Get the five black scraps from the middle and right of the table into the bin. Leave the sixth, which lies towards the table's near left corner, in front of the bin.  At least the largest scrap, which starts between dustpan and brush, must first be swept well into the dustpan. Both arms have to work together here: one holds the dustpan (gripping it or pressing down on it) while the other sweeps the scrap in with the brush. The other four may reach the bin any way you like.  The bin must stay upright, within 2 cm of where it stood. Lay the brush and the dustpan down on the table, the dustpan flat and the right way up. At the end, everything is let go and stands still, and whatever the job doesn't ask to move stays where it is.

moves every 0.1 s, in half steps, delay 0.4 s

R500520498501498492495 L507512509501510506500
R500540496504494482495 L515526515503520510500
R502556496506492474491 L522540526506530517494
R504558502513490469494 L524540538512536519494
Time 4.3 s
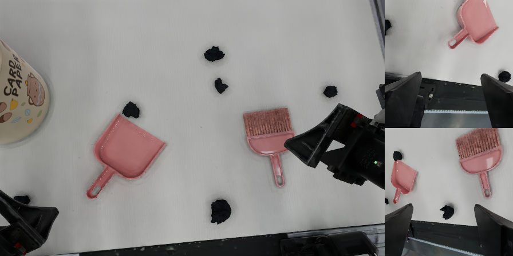C577 R552634272464573557582554483087 L432638241507579561585464537086

R509550511519492468491 L524538548520540522492
R513548515523492468495 L525536557526542523495
R512548519523492468492 L527536559528544523493
R514550521525492466494 L529534559530546521495
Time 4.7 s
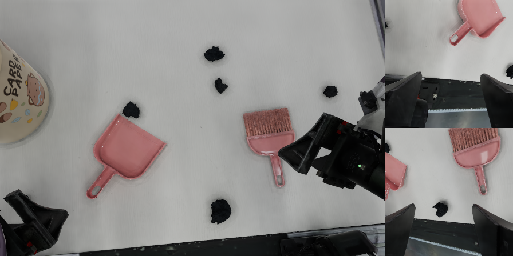C577 R550642269466578552586548484079 L435643241510581557590468529083

R512548521527492466491 L530530561532548519494
R512546521527492466494 L532530561532548519500
R512542523529492469492 L536528560533552517494
R512542525529492471495 L541526558535554513495
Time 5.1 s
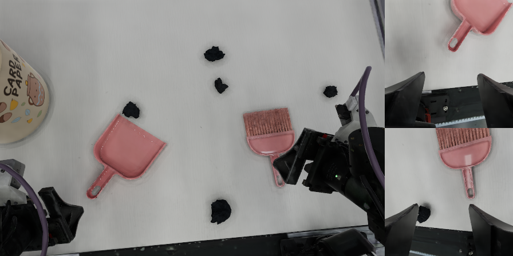C577 R551654267474581553594534494068 L439653246516580559597477505074

R509522527526496478500 L531510549529540509500
R509518527526496480494 L534506545530540505500
R505512529526496482494 L534502543528538503500
R506520523524494482500 L536508540526538502500
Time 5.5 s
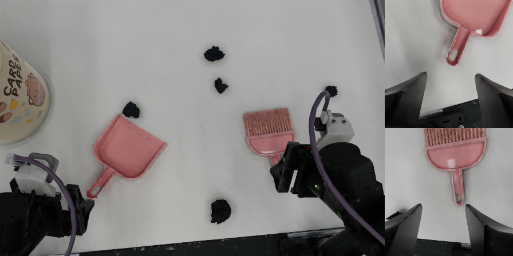C577 R551663266480580556598522503060 L442661251520577561598486486069

R506510521519498486500 L529502531522530502500
R506502523521500488495 L527496531522526500493
R504498522521500490495 L525494529522524498493
R502504518519498490500 L526498527520524498495
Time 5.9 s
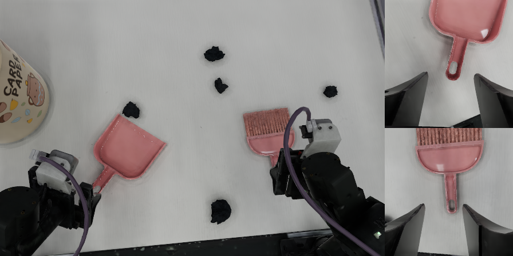C577 R552670266485578560599511510053 L445666255527573563594493467067

R504504518517498490500 L524500524516522498500
R504502518517500490500 L524498524516522498500
R504502518517500492500 L524496524516522498500
R502498518515500491500 L522494522516520498500
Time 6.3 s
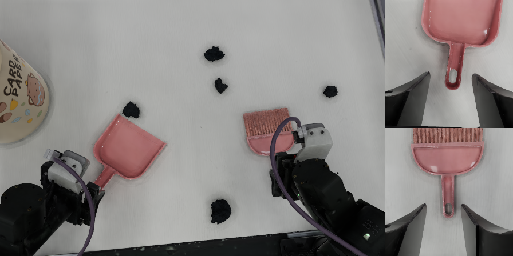C577 R552672266487577563599507512049 L446668258531570564591496459061

R504494518515502493500 L518488520514516497500
R502488518513502495500 L517486516514512497500
R504490516510502497500 L513484513513508495500
R505492515510502497500 L513486511511506495500
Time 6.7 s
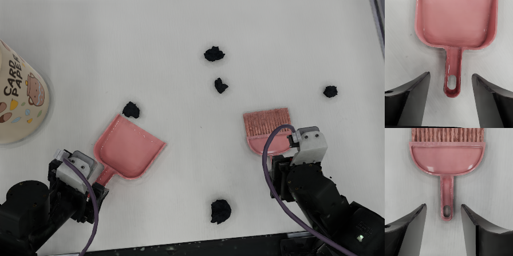C577 R552675266488575565599503515048 L448670259535569563588498452061

R505492515508502497500 L511488511508506497500
R505492513508502497500 L511490509508506497500
R503492508506502499500 L507492507506504499500
R501496506 L504494504
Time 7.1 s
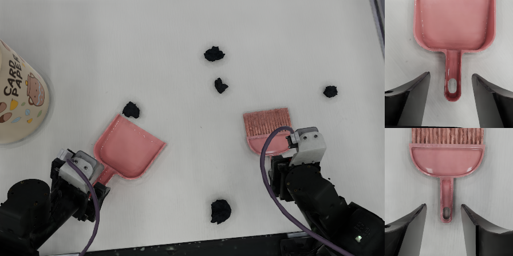C577 R552675267488573567599502516048 L449671260537568563586500449061

hold
hold
hold
hold
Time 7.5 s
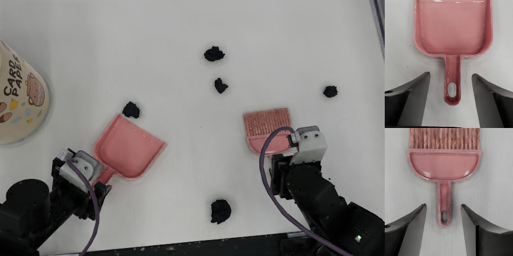C577 R553674268490571569599500515048 L450669261539565565585501448061

hold
R498522498 L502520496
R496540500 L505540494498502500500
R496556500 L507556495
R494556503 L506556497
R489540509 L508540505
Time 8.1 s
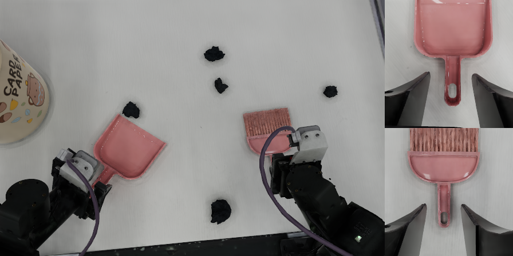C577 R553674269490571570599500514048 L450669261540565565585501447061

R487526513505500507500 L507524509506502497500
R500500500500500500500 L500500500500500500500
R500500500500500500500 L500500500
R505498494
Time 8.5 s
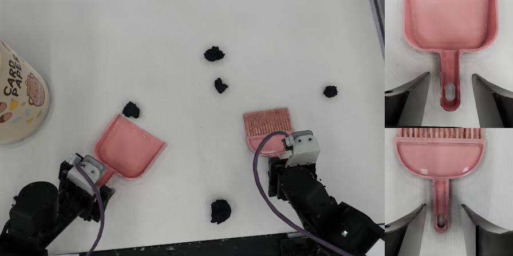C577 R554683267491573568599498514048 L450678259540567562584500446061

R507500493
R507502493494500495500
R507506493494500495492 L501494506502500498484
R505510492492500495492 L503490512506500497484
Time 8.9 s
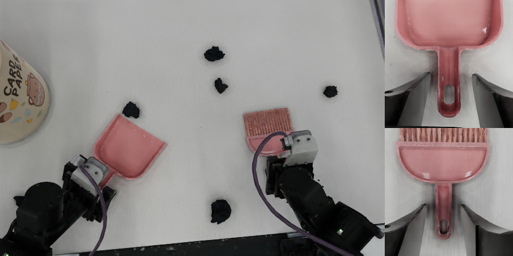C577 R552684269490571570599500514048 L450681259540568562584500446061

R505508494492500495487 L503490512506500497482
R505504494494500497492 L503490512506500497492
R505504494494500497494 L503494508504500498494
R505504494494500495500 L501496506
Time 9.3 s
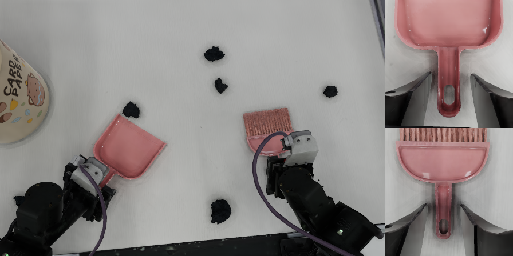C577 R553684268490571570599500514044 L450681259540568562584500446051

R503504494494498495500 L501496506
R503504492494498495500 L499496506
R505504494494500497467 L500496504502500500462
R505504494496500498467 L500496504502500500462
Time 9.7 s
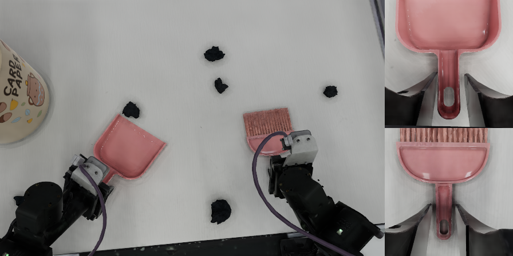C577 R552684269490571570599500514033 L451681260541567563584500446039

R505504494496500498480 L500498502502500500475
R503504494496498498480 L500498502502500500474
R503504494496498498480 L500498502500500500474
R503480494494498497490 L497484490500506500490
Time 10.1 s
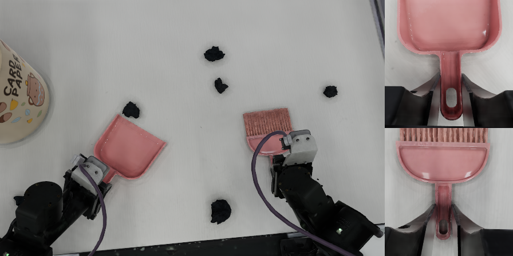C577 R552684269490571569599499514021 L451680260541566563584500446026

R503454492490498497490 L494468477500512500490
R500428496486498499490 L497458468500524500490
R496410504488500501490 L505448464498536500490
R491420509495500506490 L511460469494534501490
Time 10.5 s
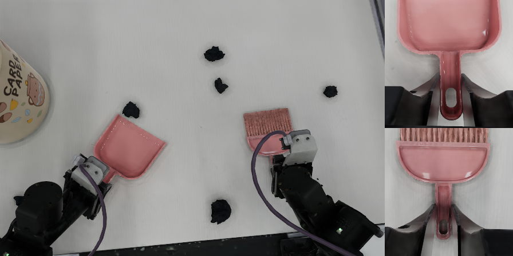C577 R553683268491572569599499514021 L451680260541566563584500445027

R489422509491500505490 L521476470492542503490
R491426507488500503490 L529486471490550503490
R491420513480500502490 L536490477490556501490
R487422515474498504490 L541484488494560499490
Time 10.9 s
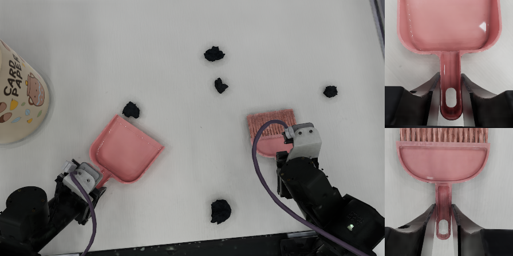C577 R553673268494578562599496515021 L449673258547564562579502438027

R495440489470484501490 L547480492498562498490
R501452464470470501490 L549478495500564498490
R508462438476456502490 L549478493502562498490
R513462431482448504490 L551476491502564496490
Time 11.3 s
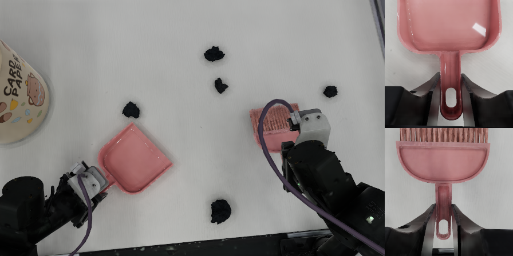C577 R554663268495584555599496515021 L452674255555568548566501425027

R513462429485444505490 L551478487500564496490
R513464429487442505490 L550480485498564496490
R509466431490442503490 L548482484496564498490
R508468432490442501490 L548484480496564498490
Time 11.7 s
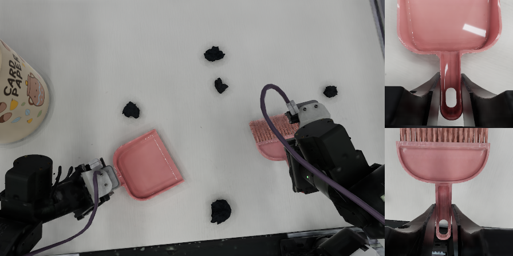C577 R556658263494593537596496527021 L457674257564570531544500410027

R504472436490442499490 L548492482494562497490
R498474440490440499490 L548500482492560495490
R491480445490442499490 L542510484492550495490
R489482449492446499490 L538514485492542495490
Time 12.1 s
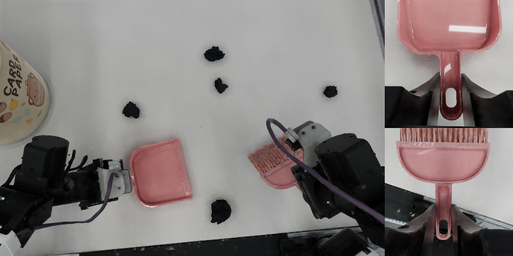C577 R560653250487596523585499553021 L464673258569572511513502401027

R488486457494452497490 L534514485492532495490
R486486460494456499490 L533514489492528495490
R485494468496462500490 L525506488492520495490
R483500472496468500490 L515502485492512497490
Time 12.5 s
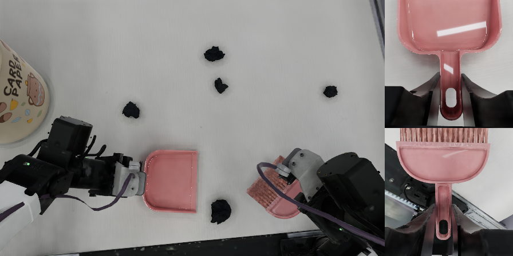C577 R562651241486598513568500573021 L468675260568573495491502400027

R478516482498478500490 L508496483494508497490
R475526490498488502490 L506494482494506499490
R474534498500496502490 L506494482492506499490
R476530504 L506494482492506499490
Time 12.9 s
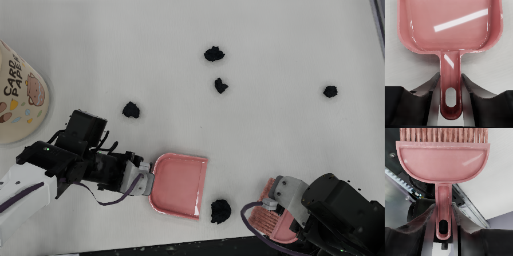C577 R562650234489599504548502588021 L472678261568572487480501402027

R473526507503504506490 L504494482492504499490
R473524509505506509490 L503494486492502499490
R473526509505506509490 L503494490494500499490
R473528509503504506490 L503494494
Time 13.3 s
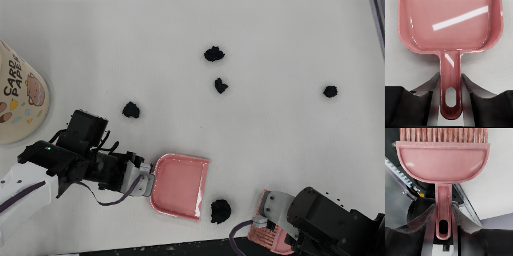C577 R561652231493600500538503593021 L473679260568572486478502402027

R477528508503504506490 L502496496
R479526506504504504490 L502498498
R484520504504504504490
R488516503504506504490
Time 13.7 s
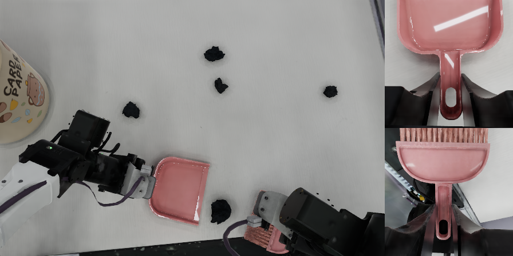C577 R559655231492600500538503593021 L473678259568572484477500403027

R490514503504506504490
R490512503504506504490
R490512503502506504490
R492512503502506504490
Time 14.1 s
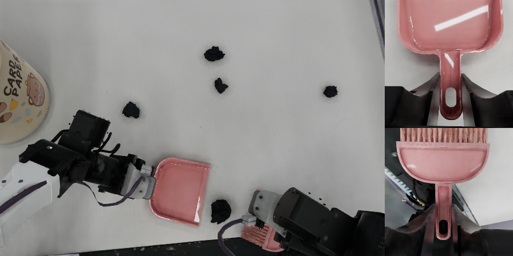C577 R558657232492600500537503593021 L473678258568571483477499403027

R492510501502504504490
R496506502
hold
hold
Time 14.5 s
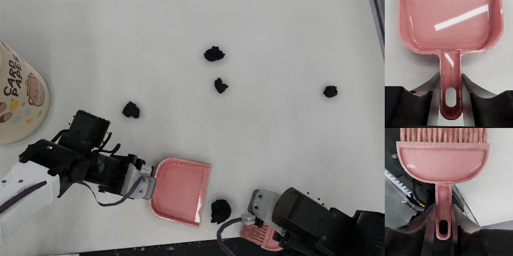C577 R557657232492600501538502592021 L473678258568571483477499403027

hold
R477494506 L502500500502500504490
R457490512504500500490 L504500500503500510490
R430488519506500505490 L502500500503500510490
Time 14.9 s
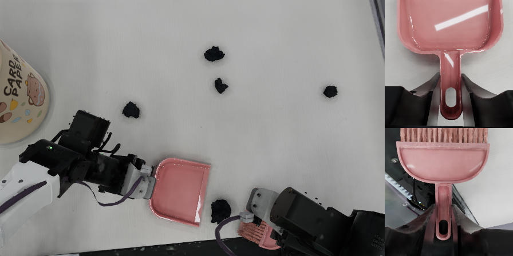C577 R557659232491600501540502592021 L473678258568571483477499403027

R409486529507500509490 L500500504503500508490
R396486534511504515490 L493500511505498509490
R394488534510504519490 L491500511505498509490
R396490532510502519490 L491502511505498509490
R400486533512502519490 L491502507505498507490
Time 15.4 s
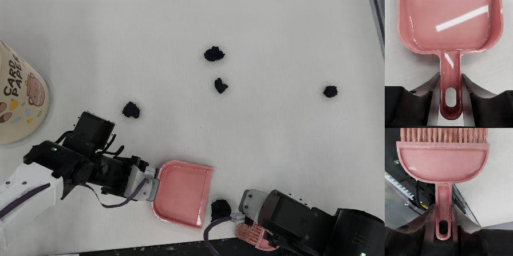C577 R552659233495600499538502592021 L475678257567571481476497403027

R421486527510502517490 L494502503
R427486523510500517490 L494502501
R436484522509502515490 L494502501
R436484522509500515490 L496502500
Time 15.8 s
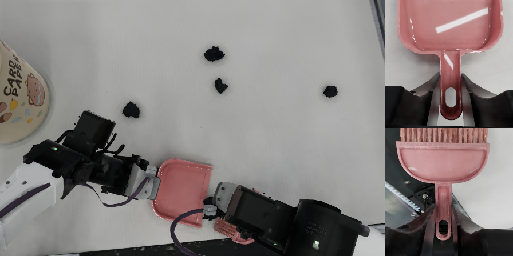C577 R541660235493600501539502592021 L474678258567573483477498403027

R440484518507500515490 L496502500
R446484517507498515490 L496502498
R452484516505498513490 L498504498
R452484516505498513490 L498504498
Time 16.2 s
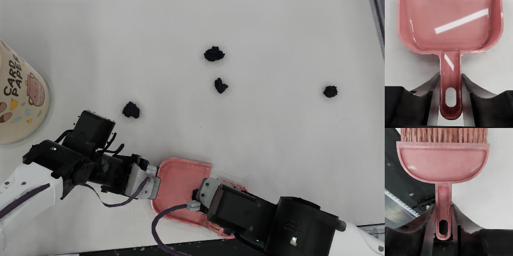C577 R534660237491600503540501592021 L474678259566573484477499403027

R453484514505498513490 L498504496
R453484514505498513490 L498504496
R453484514505498513490 L498504496
R457484512505498513490 L498502496
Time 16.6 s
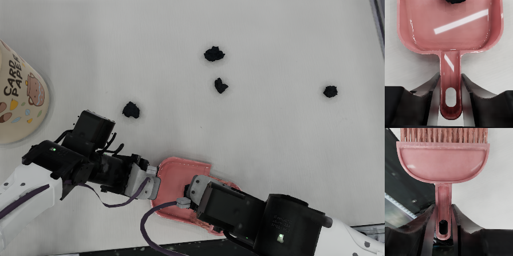C577 R530661239489599504540501592021 L474677259565574484477500403027

R463484511505498511490 L498504496
R469484509505498511490 L498502496
R471484507503498510490 L498502496
R473484507503498510490 L498502496
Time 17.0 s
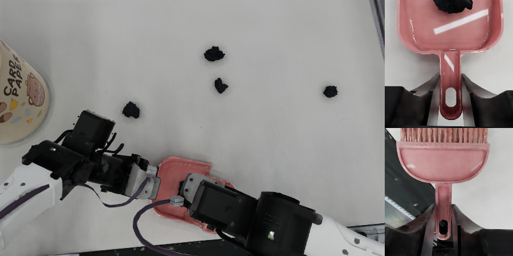C577 R527661240488599504540501592021 L474678259565574485477500403027

R473484507503498510490 L498502496
R475486506503498508490 L498502496
R484492504501498506490 L498502496
R494498501 L498502496
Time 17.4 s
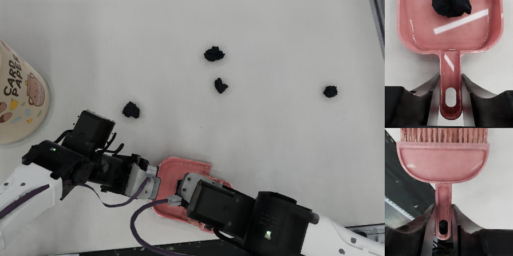C577 R526661240487599505540501592021 L474678259565574485477500403027

L498502496
L498502496
L498502496
hold
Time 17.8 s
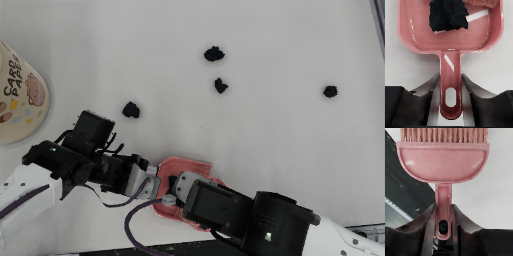C577 R523659241484598506540501592021 L474678259565574485477500403027

hold
R525504494502500504490
R547508486505500511490
R572512481507500515490
R585512476507500515490
R580514482509500515490
R578520485507502513490
R575526497505506509490
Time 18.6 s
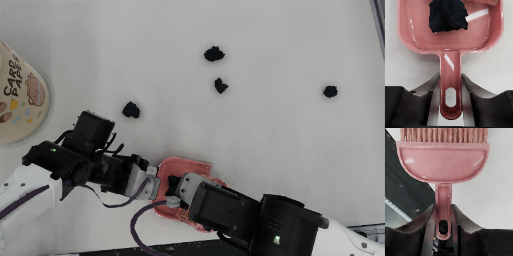C577 R527660239479598508539501592021 L474678259565574485477500403027

R573526509505512509490
R565526518504516504490
R558526522502516500490
R548524521500514500490
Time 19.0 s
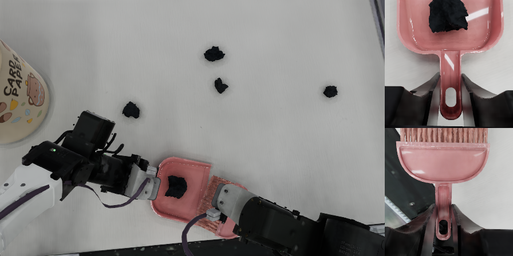C577 R537660237469594512540501591021 L474678259565574485477500403027

R544526518498512498490
R541528516500510500490
R537526516500508502490
R533526515500508502490
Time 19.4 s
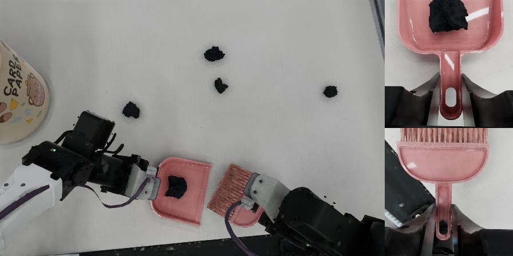C577 R545660241464591521551501586021 L474678259565574485477500403027

R530524519502510504490
R526524521504508504490
R522524522505510507490
R520524526505510507490
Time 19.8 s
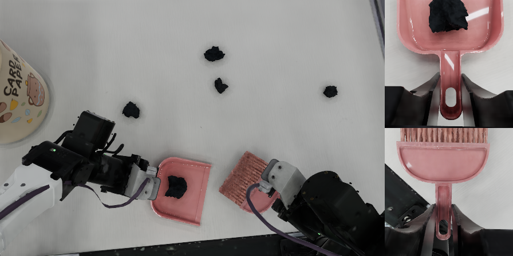C577 R552662246465590526560500580021 L474678259565574485477500403027

R517524528505510509490
R519524532507510509490
R519524534509510509490
R520526538511512509490
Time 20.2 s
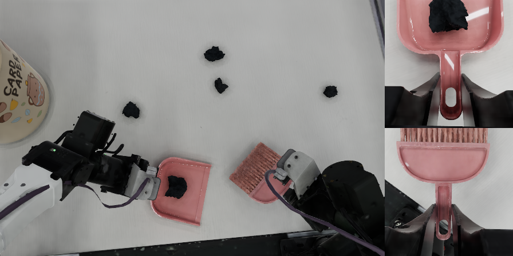C577 R557664249467589531568500574021 L474678259565574485477500403027

R520526540511514511490
R523528550513518511490
R525532559515520513490
R526538567517524514490
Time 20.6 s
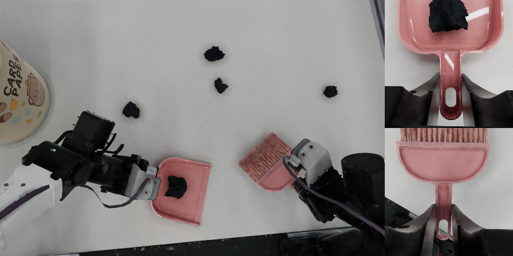C577 R561667254468587537575500566021 L474678259565574485477500403027

R526538569519524512490
R516528560519518510490
R511522555519514510490
R509522549519514510490
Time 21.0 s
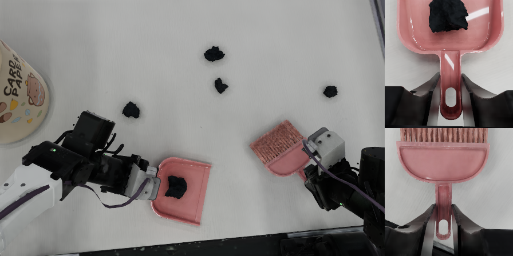C577 R567671262471584546585501552021 L474678259565574485477500403026

R508524541517514510490
R507524535513512509490
R502516526511508507490
R500516522509506507490
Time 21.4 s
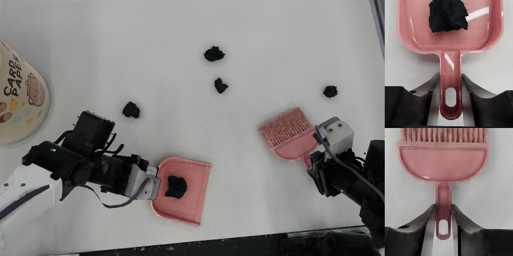C577 R571675268473580554589499545021 L474678259565574485477500403026

R497518514509506507490
R497522510507506507490
R499524510505506507490
R499524510505506507490
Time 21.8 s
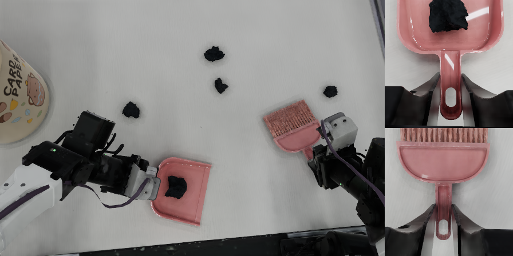C577 R572678273475576559591499540021 L474678259565574485477500403026

R499520508503504506490
R497514506503504506490
R496508504504502504490
R496506502504502504490
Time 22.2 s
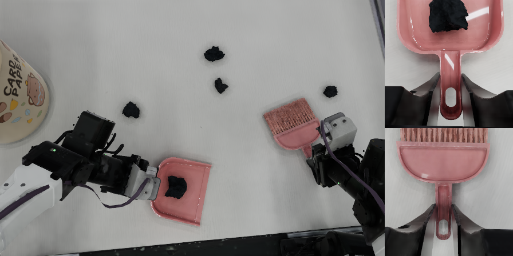C577 R573680274475575561592499539021 L474678259565574485477500403026

R494508499
R494510497
R494510497
R496504500
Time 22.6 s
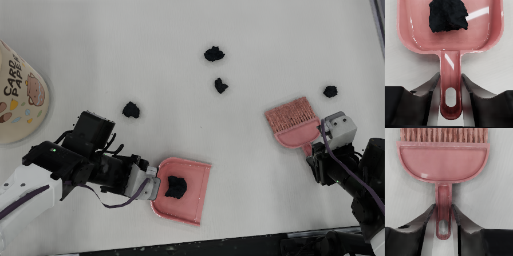C577 R573681275476575562593499538021 L474678259565574485477500403026

hold
hold
hold
hold
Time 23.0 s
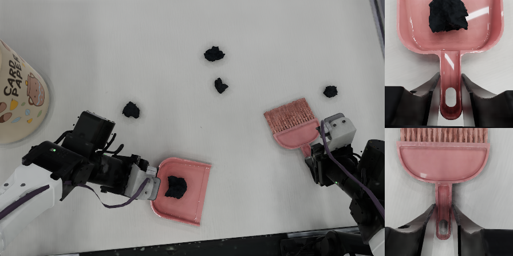C577 R573682275475574562593500537021 L474678259565574485477500403026

hold
R500500498500500500527
R500500498500500500527
R500502498500500500525
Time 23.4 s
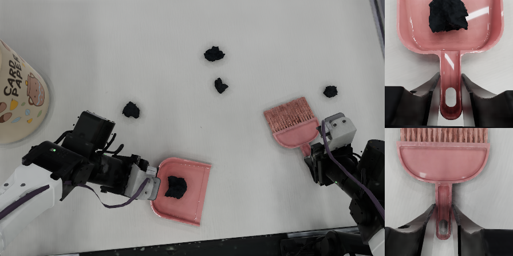C577 R572682275475573563593500537021 L474678259565574485477500403026

R500504498
R500502498
hold
hold
R502474498
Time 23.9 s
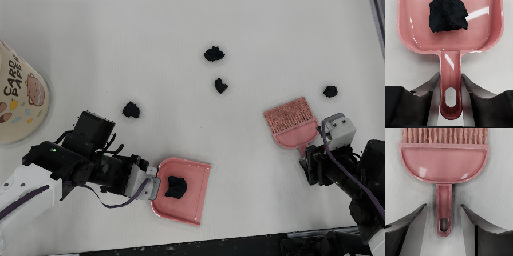C577 R572682275474573563593501537047 L474678259565574485477500403026

R502448498
R507426511496506500500 L517490508497492488490
R513408529496512498500 L533478515494484475490
R522436544488524497500 L550474521493478467490
R529472549480536496500 L565468530498474462490
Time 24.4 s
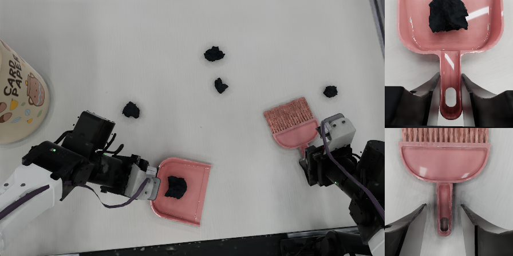C577 R572682274474574562593501537047 L474678259565574485477500403026

R535500556476542496505 L575468539504472462490
R540500566478546494505 L576466543507470467490
R544486583487548493506 L584464548511472469490
R547474597495550491500 L586462550513472471490
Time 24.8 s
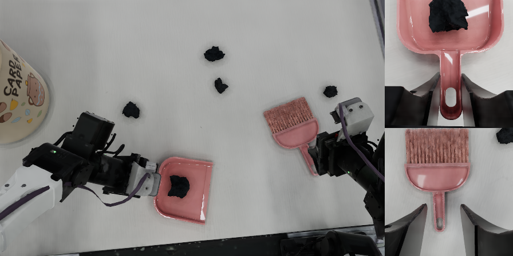C577 R574670280477573565595501532047 L476678258570570486485495401026

R547474599495552491500 L587462559517468473490
R547480595493552493500 L585468560516464475490
R545482593490552495505 L586474566518458478490
R544484587488552495505 L590478571518454478490
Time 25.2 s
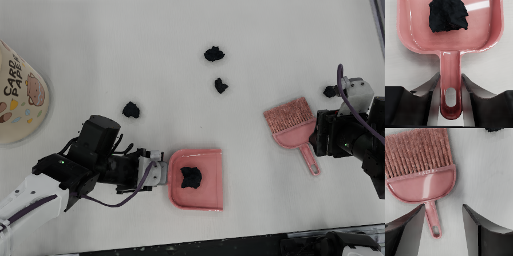C577 R579674289491584553599505510054 L485678261578562495500492400026

R545488579484552496505 L593476577520450478490
R544492568482550498500 L599470582522446476490
R534492539486538497500 L575462573522456478490
R530506523486532497500 L569460573524458478490
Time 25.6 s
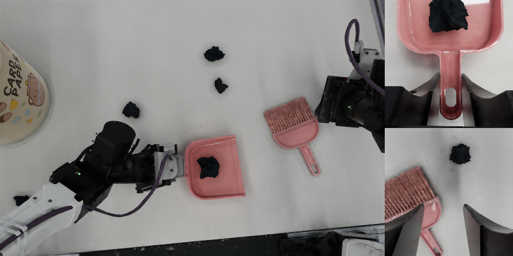C577 R584673305503587549599504487058 L495678264582557508515493401026

R529518513488528497500 L565458573524460478490
R527516515490522495500 L560460566524468480490
R523522510493516493500 L557462560522472482490
R518516506497510494500 L549464557518474484490
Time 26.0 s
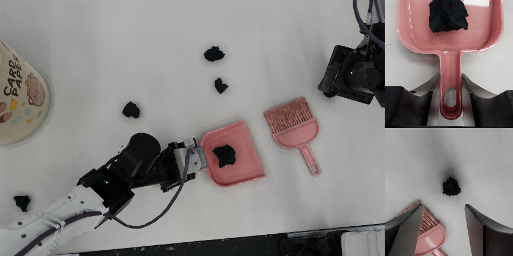C577 R587673315509589544596504471060 L504681268580556521530493405027

R517514508501508492500 L545466553517476486490
R517510510501506492500 L540466546515480487490
R518514506501506492500 L536468540515484487490
R516518500499506492500 L533472537515484489490
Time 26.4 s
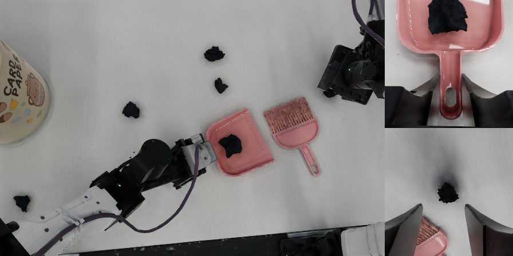C577 R588678316511592538593504463060 L509682272579552533541496409026

R516522498497506492500 L535474537515486489490
R515524495497506492500 L535476535513486491490
R515524495497504492500 L533478533511486491490
R515520493497504492500 L529478531511488491490
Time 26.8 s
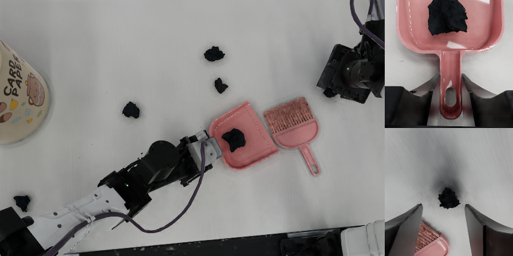C577 R588680317512591539593504462060 L512682275577551538546497411026

R515512495497504492500 L524478526511490491490
R514506497499504492500 L520478524511490493490
R514504497499504492500 L520476522509492493490
R515504495497504494500 L518478522509492493490
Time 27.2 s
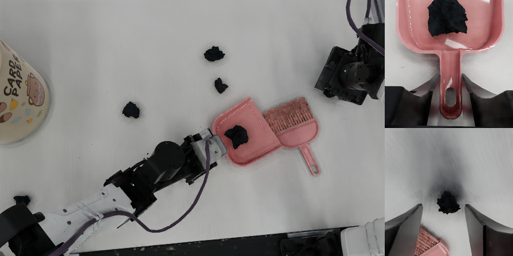C577 R588683317512591539592504462060 L514683277576550541549498413026

R515504493497504494500 L518478522509492493490
R513504493497504494500 L516478520509494493490
R509502495496502496500 L515478515509496493490
R507502495 L511478513509498493490
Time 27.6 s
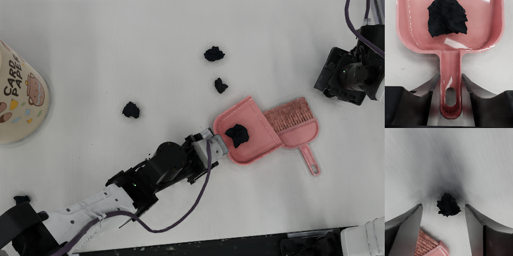C577 R589683317512591539592504462060 L515683277576549543550498413026

R502502496 L511478511507500493490
L511478509507500495490
L511480507505502494490
L508484505505502494490
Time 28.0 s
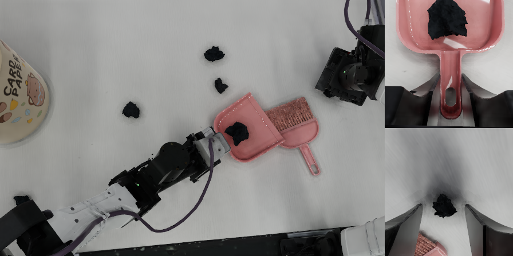C577 R590684317515591539592501461060 L515683278575549545553499415026

L506488501
L502494500
hold
hold
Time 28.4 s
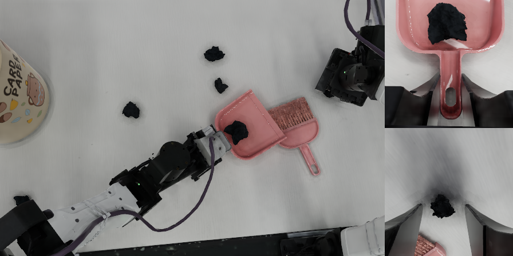C577 R590684317516591538592501460060 L516681280575547547553500415026

R500498504
R500498504
R500498504
R500496504
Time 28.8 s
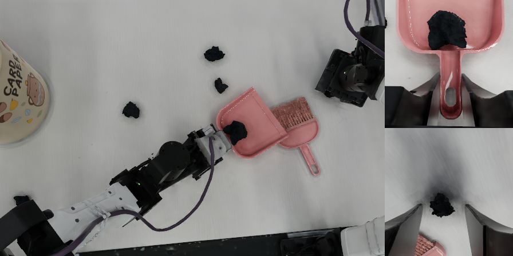C577 R590684316516592537592500460060 L517680280576545548553500415026

R500496504
R500498504
R500496504
R500496504
R499496510
R498498518
R498498516
R497500508
R498502500500500500460
R498500498500500500460
R498500500500500500460
R498500500500500500476
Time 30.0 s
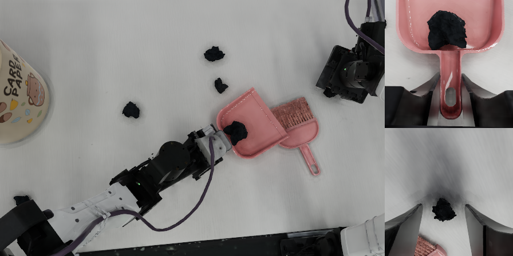C577 R591684318516591538592501460060 L517680280576545547553500415026

R498500500500500500477
R498500500500500500477
R498472498
R498446498
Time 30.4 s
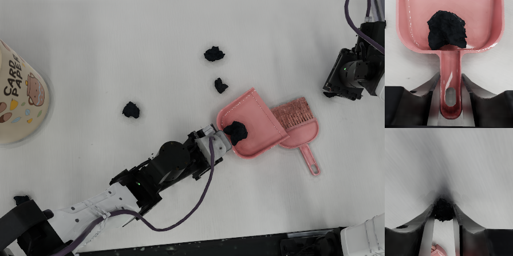C577 R591684318516591538592501460024 L517680280576545547553500415026

R494408497
R490378499
R471378489
R450394477
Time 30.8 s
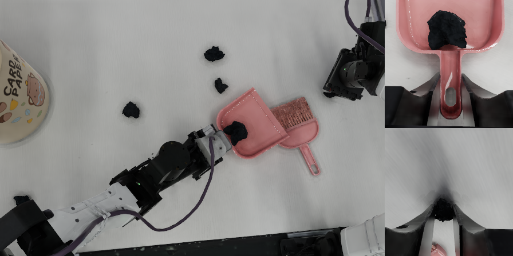C577 R591683318515592536592500460024 L517680280576545547553500415026

R425434461
R416460454
R418476456498506498490
R424482457500508498490
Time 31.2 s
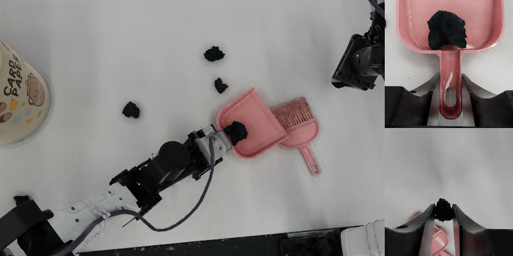C577 R590669320515591539592501460024 L517680280576545547553500415026

R426488457500510498490
R428494453498510496490
R428496455498510496490
R428498453500510496490
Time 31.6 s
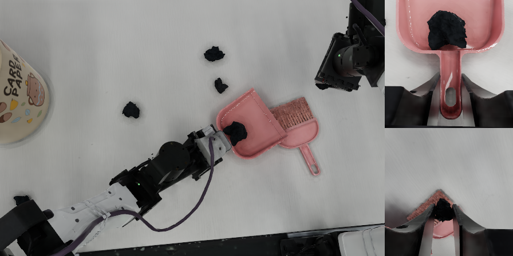C577 R574663315513591538593502464024 L517680280576545547553500415026

R430496453500510496490
R432496453500512496490
R432494455502512496490
R434494460502512496490
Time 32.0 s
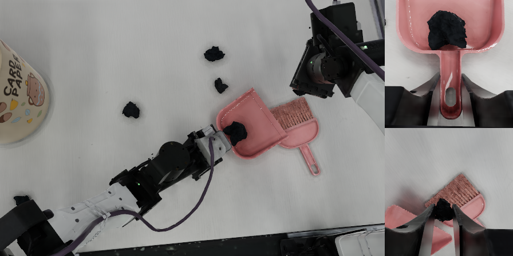C577 R562663312513592538593502464024 L517680280576545547553500415026

R433492462503512494490
R433492465503512494490
R436498472503510494490
R444508479503510494490
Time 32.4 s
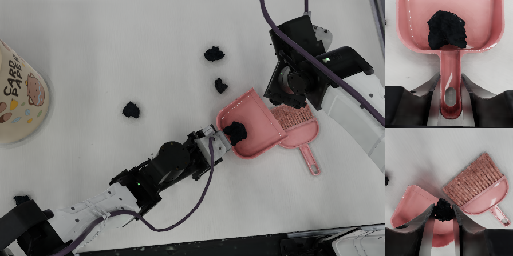C577 R548663306513592537593501463024 L517680280576545547553500415026

R467512483501510494490
R485520491503510494490
R496524496503510494490
R500528500505508494490
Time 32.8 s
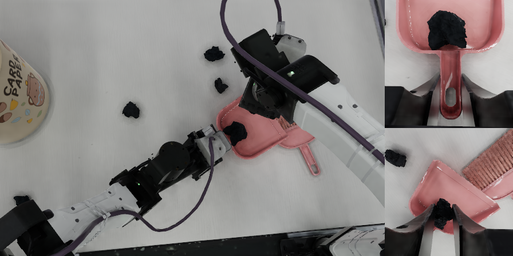C577 R535662300513592537593502463024 L517680280576545547553500415026

R500530498503506494490
R504532496503504492490
R506530497503502492490
R509532495503502492490
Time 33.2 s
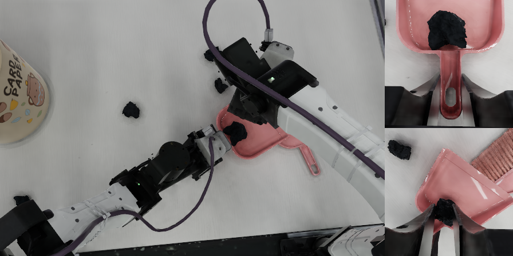C577 R531664299514592536592502460024 L517680280576545547553500415026

R509534495501502492490
R509534495501502492490
R508530497501502494490
R509524495503502494490
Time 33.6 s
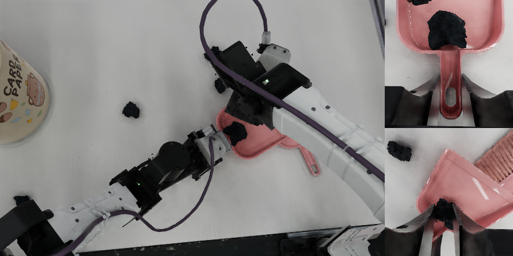C577 R530667299514592537591502460024 L517680280576545547553500415026

R509518495503502494490
R509514495503502494490
R509512495501502494490
R509512495501502492490
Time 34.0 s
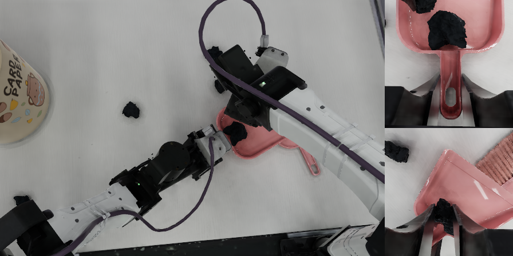C577 R530670299515592536591502459024 L517680280576545547553500415026

R509510495501502494490
R506508497
R504506496
hold
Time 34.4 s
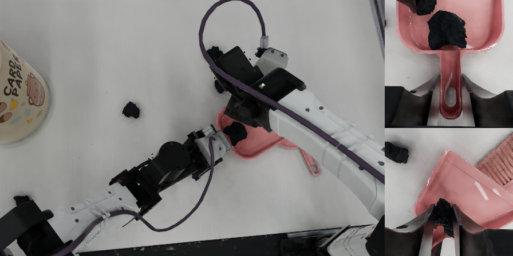C577 R530671299515592537591502459024 L517680280576545547553500415026

hold
hold
hold
R500500500500500500514
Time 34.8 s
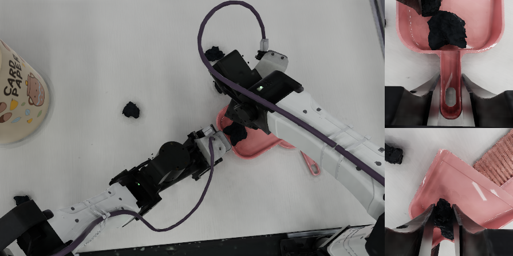C577 R531672298517591537591500459024 L517680280576545547553500415026

R500500500500500500514
R500500500500498500513
hold
hold
hold
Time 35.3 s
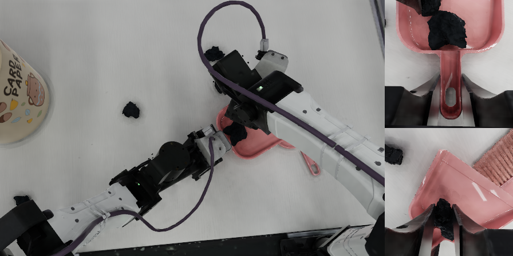C577 R531672298517591537591500458030 L517680280576545547553500415026

hold
R500472500
R500444498
R495422514500490500500 L482486502500492500490
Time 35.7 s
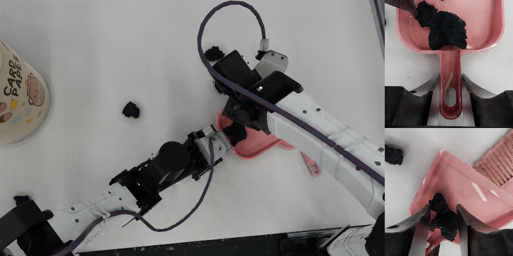C577 R531672298517591537591500458036 L517680280576545547553500415026

R487404529502478500500 L463472505500484502490
R482422546504462500500 L439468508500474502490
R483454553502452498500 L424470515500466502490
R481484556498444496500 L412490520498458502490
R476496566498440498500 L406510517494456503490
R467492575502438504500 L406518515492454503490
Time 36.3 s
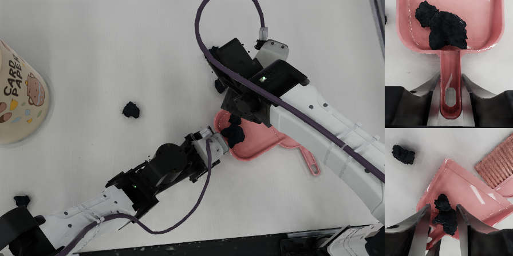C577 R529663302515590540593501463036 L514678279575545548554500416026

R462486581505436509500 L408514517494454503490
R458486584507434509507 L414510518496456502490
R458492584507434509507 L416508518496456500490
R456500584507434511512 L428518515496462500490
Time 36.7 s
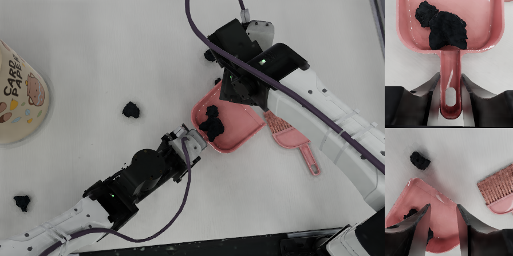C577 R527663310508591541599496489036 L500675280565546561568501427026

R456504582509434511508 L438524514496466500490
R456506584509434513514 L451530511498472500490
R456506586511432513509 L458526514500474498490
R453506588511432513515 L475516514502480496490
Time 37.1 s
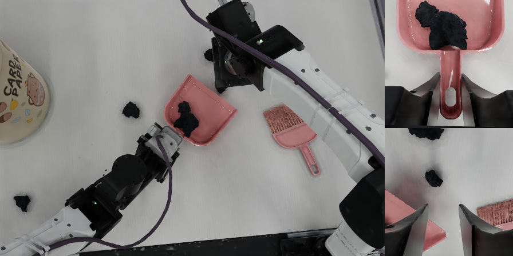C577 R524664319497591542599496514044 L489675282554547570579502438026

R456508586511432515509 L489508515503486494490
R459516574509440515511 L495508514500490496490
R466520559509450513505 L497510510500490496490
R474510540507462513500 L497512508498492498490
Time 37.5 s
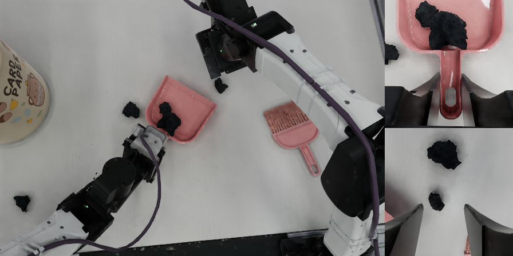C577 R520670329484591539591498541059 L481679282545549575585502447026

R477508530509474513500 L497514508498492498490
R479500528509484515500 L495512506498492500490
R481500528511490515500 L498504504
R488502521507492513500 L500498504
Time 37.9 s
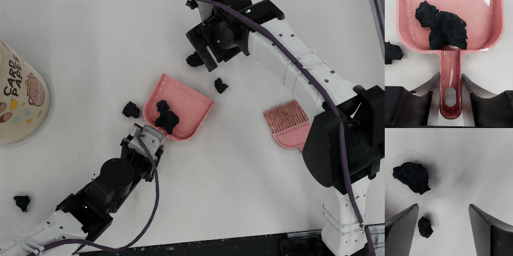C577 R516678338474591533577499563071 L481678283544547576586501450026

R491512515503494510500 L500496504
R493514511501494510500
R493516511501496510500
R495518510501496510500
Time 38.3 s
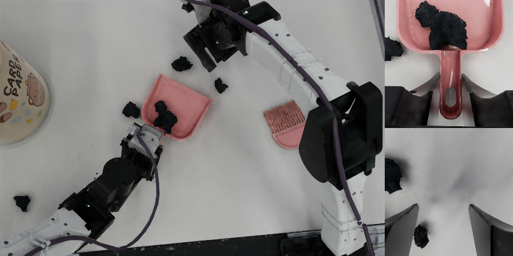C577 R515679339470589535574498567071 L480680283542548577588501452026

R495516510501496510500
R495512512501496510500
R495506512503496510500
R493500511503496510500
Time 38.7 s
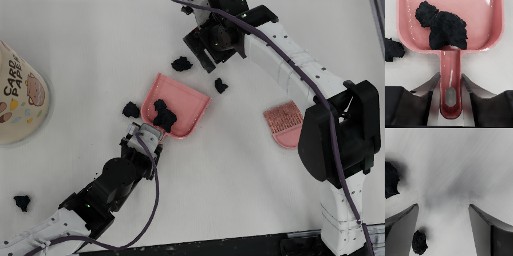C577 R515682340470589535574498568071 L480680284541547578588501453026

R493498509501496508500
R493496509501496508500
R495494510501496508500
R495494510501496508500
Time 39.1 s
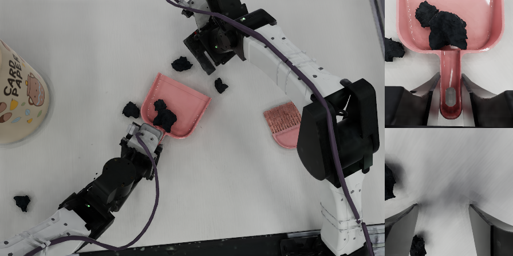C577 R515684340470589535574499568071 L480680284541547578588501453026

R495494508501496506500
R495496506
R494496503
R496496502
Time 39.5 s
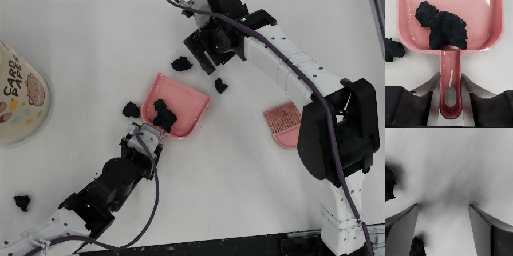C577 R514684340468588535573500568071 L480680284541547578588501453026

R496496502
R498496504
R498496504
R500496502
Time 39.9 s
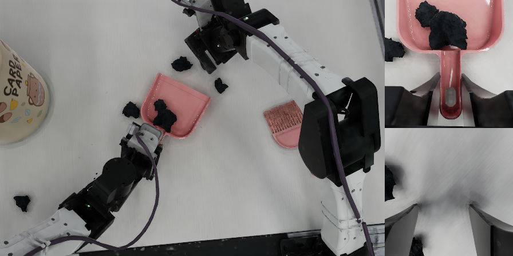C577 R514684341466588534572501569071 L480680284541547578588501453026

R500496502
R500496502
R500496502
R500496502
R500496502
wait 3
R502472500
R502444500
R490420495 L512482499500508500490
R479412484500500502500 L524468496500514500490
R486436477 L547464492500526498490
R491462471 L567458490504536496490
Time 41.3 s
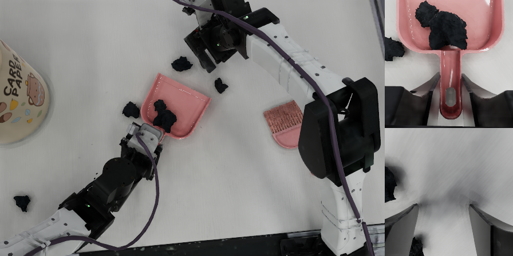C577 R514683342465587535572501569071 L480680284541548578588501453026

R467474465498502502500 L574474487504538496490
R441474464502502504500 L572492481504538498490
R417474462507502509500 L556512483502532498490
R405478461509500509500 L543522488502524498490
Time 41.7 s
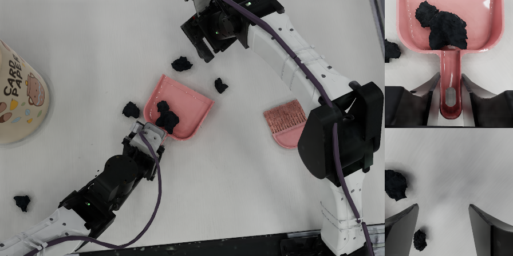C577 R512674343464586537572500570071 L482679283544550575586501449026

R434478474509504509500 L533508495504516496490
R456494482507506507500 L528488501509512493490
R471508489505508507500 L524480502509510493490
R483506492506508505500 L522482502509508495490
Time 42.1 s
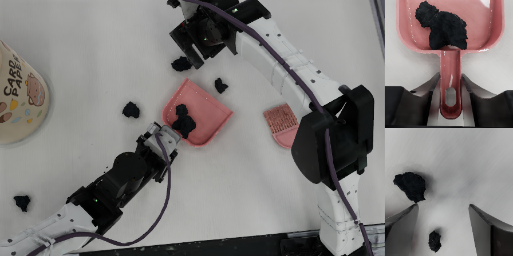C577 R501674338462585535570501572071 L490682280555552565577500436026

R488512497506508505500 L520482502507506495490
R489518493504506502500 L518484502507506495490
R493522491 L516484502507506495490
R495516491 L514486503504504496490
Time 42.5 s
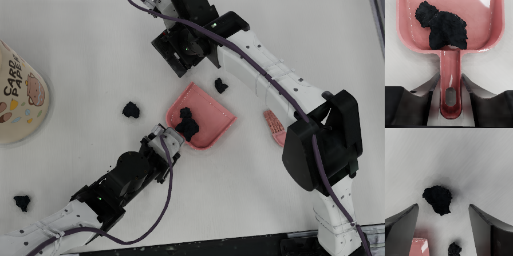C577 R495676336460584537569501572071 L491682280557551564575500434026

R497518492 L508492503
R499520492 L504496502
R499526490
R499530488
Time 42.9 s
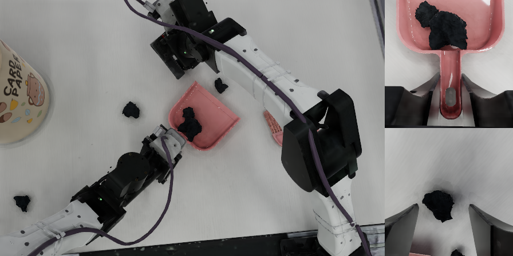C577 R494678336460583539570501571071 L492681280559549564574500432026

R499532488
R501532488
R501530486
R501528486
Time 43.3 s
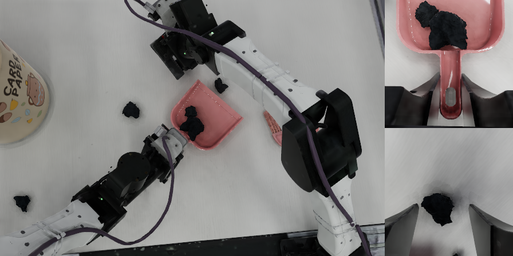C577 R494680337459582540571501571071 L493680281560548564573500432026

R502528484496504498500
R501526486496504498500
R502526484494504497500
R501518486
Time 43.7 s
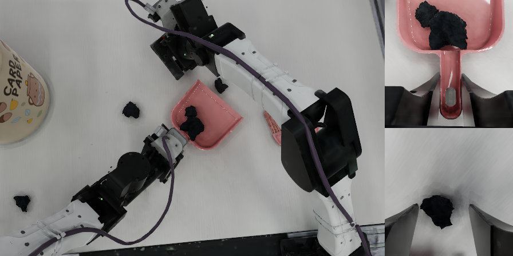C577 R493680337459581541571500571071 L493680281560548564573500432026

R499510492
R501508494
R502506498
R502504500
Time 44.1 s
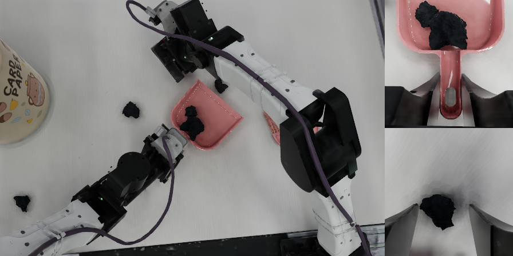C577 R494683336459582540571501570071 L493680281560548564573500432026

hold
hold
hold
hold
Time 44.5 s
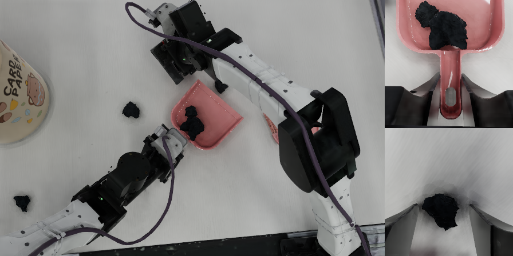C577 R493684335460583540572501569071 L493680281560548564573500432026

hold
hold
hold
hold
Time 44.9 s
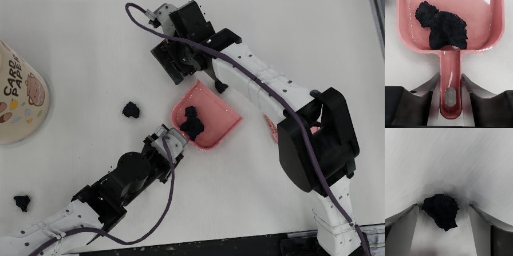C577 R494684335460583540572501569071 L493680281560548564573500432026

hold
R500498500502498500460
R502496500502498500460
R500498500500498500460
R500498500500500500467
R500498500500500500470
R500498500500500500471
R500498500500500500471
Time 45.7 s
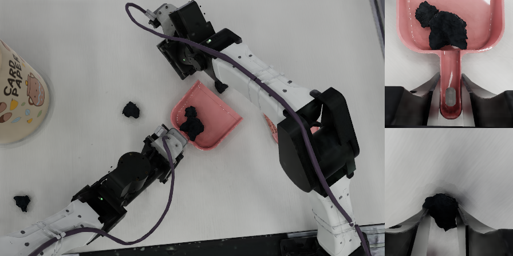C577 R494684335460583540572501569030 L493680281560548564573500432026

R500470500
R502442500
R502402498
R502368498
R510362479
R520366456
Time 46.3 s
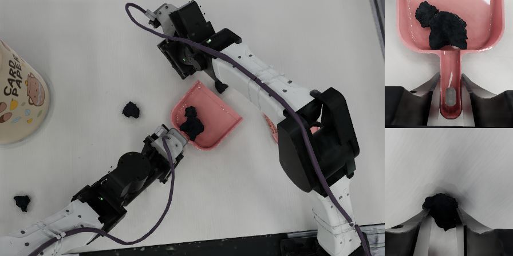C577 R494684335460583539572501569030 L493680281560548564573500432026

R531390431
R532412419
R533446409
R530468412
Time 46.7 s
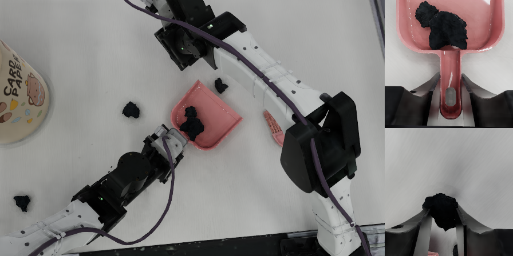C577 R494670335461583539572502569030 L493680281560548564573500432026

R530478416
R527476422506502505490
R527468426509502507490
R523464428511502509490
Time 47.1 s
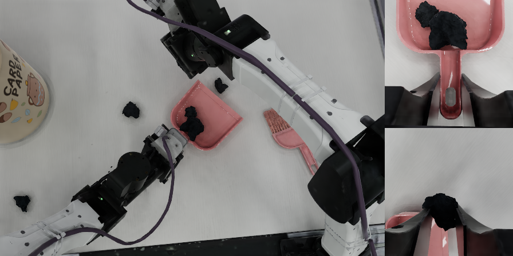C577 R499661324461584538571501571030 L493680281560548564573500432026

R523464428511504509490
R523470426509504507490
R523478426507504507490
R525484428507504507490
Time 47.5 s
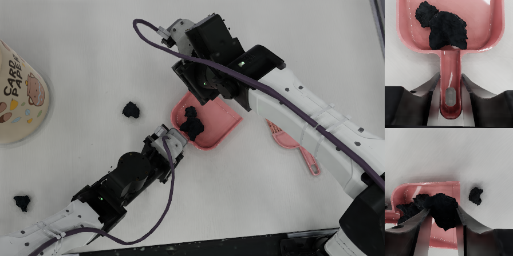C577 R505662310462586535570502571030 L493680281560548564573500432026

R522504442506504505490
R516518459506504505490
R506516480506506505490
R501522494506506505490
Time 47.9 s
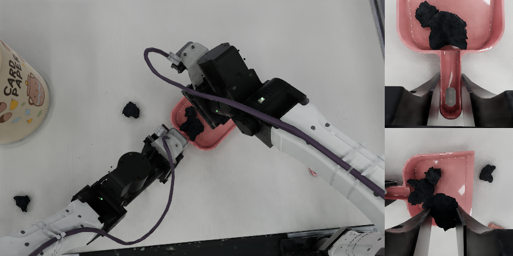C577 R510660295461584537570501572030 L493680281560548564573500432026

R494516501507504507490
R494516503507504507490
R494510501506504505490
R494508503506504505490
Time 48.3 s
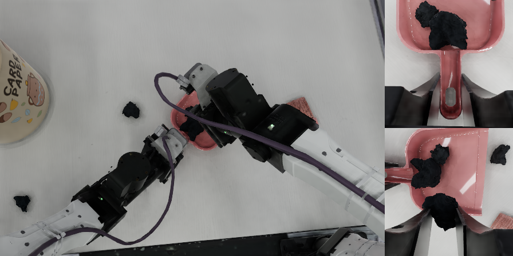C577 R513665289462585536570501572030 L493680281560548564573500432026

R494510503504504504490
R496516500
R498520500
R498522500
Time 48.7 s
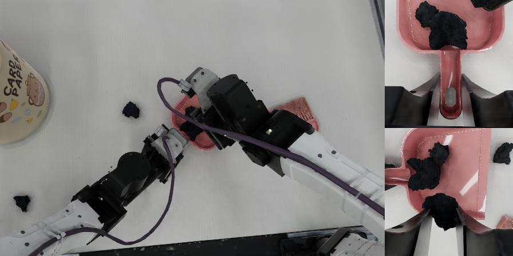C577 R513667290461584538570501571030 L493680281560548564573500432026

R498524498
R498520498
R498514498
R498508500
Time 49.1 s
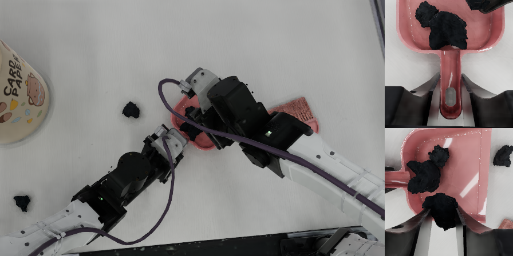C577 R513669290460583539570501571030 L493680281560548564573500432026

R498508498
R500508498
R500508496
R500506496
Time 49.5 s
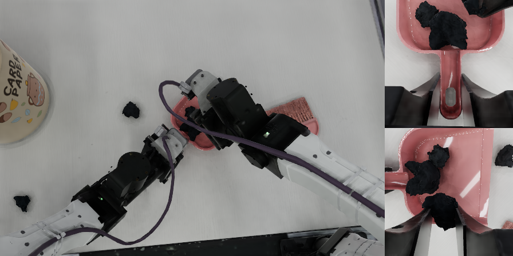C577 R512670290460583539570501571030 L493680281560548564573500432026

hold
hold
hold
hold
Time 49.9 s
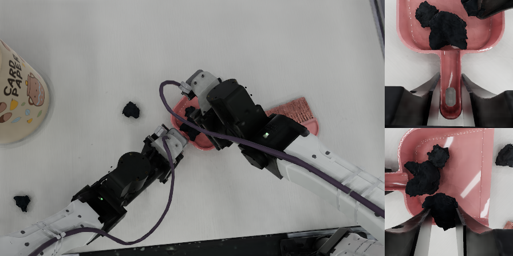C577 R512671290460583539571501570030 L493680281560548564573500432026

R502500500500498500519
R502500500500498500519
R500500500500498500518
hold
hold
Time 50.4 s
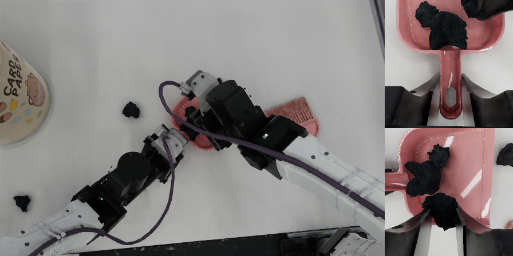C577 R512671290460583540571501570030 L493680281560548564573500432026

hold
hold
R500476502
R500452502
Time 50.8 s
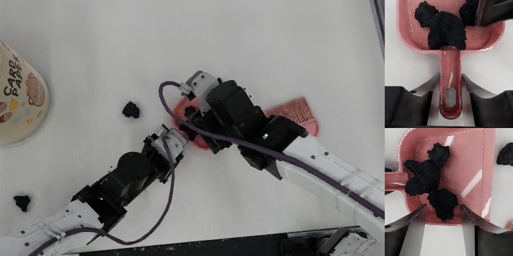C577 R512671290460583540571501570047 L493680281560548564573500432026

R504442524498502498500 L486486495500506500490
R505434549496504496500 L471470491500510500490
R511448569494506495500 L452468481500520500490
R521478576489506489500 L436470472502528500490
R528504569483506486500 L430494455500536502490
R526508565483504486500 L431522441493540505490
R522512562483504488500 L446534439491540505490
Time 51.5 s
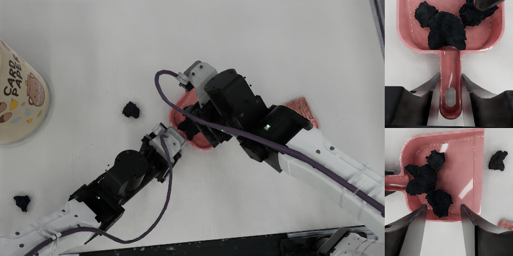C577 R511664294460582540572501569047 L491678282560548564573500431026

R520512564485504491500 L458538440494540503490
R517524558487502491509 L473542443494536503490
R517536550489502491509 L483546446494532501490
R515544534491500493508 L494536453494526501490
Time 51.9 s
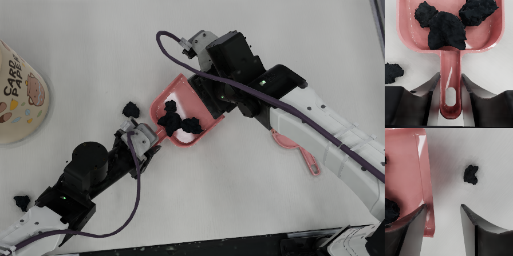C577 R514665307467587538576500565047 L479673282566545560567501426026

R510542523492500497500 L500532458494520499490
R505522515 L504524462496516500490
R499514514 L503520466496512500490
R495510514 L503520468494510499490
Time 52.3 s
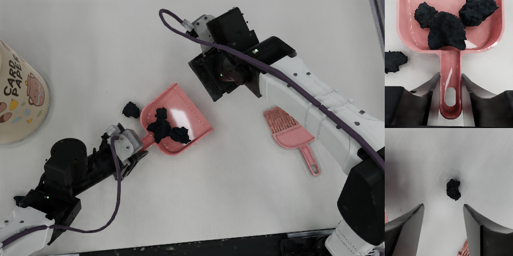C577 R517672317473590534578500563056 L473676279571547553560501420026

R495516512 L503518470494510499490
R499518506 L502516474494508499490
R502522500 L502510484496506500490
R504520500 L501506492
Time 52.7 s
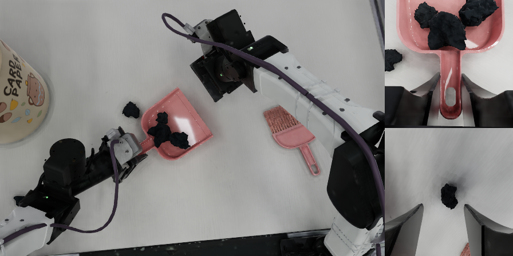C577 R518678318475592531578501562057 L473678278573547550556501417026

R504522500
R504522500
R504524500
R504518500
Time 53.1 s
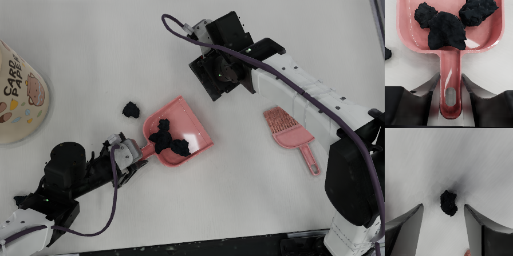C577 R517680320474591532578500562057 L473680275575548547553499415026

R504512500
R504506500
R504504500
R504504498
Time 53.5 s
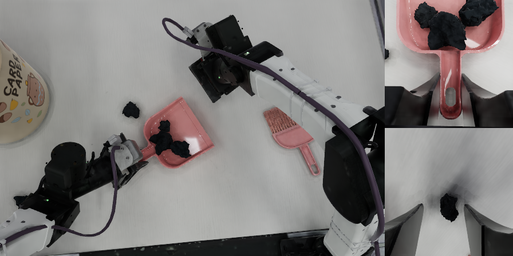C577 R517683319474591532578500562057 L473680274575548546553499415026

R504504498
R504504496
R502504496
hold
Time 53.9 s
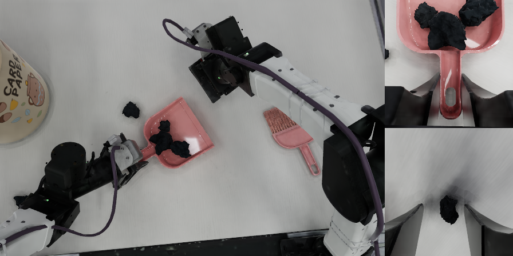C577 R517683320473591532578501563057 L473680274575548546553499415026

hold
hold
hold
R500500500500500498460
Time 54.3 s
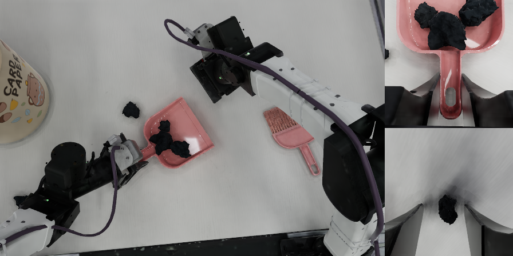C577 R518684320473591532578501563057 L473680274575548546553499415026

R500500500500500498460
R500498500500500498460
R500498500500500500480
R498498500500500500481
R498498500500500500481
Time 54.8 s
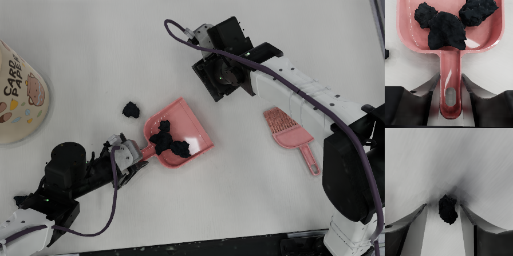C577 R517684319473591532578501563033 L473680274575548546553499415026

R500498500500500500481
R500470500
R500444500
R495406493
R489374493
R476374474506500503490
R464382454506500505490
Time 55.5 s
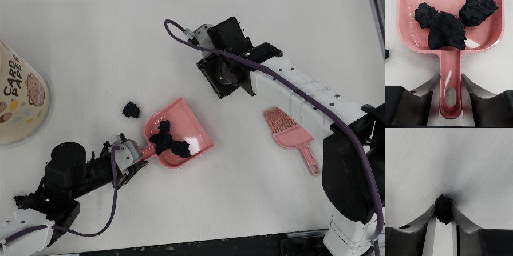C577 R518684319474591531578501563020 L473680274575548546553499415026

R452410431506502503490
R447434425506504503490
R449452427506506503490
R457466424504508502490
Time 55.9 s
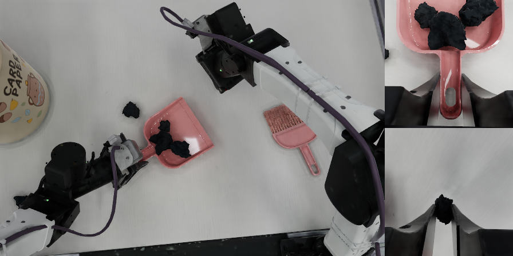C577 R517674318474592529577502563020 L473680274575548546553499415026

R461472426504510500490
R459474426506512501490
R456472430508512503490
R462472436508512503490
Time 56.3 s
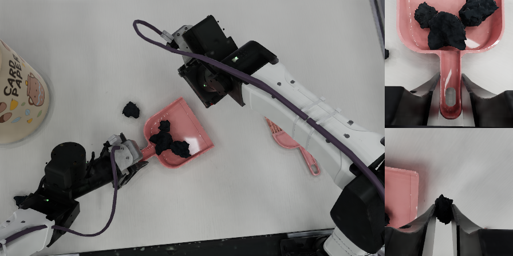C577 R506667305473592528575502566020 L473680274575548546553499415026

R472470455508512505490
R481478470508512505490
R486486477508512505490
R488490479508510505490
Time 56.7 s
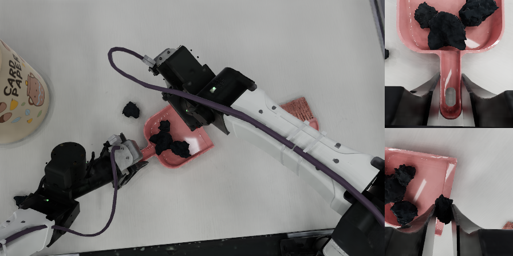C577 R499667293474593527575501567020 L473680274575548546553499415026

R485486485509508507490
R486486495511508507490
R489486505511508507490
R493488509511508507490
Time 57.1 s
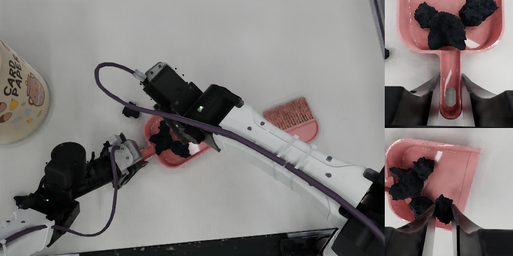C577 R497668288476593527576501565020 L473680274575548546553499415026

R493490509511506507490
R495496508509506507490
R495494506509506507490
R493488507509506507490
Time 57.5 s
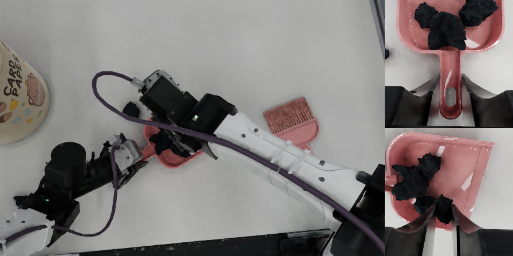C577 R496670285476593527576501565020 L473680274575548546553499415026

R493482507509506507490
R491478509509506507490
R493480507509506507490
R493480507508504505490
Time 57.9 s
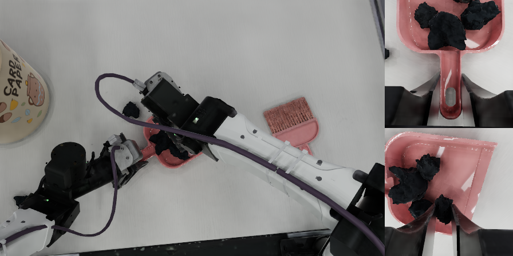C577 R496673285476593528577501564020 L473680274575548546553499415026

R495480506508504505490
R496480504506502505490
R496482504506502505490
R498492502
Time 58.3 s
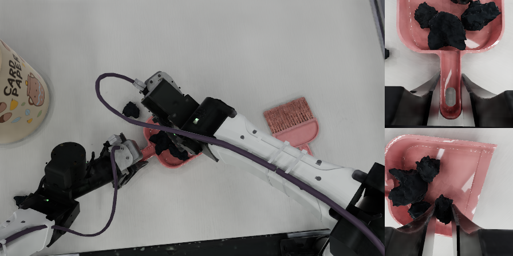C577 R496673286476593529577501563020 L473680274575548546553499415026

hold
R502508498
R502508496
R502506498
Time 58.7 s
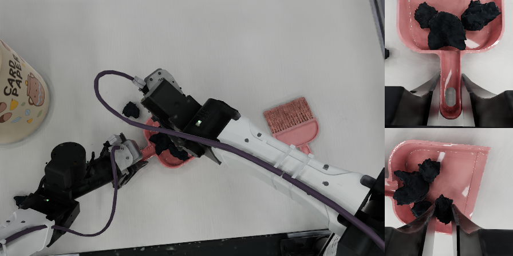C577 R495670287474591532578501562020 L473680274575548546553499415026

R502506498
R502506498
R500506498
R500506498
R500504500
hold
R500504498498500498514
R500504500498500498514
R500504500498500500513
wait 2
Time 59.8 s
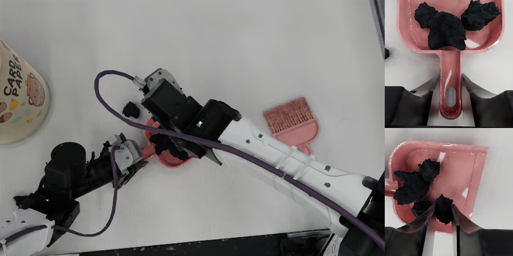C577 R495670287474591533578500562020 L473680274575548546553499415026

hold
hold
R500474500
R500446500
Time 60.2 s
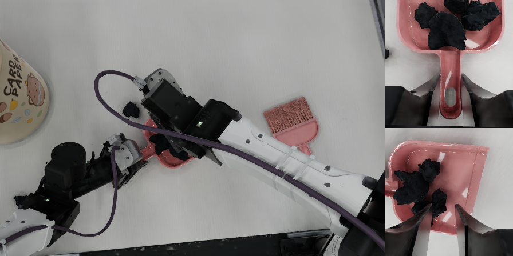C577 R495670287474591533578500562032 L473680274575548546553499415026

R481428508502496502500
R460422518505494507500
R441444527507492507500
R431476528508488505500
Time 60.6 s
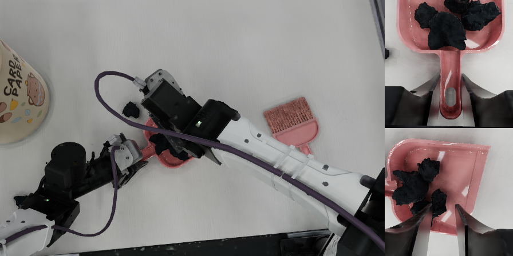C577 R495670286475591532578500562032 L473680274575548546553499415026

R427498527506486503500
R425502531508486503500
R422494537511486507500 L501482490
R418488538513486509500 L504466480
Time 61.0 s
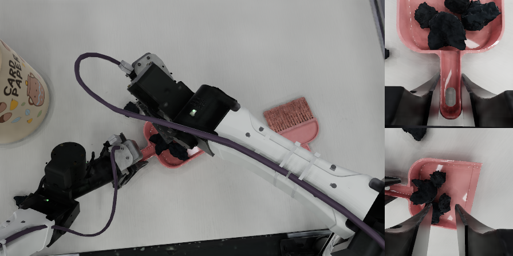C577 R488659291470589535578501563032 L473680274575548546553499415026

R420498539513486511512 L506470460
R418508540513486511512 L507484442
R431530534511486511524 L506520442
R437544528511488511516 L499548452490498503490
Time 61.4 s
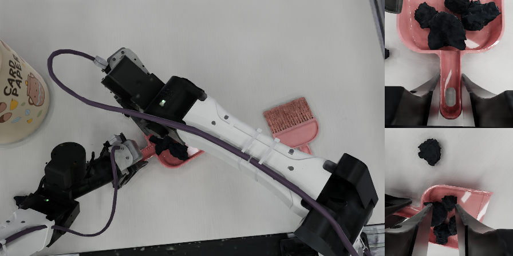C577 R476662296467588535574501567032 L473679274575548546553499415026

R450548519509490511517 L496538476492496503490
R458542516509490511507 L501516494
R469530511507492511505 L506496505
R477530506505492509500 L506492505
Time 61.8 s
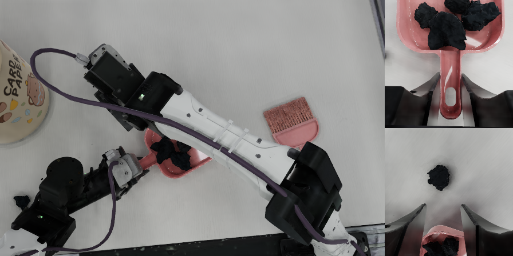C577 R468668300465586536572500570054 L475676268576546546551501414026

R482528504505494507500 L506494501
R484528504505494507500 L504498498
R486522503504494504500
R488520503504494504500
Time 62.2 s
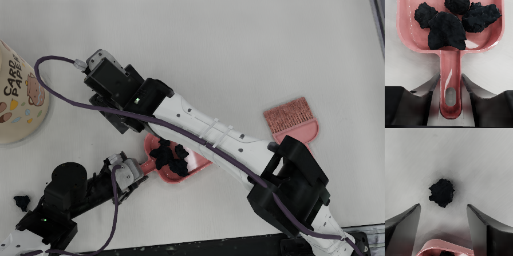C577 R464675302462585537570500571065 L474680266575548546553500415026

R488516503504494504500
R488516501504496504500
R490520501504496504500
R490522501504496502500
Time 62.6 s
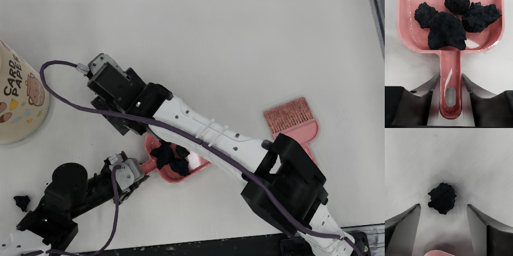C577 R463680302461584538570500572065 L474680266575547547553500415026

R492520501
R490512501504496502500
R492506501504496504500
R492502501504496504500
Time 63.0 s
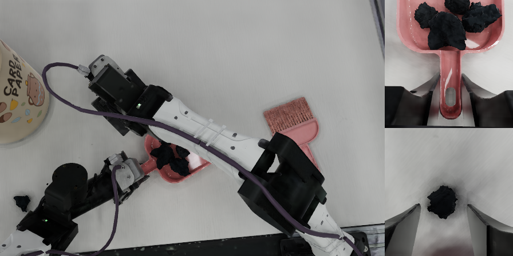C577 R463681303461584538570500572065 L474680266575548547553500415026

R492500499504496502500
R492498501504496502500
R492496501504496502500
R492498501
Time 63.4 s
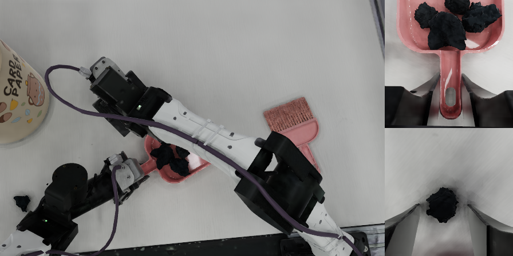C577 R463684303461584538570500572065 L474680266575548546553500415026

R494498499
hold
hold
hold
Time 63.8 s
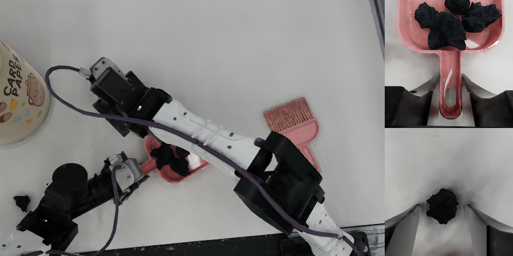C577 R463684303460583538569500572065 L474680266575548546553500415026

hold
hold
R500498500
R498496502
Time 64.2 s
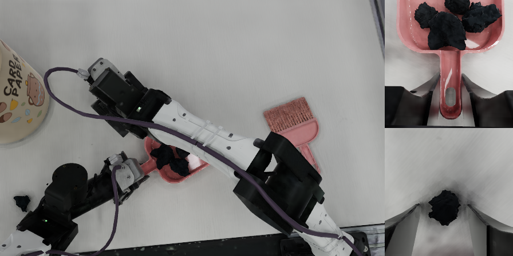C577 R462684303459583539568500573065 L474680266575548546553500415026

R498496502498500500460
R498496502498500500460
R498496502498500500460
R500496502498500500468
R500496502500500500469
R498494502500500500469
R500468502
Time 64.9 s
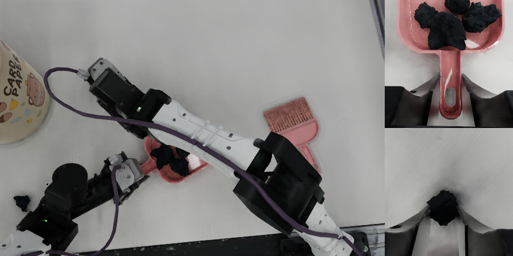C577 R462684303459583539568500573032 L474680266575548546553500415026

R500440502
R500404502
R502380500
R517372490
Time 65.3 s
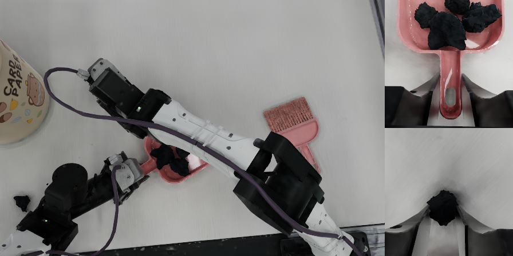C577 R462683303459583538568500573032 L474680266575548546553500415026

R534372477500496500490
R558396461498494498490
R566400456500492502490
R573420455502492504490
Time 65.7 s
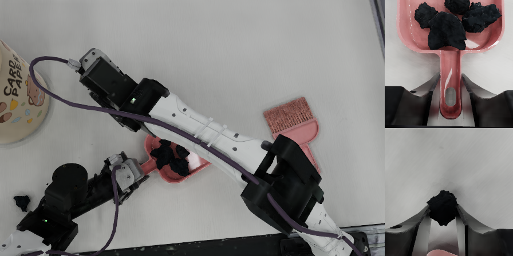C577 R460673304459583538568500573032 L474680266575548546553500415026

R577444455502490504490
R574466459504490504490
R568476462504490504490
R568476466505490509490
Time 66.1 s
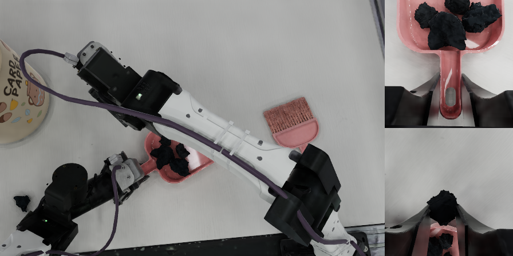C577 R468659298459584536566500575032 L474680266575548546553500415026

R567470470507490511490
R569472468509490511490
R565476470509490511490
R550496477509492511490
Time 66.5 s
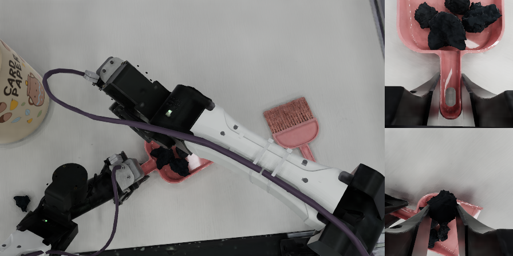C577 R479659289460586531561500579032 L474680266575548546553500415026

R536514485507494511490
R518516498507496509490
R508518505507498509490
R499512510507500511490
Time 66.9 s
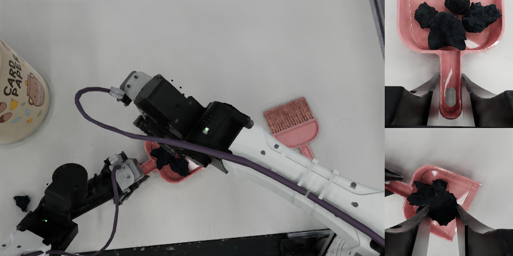C577 R490658283457585529557501582032 L474680266575548546553500415026

R499516510507502511490
R501510508505502509490
R501508508505502507490
R501508508505502507490
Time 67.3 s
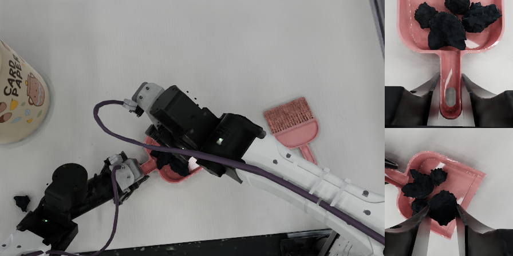C577 R493663281456585529555501583032 L474680266575548546553500415026

R503514506503502506490
R508520505
R505520507
R505516507
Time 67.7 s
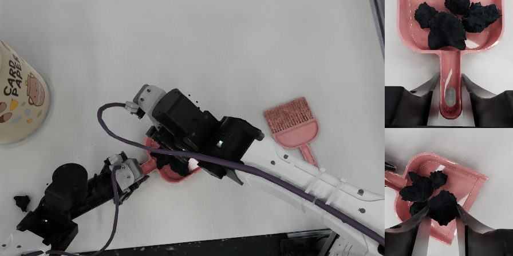C577 R492665282454584530555501583032 L474680266575548546553500415026

R505512507
R505512507
R508510505
R508510505
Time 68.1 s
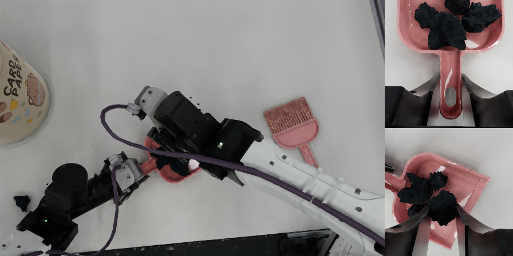C577 R492667282454583530555501583032 L474680266575548547553500415026

R508510503
R508508503
hold
R500496502
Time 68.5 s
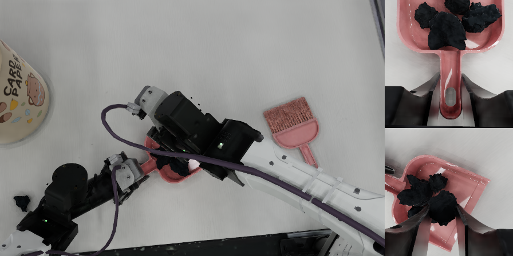C577 R492667282453583530555501583032 L474680266575548547553500415026

R498494502
R498494500
R500494500
R500496500
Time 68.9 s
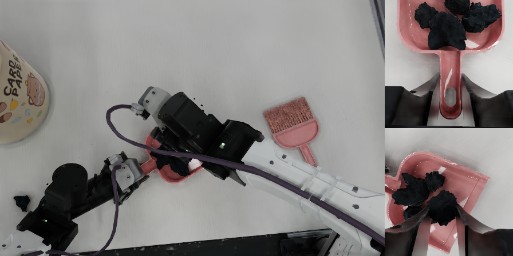C577 R493669282453583531556501583032 L474680266575548547553500415026

R500496500
R500496500
R500496500
R500496500
R500496500502500500514
R500496500502500500514
R500496500502500500513
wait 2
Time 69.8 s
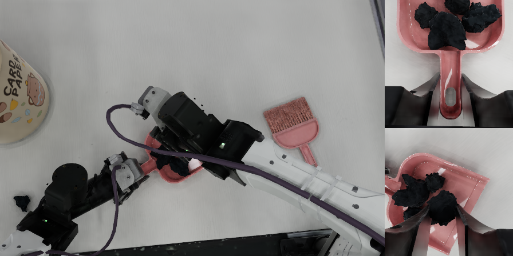C577 R493669282453583531556501583032 L474680266575548546553500415026

hold
hold
R506476503
R508450503
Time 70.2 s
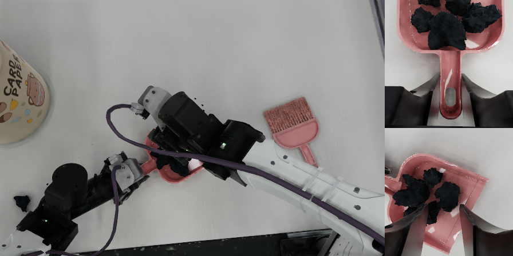C577 R493668283453582531556501583045 L474680266575548546553500415026

R529438511500502498500
R544432520500504500500
R568450527500508500500
R582472526498508498500
R582492520496506498500
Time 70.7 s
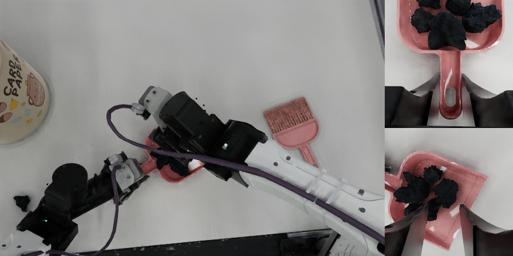C577 R494666282453583531556501583045 L474680266575548546553500415026

R587508510492504495500
R588516504490506495500
R586512500490508497500
R584508488492512497513 L498476502502498496490
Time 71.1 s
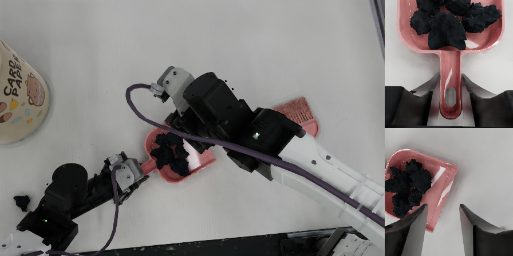C577 R505656289454580538562498579045 L474680266575548546553500415026

R582504478492516499513 L494452503505494492490
R576504459492522499525 L487428505505488492490
R571504447492528499516 L479420508501482494490
R562506438490530499524 L467426511494474499490
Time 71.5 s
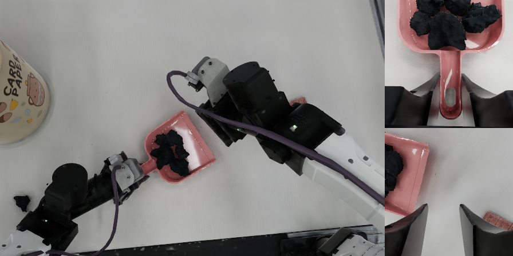C577 R518657292457581540566499575046 L474680266575548547553500415026

R558508439490534499514 L460426520490466503490
R542514458488528497510 L452428524485460507490
R527518474488520495500 L446428523483456508490
R513520487488512495500 L452450520483462508490
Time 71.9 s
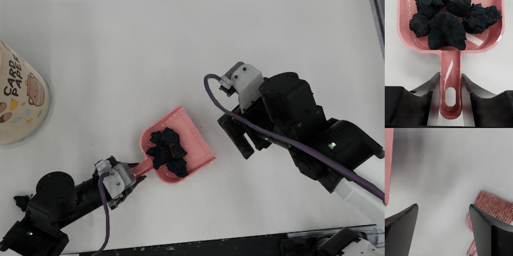C577 R529655287460580545573499568074 L474669265576540551555503417026

R507522491488508495500 L448450517485460507490
R505522490490506495500 L444446517485458507490
R505520492490506495500 L446438519487460507490
R505520492490504495500 L445418525491458505490
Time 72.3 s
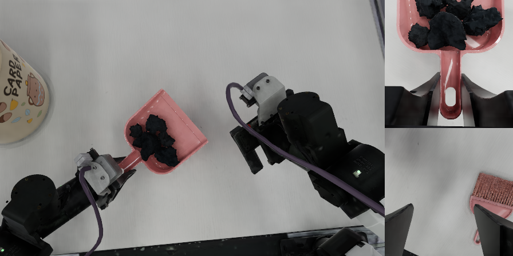C577 R535654281464579549580500560085 L469655268568541561566502425026

R503514494492502497500 L443416525491456505490
R500508496 L446428519491458505490
L442428519489456505490
L440428518489454505490
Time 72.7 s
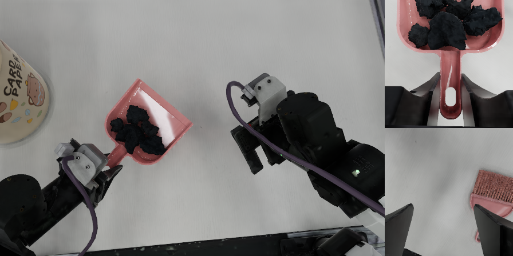C577 R535655281466581548582500558085 L463648269557546568577501436026

L446436519489458505490
L444430521491458505490
L442428519491456505490
L448440517492460503490
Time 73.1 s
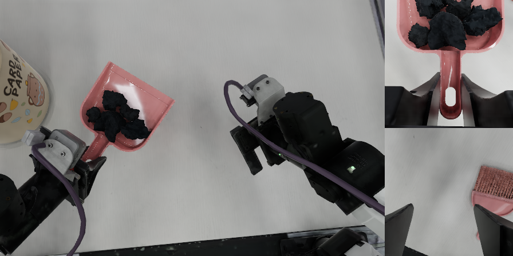C577 R536656280467583546582501557085 L458636271545548575586500448026

L442436519494458503490
L434438518492454503490
L442450517492462503490
L436448520494458503490
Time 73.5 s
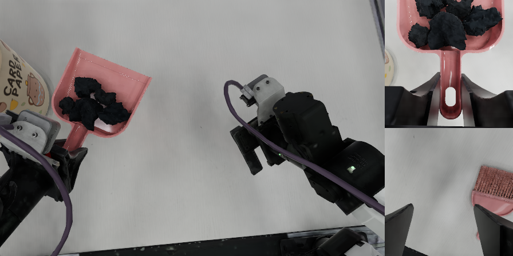C577 R536656280467583546582501557086 L452625273532551579593500462026

L426454519494454503490
L409456524492448503490
L399458527494444501490
L393472526494446501490
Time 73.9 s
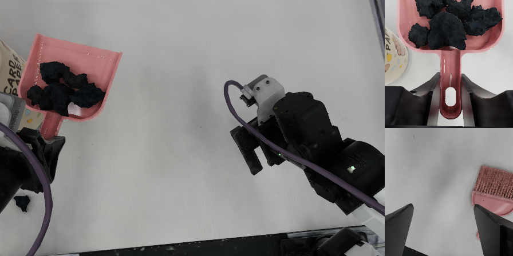C577 R536656280467583546582501557086 L445616275518554582598500479026

L393484524494448501490
L395488526494450501490
L397488528496450502490
L401484531496450500490
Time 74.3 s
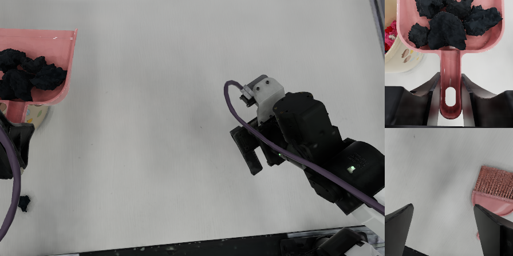C577 R536656280467583546582501557086 L434611278501557582600500498026

L403482531496450496490
L425476529494452483490
L445472527491454473490
L472470523489460463490
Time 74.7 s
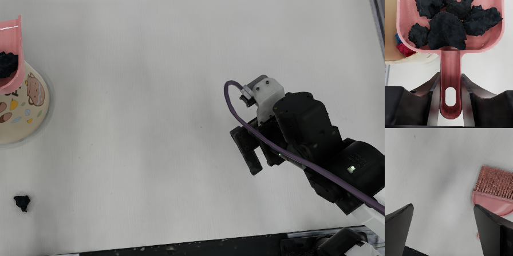C577 R536656280467583546582501557086 L419611281483561578598500521026

L490476519488464457490
L499484514487468451490
L503488510487468447490
L501490510487468445490
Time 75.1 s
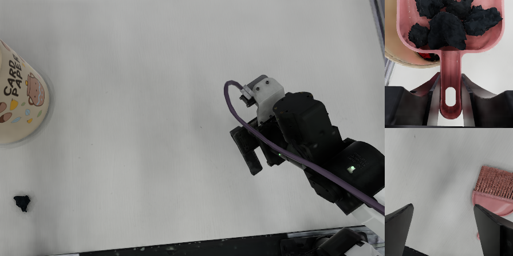C577 R536656280467583546582501557086 L408608286471565570590494543026

L501492508489468445490
L499492508491468445490
L497494508491468445490
L493494509495466443490
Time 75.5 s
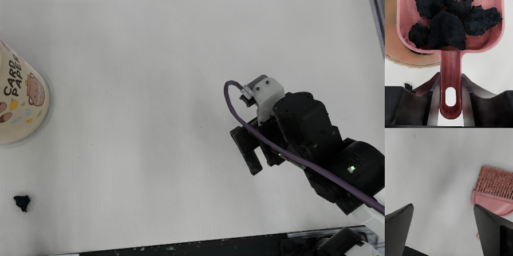C577 R536656280467583546582501557086 L407604291478574563578475557026

L493494511497466443490
L491496511501468444490
L491490513503470444490
L487490513505470444490
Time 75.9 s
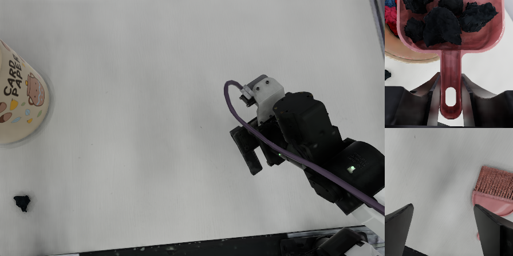C577 R536656280467582546582501557086 L406602292487579560563460567026

L485488515505470444490
L483490512505470444490
L479492512506472442490
L479494510505476444490
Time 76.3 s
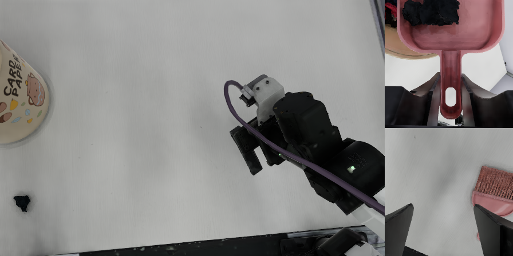C577 R536656280467582546582501557086 L403601294497581559540447575026

L481498510507480448490
L485504513504484454490
L491506513503490466490
L491498513507490471490
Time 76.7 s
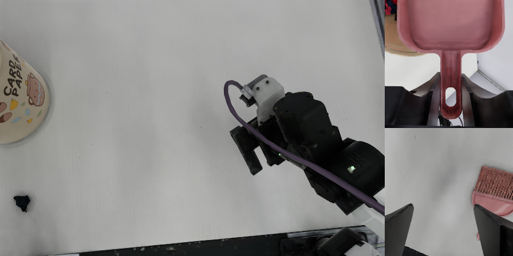C577 R536656280467582546582501557086 L400599295507577563514437576026

L487500513509490471490
L481502510511488469490
L481496508513488473490
L491486505512492483490
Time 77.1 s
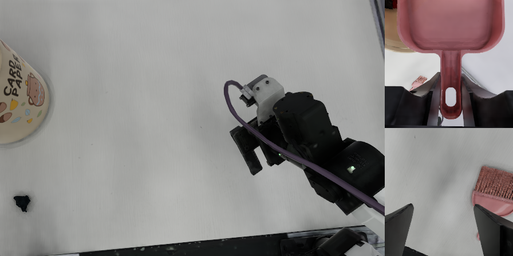C577 R536656280467582546582501557086 L397599295515573566495433574026

L502478502511496491490
L506476501511500495490
L506480497507500495490
L504486496505500494490
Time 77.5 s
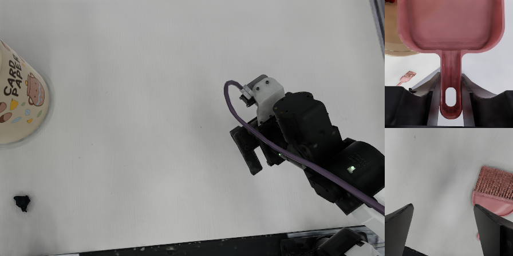C577 R536656280467582546582501557086 L393602296519570568482434573026

L502492496
L502494498
L502496498
hold
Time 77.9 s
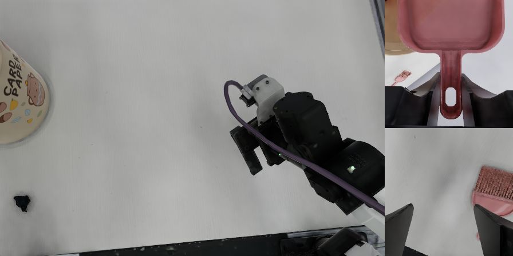C577 R536656280467582546582501557086 L394600297520568571481432571026

hold
hold
hold
L510502497493506513490
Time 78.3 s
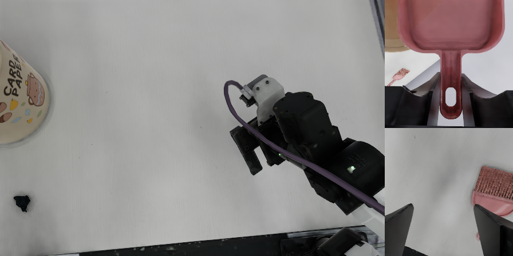C577 R536656280467582546582501557086 L395599297521567571480431570026

L522504496487514527490
L529504495484520541490
L534510497481524548490
L526528496479524552490
L518540498477522554490
L513542495477522556490
L509534495480524558490
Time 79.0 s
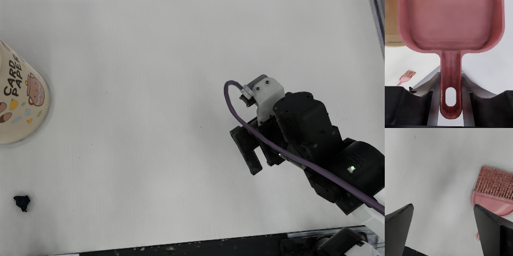C577 R536656280467582546582501557086 L400595296518569570495430571026

L507530493484524559490
L503530490484526561490
L503528488486526561490
L502522482488526563490
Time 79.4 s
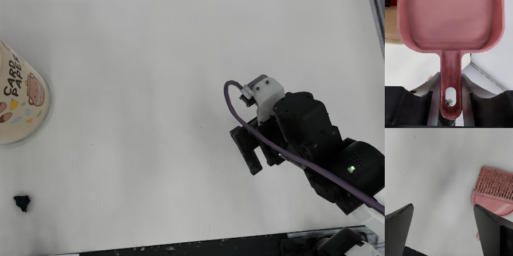C577 R536656280467582546582501557086 L407597295510577563519436574026

L500518478492526564490
L498516476494526564490
L494516481498524564490
L489516491502524566490
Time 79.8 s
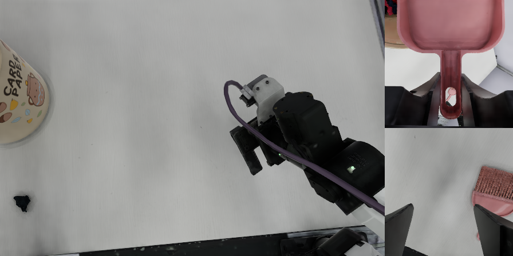C577 R536656280467582546582501557086 L411600295502581559541445573026

L486518495506524567490
L482514498510522567490
L482510500514522568490
L480504504518522566490
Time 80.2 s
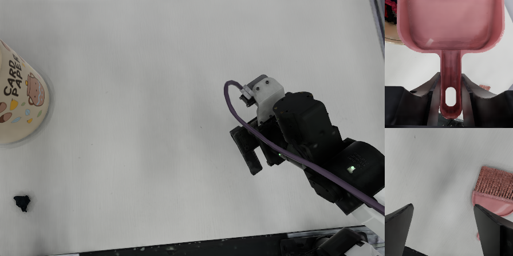C577 R536656280467582546582501557086 L416603289492581558565461565026

L485502509520524564490
L489500513522526560490
L502496518525530555490
L512492521526534547490
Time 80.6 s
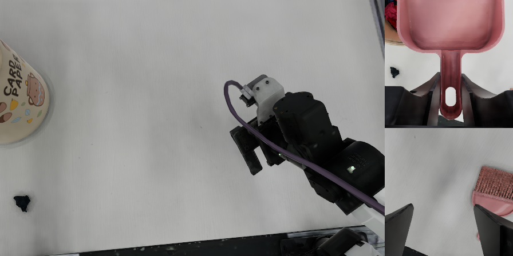C577 R536656280467582546582501557086 L419607285482576562582477552026

L526486527527538537490
L537482532525542529490
L549484535524546522490
L561488534521550516490
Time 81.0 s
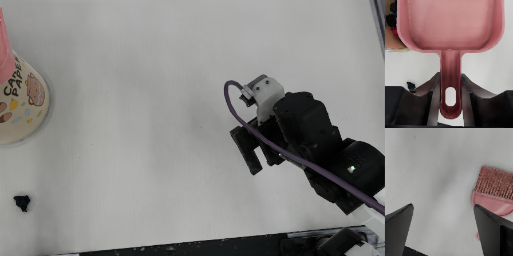C577 R536656280467582546582501557086 L421609283479568571593490537026

L567508533517552512490
L569520531515554509490
L559544530511546507490
L551558529507540507490
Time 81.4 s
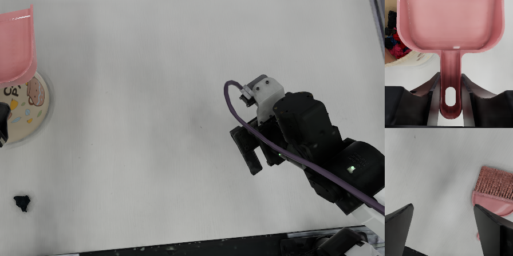C577 R536656280467582546582501557086 L428608283490559580599497515026

L536568527505528507490
L526570527503522506490
L516572526503514506490
L511570527503512506490
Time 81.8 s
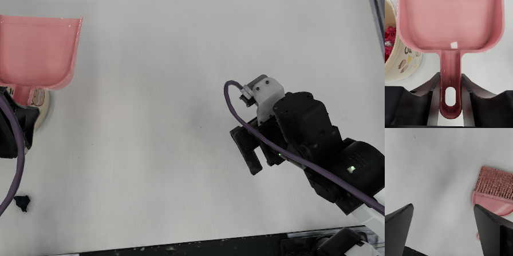C577 R536656280467582546582501557086 L438616285510557581599498489026

L505572527503508506490
L504572526503506506490
L501574528503506506490
L501578528501506506490
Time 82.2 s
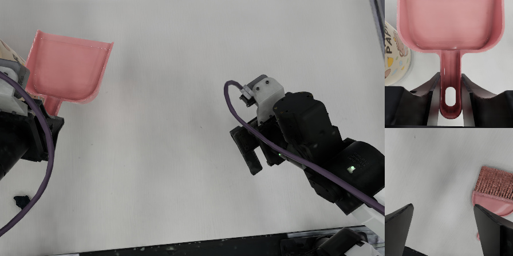C577 R536656280467582546582501557086 L441629285517561577598498480026

L499580528499506508490
L499586528499506508490
L500588526497506508490
L500588526499506508490
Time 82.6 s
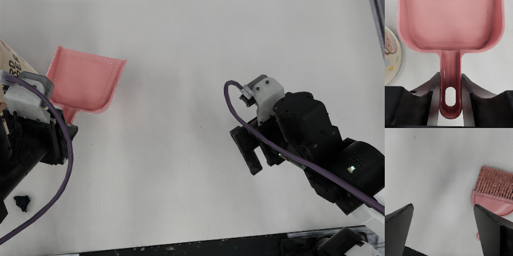C577 R536656280467582546582501557086 L442643284520564574597497476026

L500586526499506508490
L500582526499504508490
L498558526501504508490
L498548526505502507490
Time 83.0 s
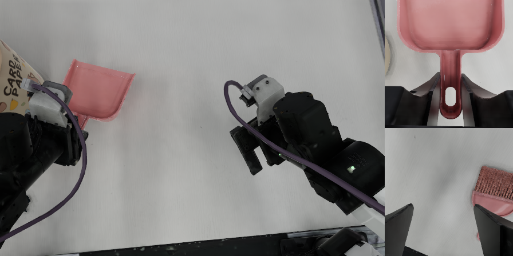C577 R536656280467582546582501557086 L442656285521568570596497473026

L498542524507502507490
L496542520505502507490
L495544516503502506490
L495536516503502506490
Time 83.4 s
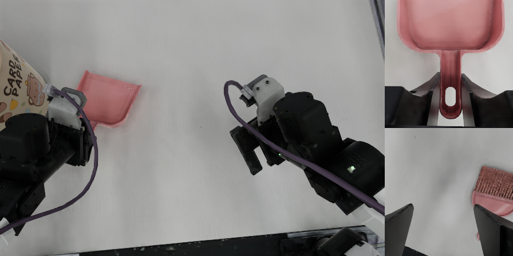C577 R536656280467582546582501557086 L443668285522572566596497471026

L495532516505502507490
L495524514503500506490
L495524514503500506490
L493526511503500506490
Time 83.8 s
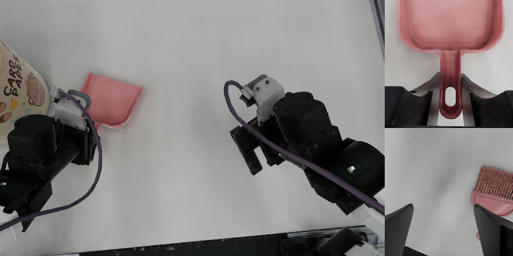C577 R536656280467582546582501557086 L443674286522572566596497470026

L493530509503500506490
L491534507501500506490
L493526507501500506490
L493518509501500506490
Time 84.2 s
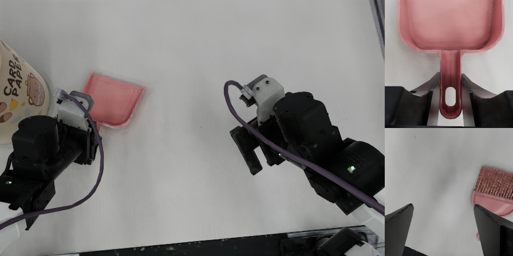C577 R536656280467582546582501557086 L443676287523571567595497470026

L493512509503500506490
L493512509501500506490
L493512507501500506490
L493514505501500506490
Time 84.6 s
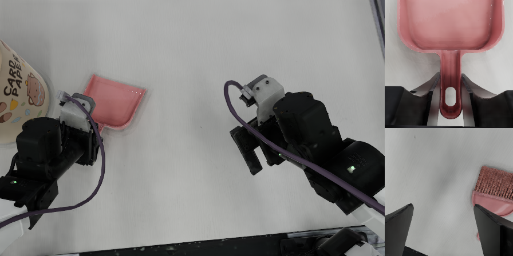C577 R536656280467582546582501557086 L443679287523571566595497470026

L493512505501500506490
L494508503
L492502503
L494502501
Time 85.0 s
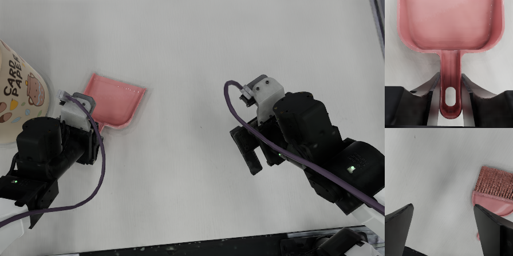C577 R536656280467582546582501557086 L443679287523571567595498470026

L494502499
L496502500
L498500500498498500536
L500500500498498500536
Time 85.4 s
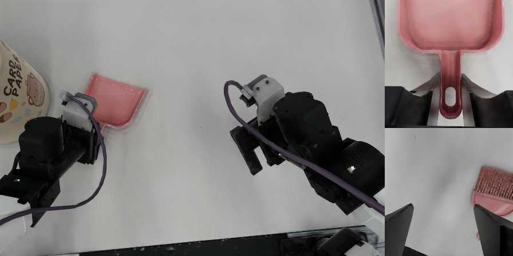C577 R536656280467582546582501557086 L443680288523571567595499469026

L500500500498498500534
hold
hold
hold
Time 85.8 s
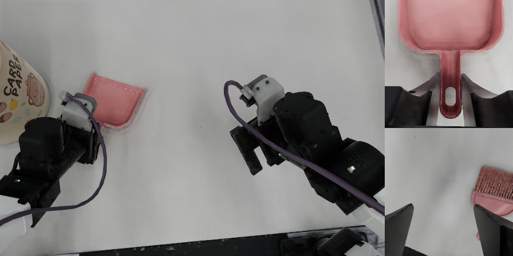C577 R536656280467582546582501557086 L443680288521571567595500469059

hold
L500472500
L500444500
L499408492500500500512
L497376488504500498512
L493382473502500498522
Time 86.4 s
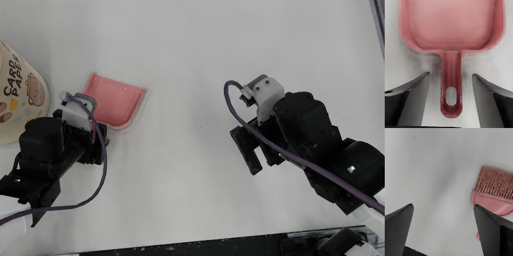C577 R536656280467582546582501557086 L442680288521571567595501470061

L488408459496500500514
L492456459490500501510
L493488465488500501500
L498500478490502501500
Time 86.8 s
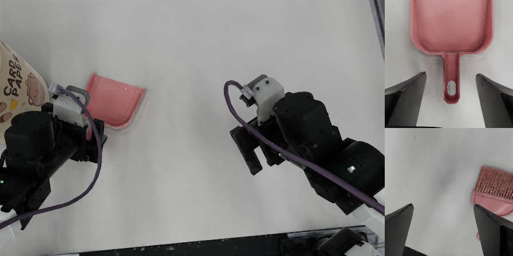C577 R536656280467582546582501557086 L442667288521569569595501470074

L499496488
L501490494
L502488498
L502486500
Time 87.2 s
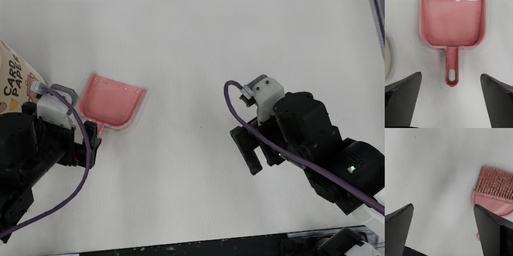C577 R536656280467582546582501557086 L441660284520570568596501471085

L504486502
L504488502
L504492502
L504496500
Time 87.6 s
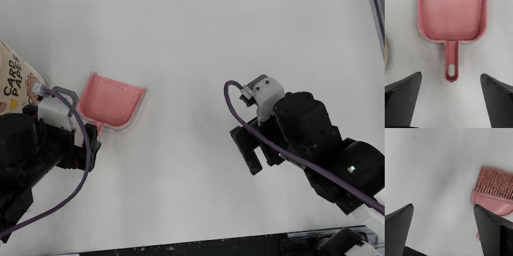C577 R536656280467582546582501557086 L441661283520573566596500471085

hold
hold
hold
hold
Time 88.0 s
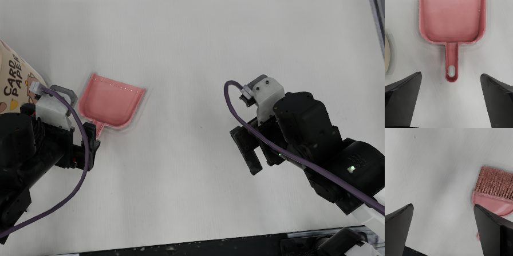C577 R536656280467582546582501557086 L441659283520572567596500471085

hold
hold
hold
hold
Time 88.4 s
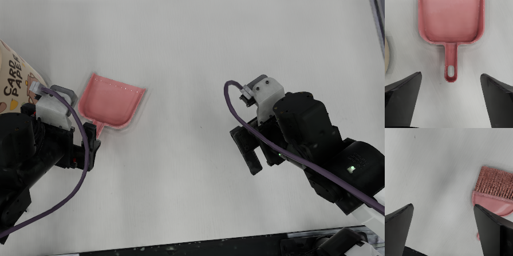C577 R536656280467582546582501557086 L441659283521572567595500470085

hold
hold
hold
hold
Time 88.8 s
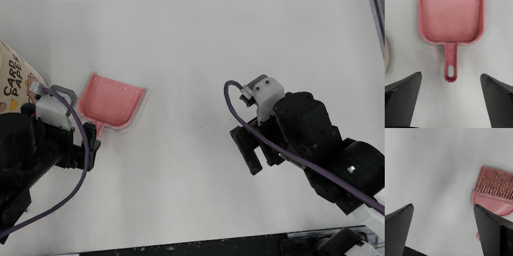C577 R536656280467582546582501557086 L441659283521572567595500470085

hold
hold
hold
hold
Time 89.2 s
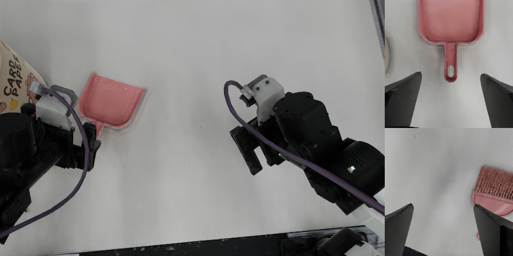C577 R536656280467582546582501557086 L441659283521572567595500470085

done
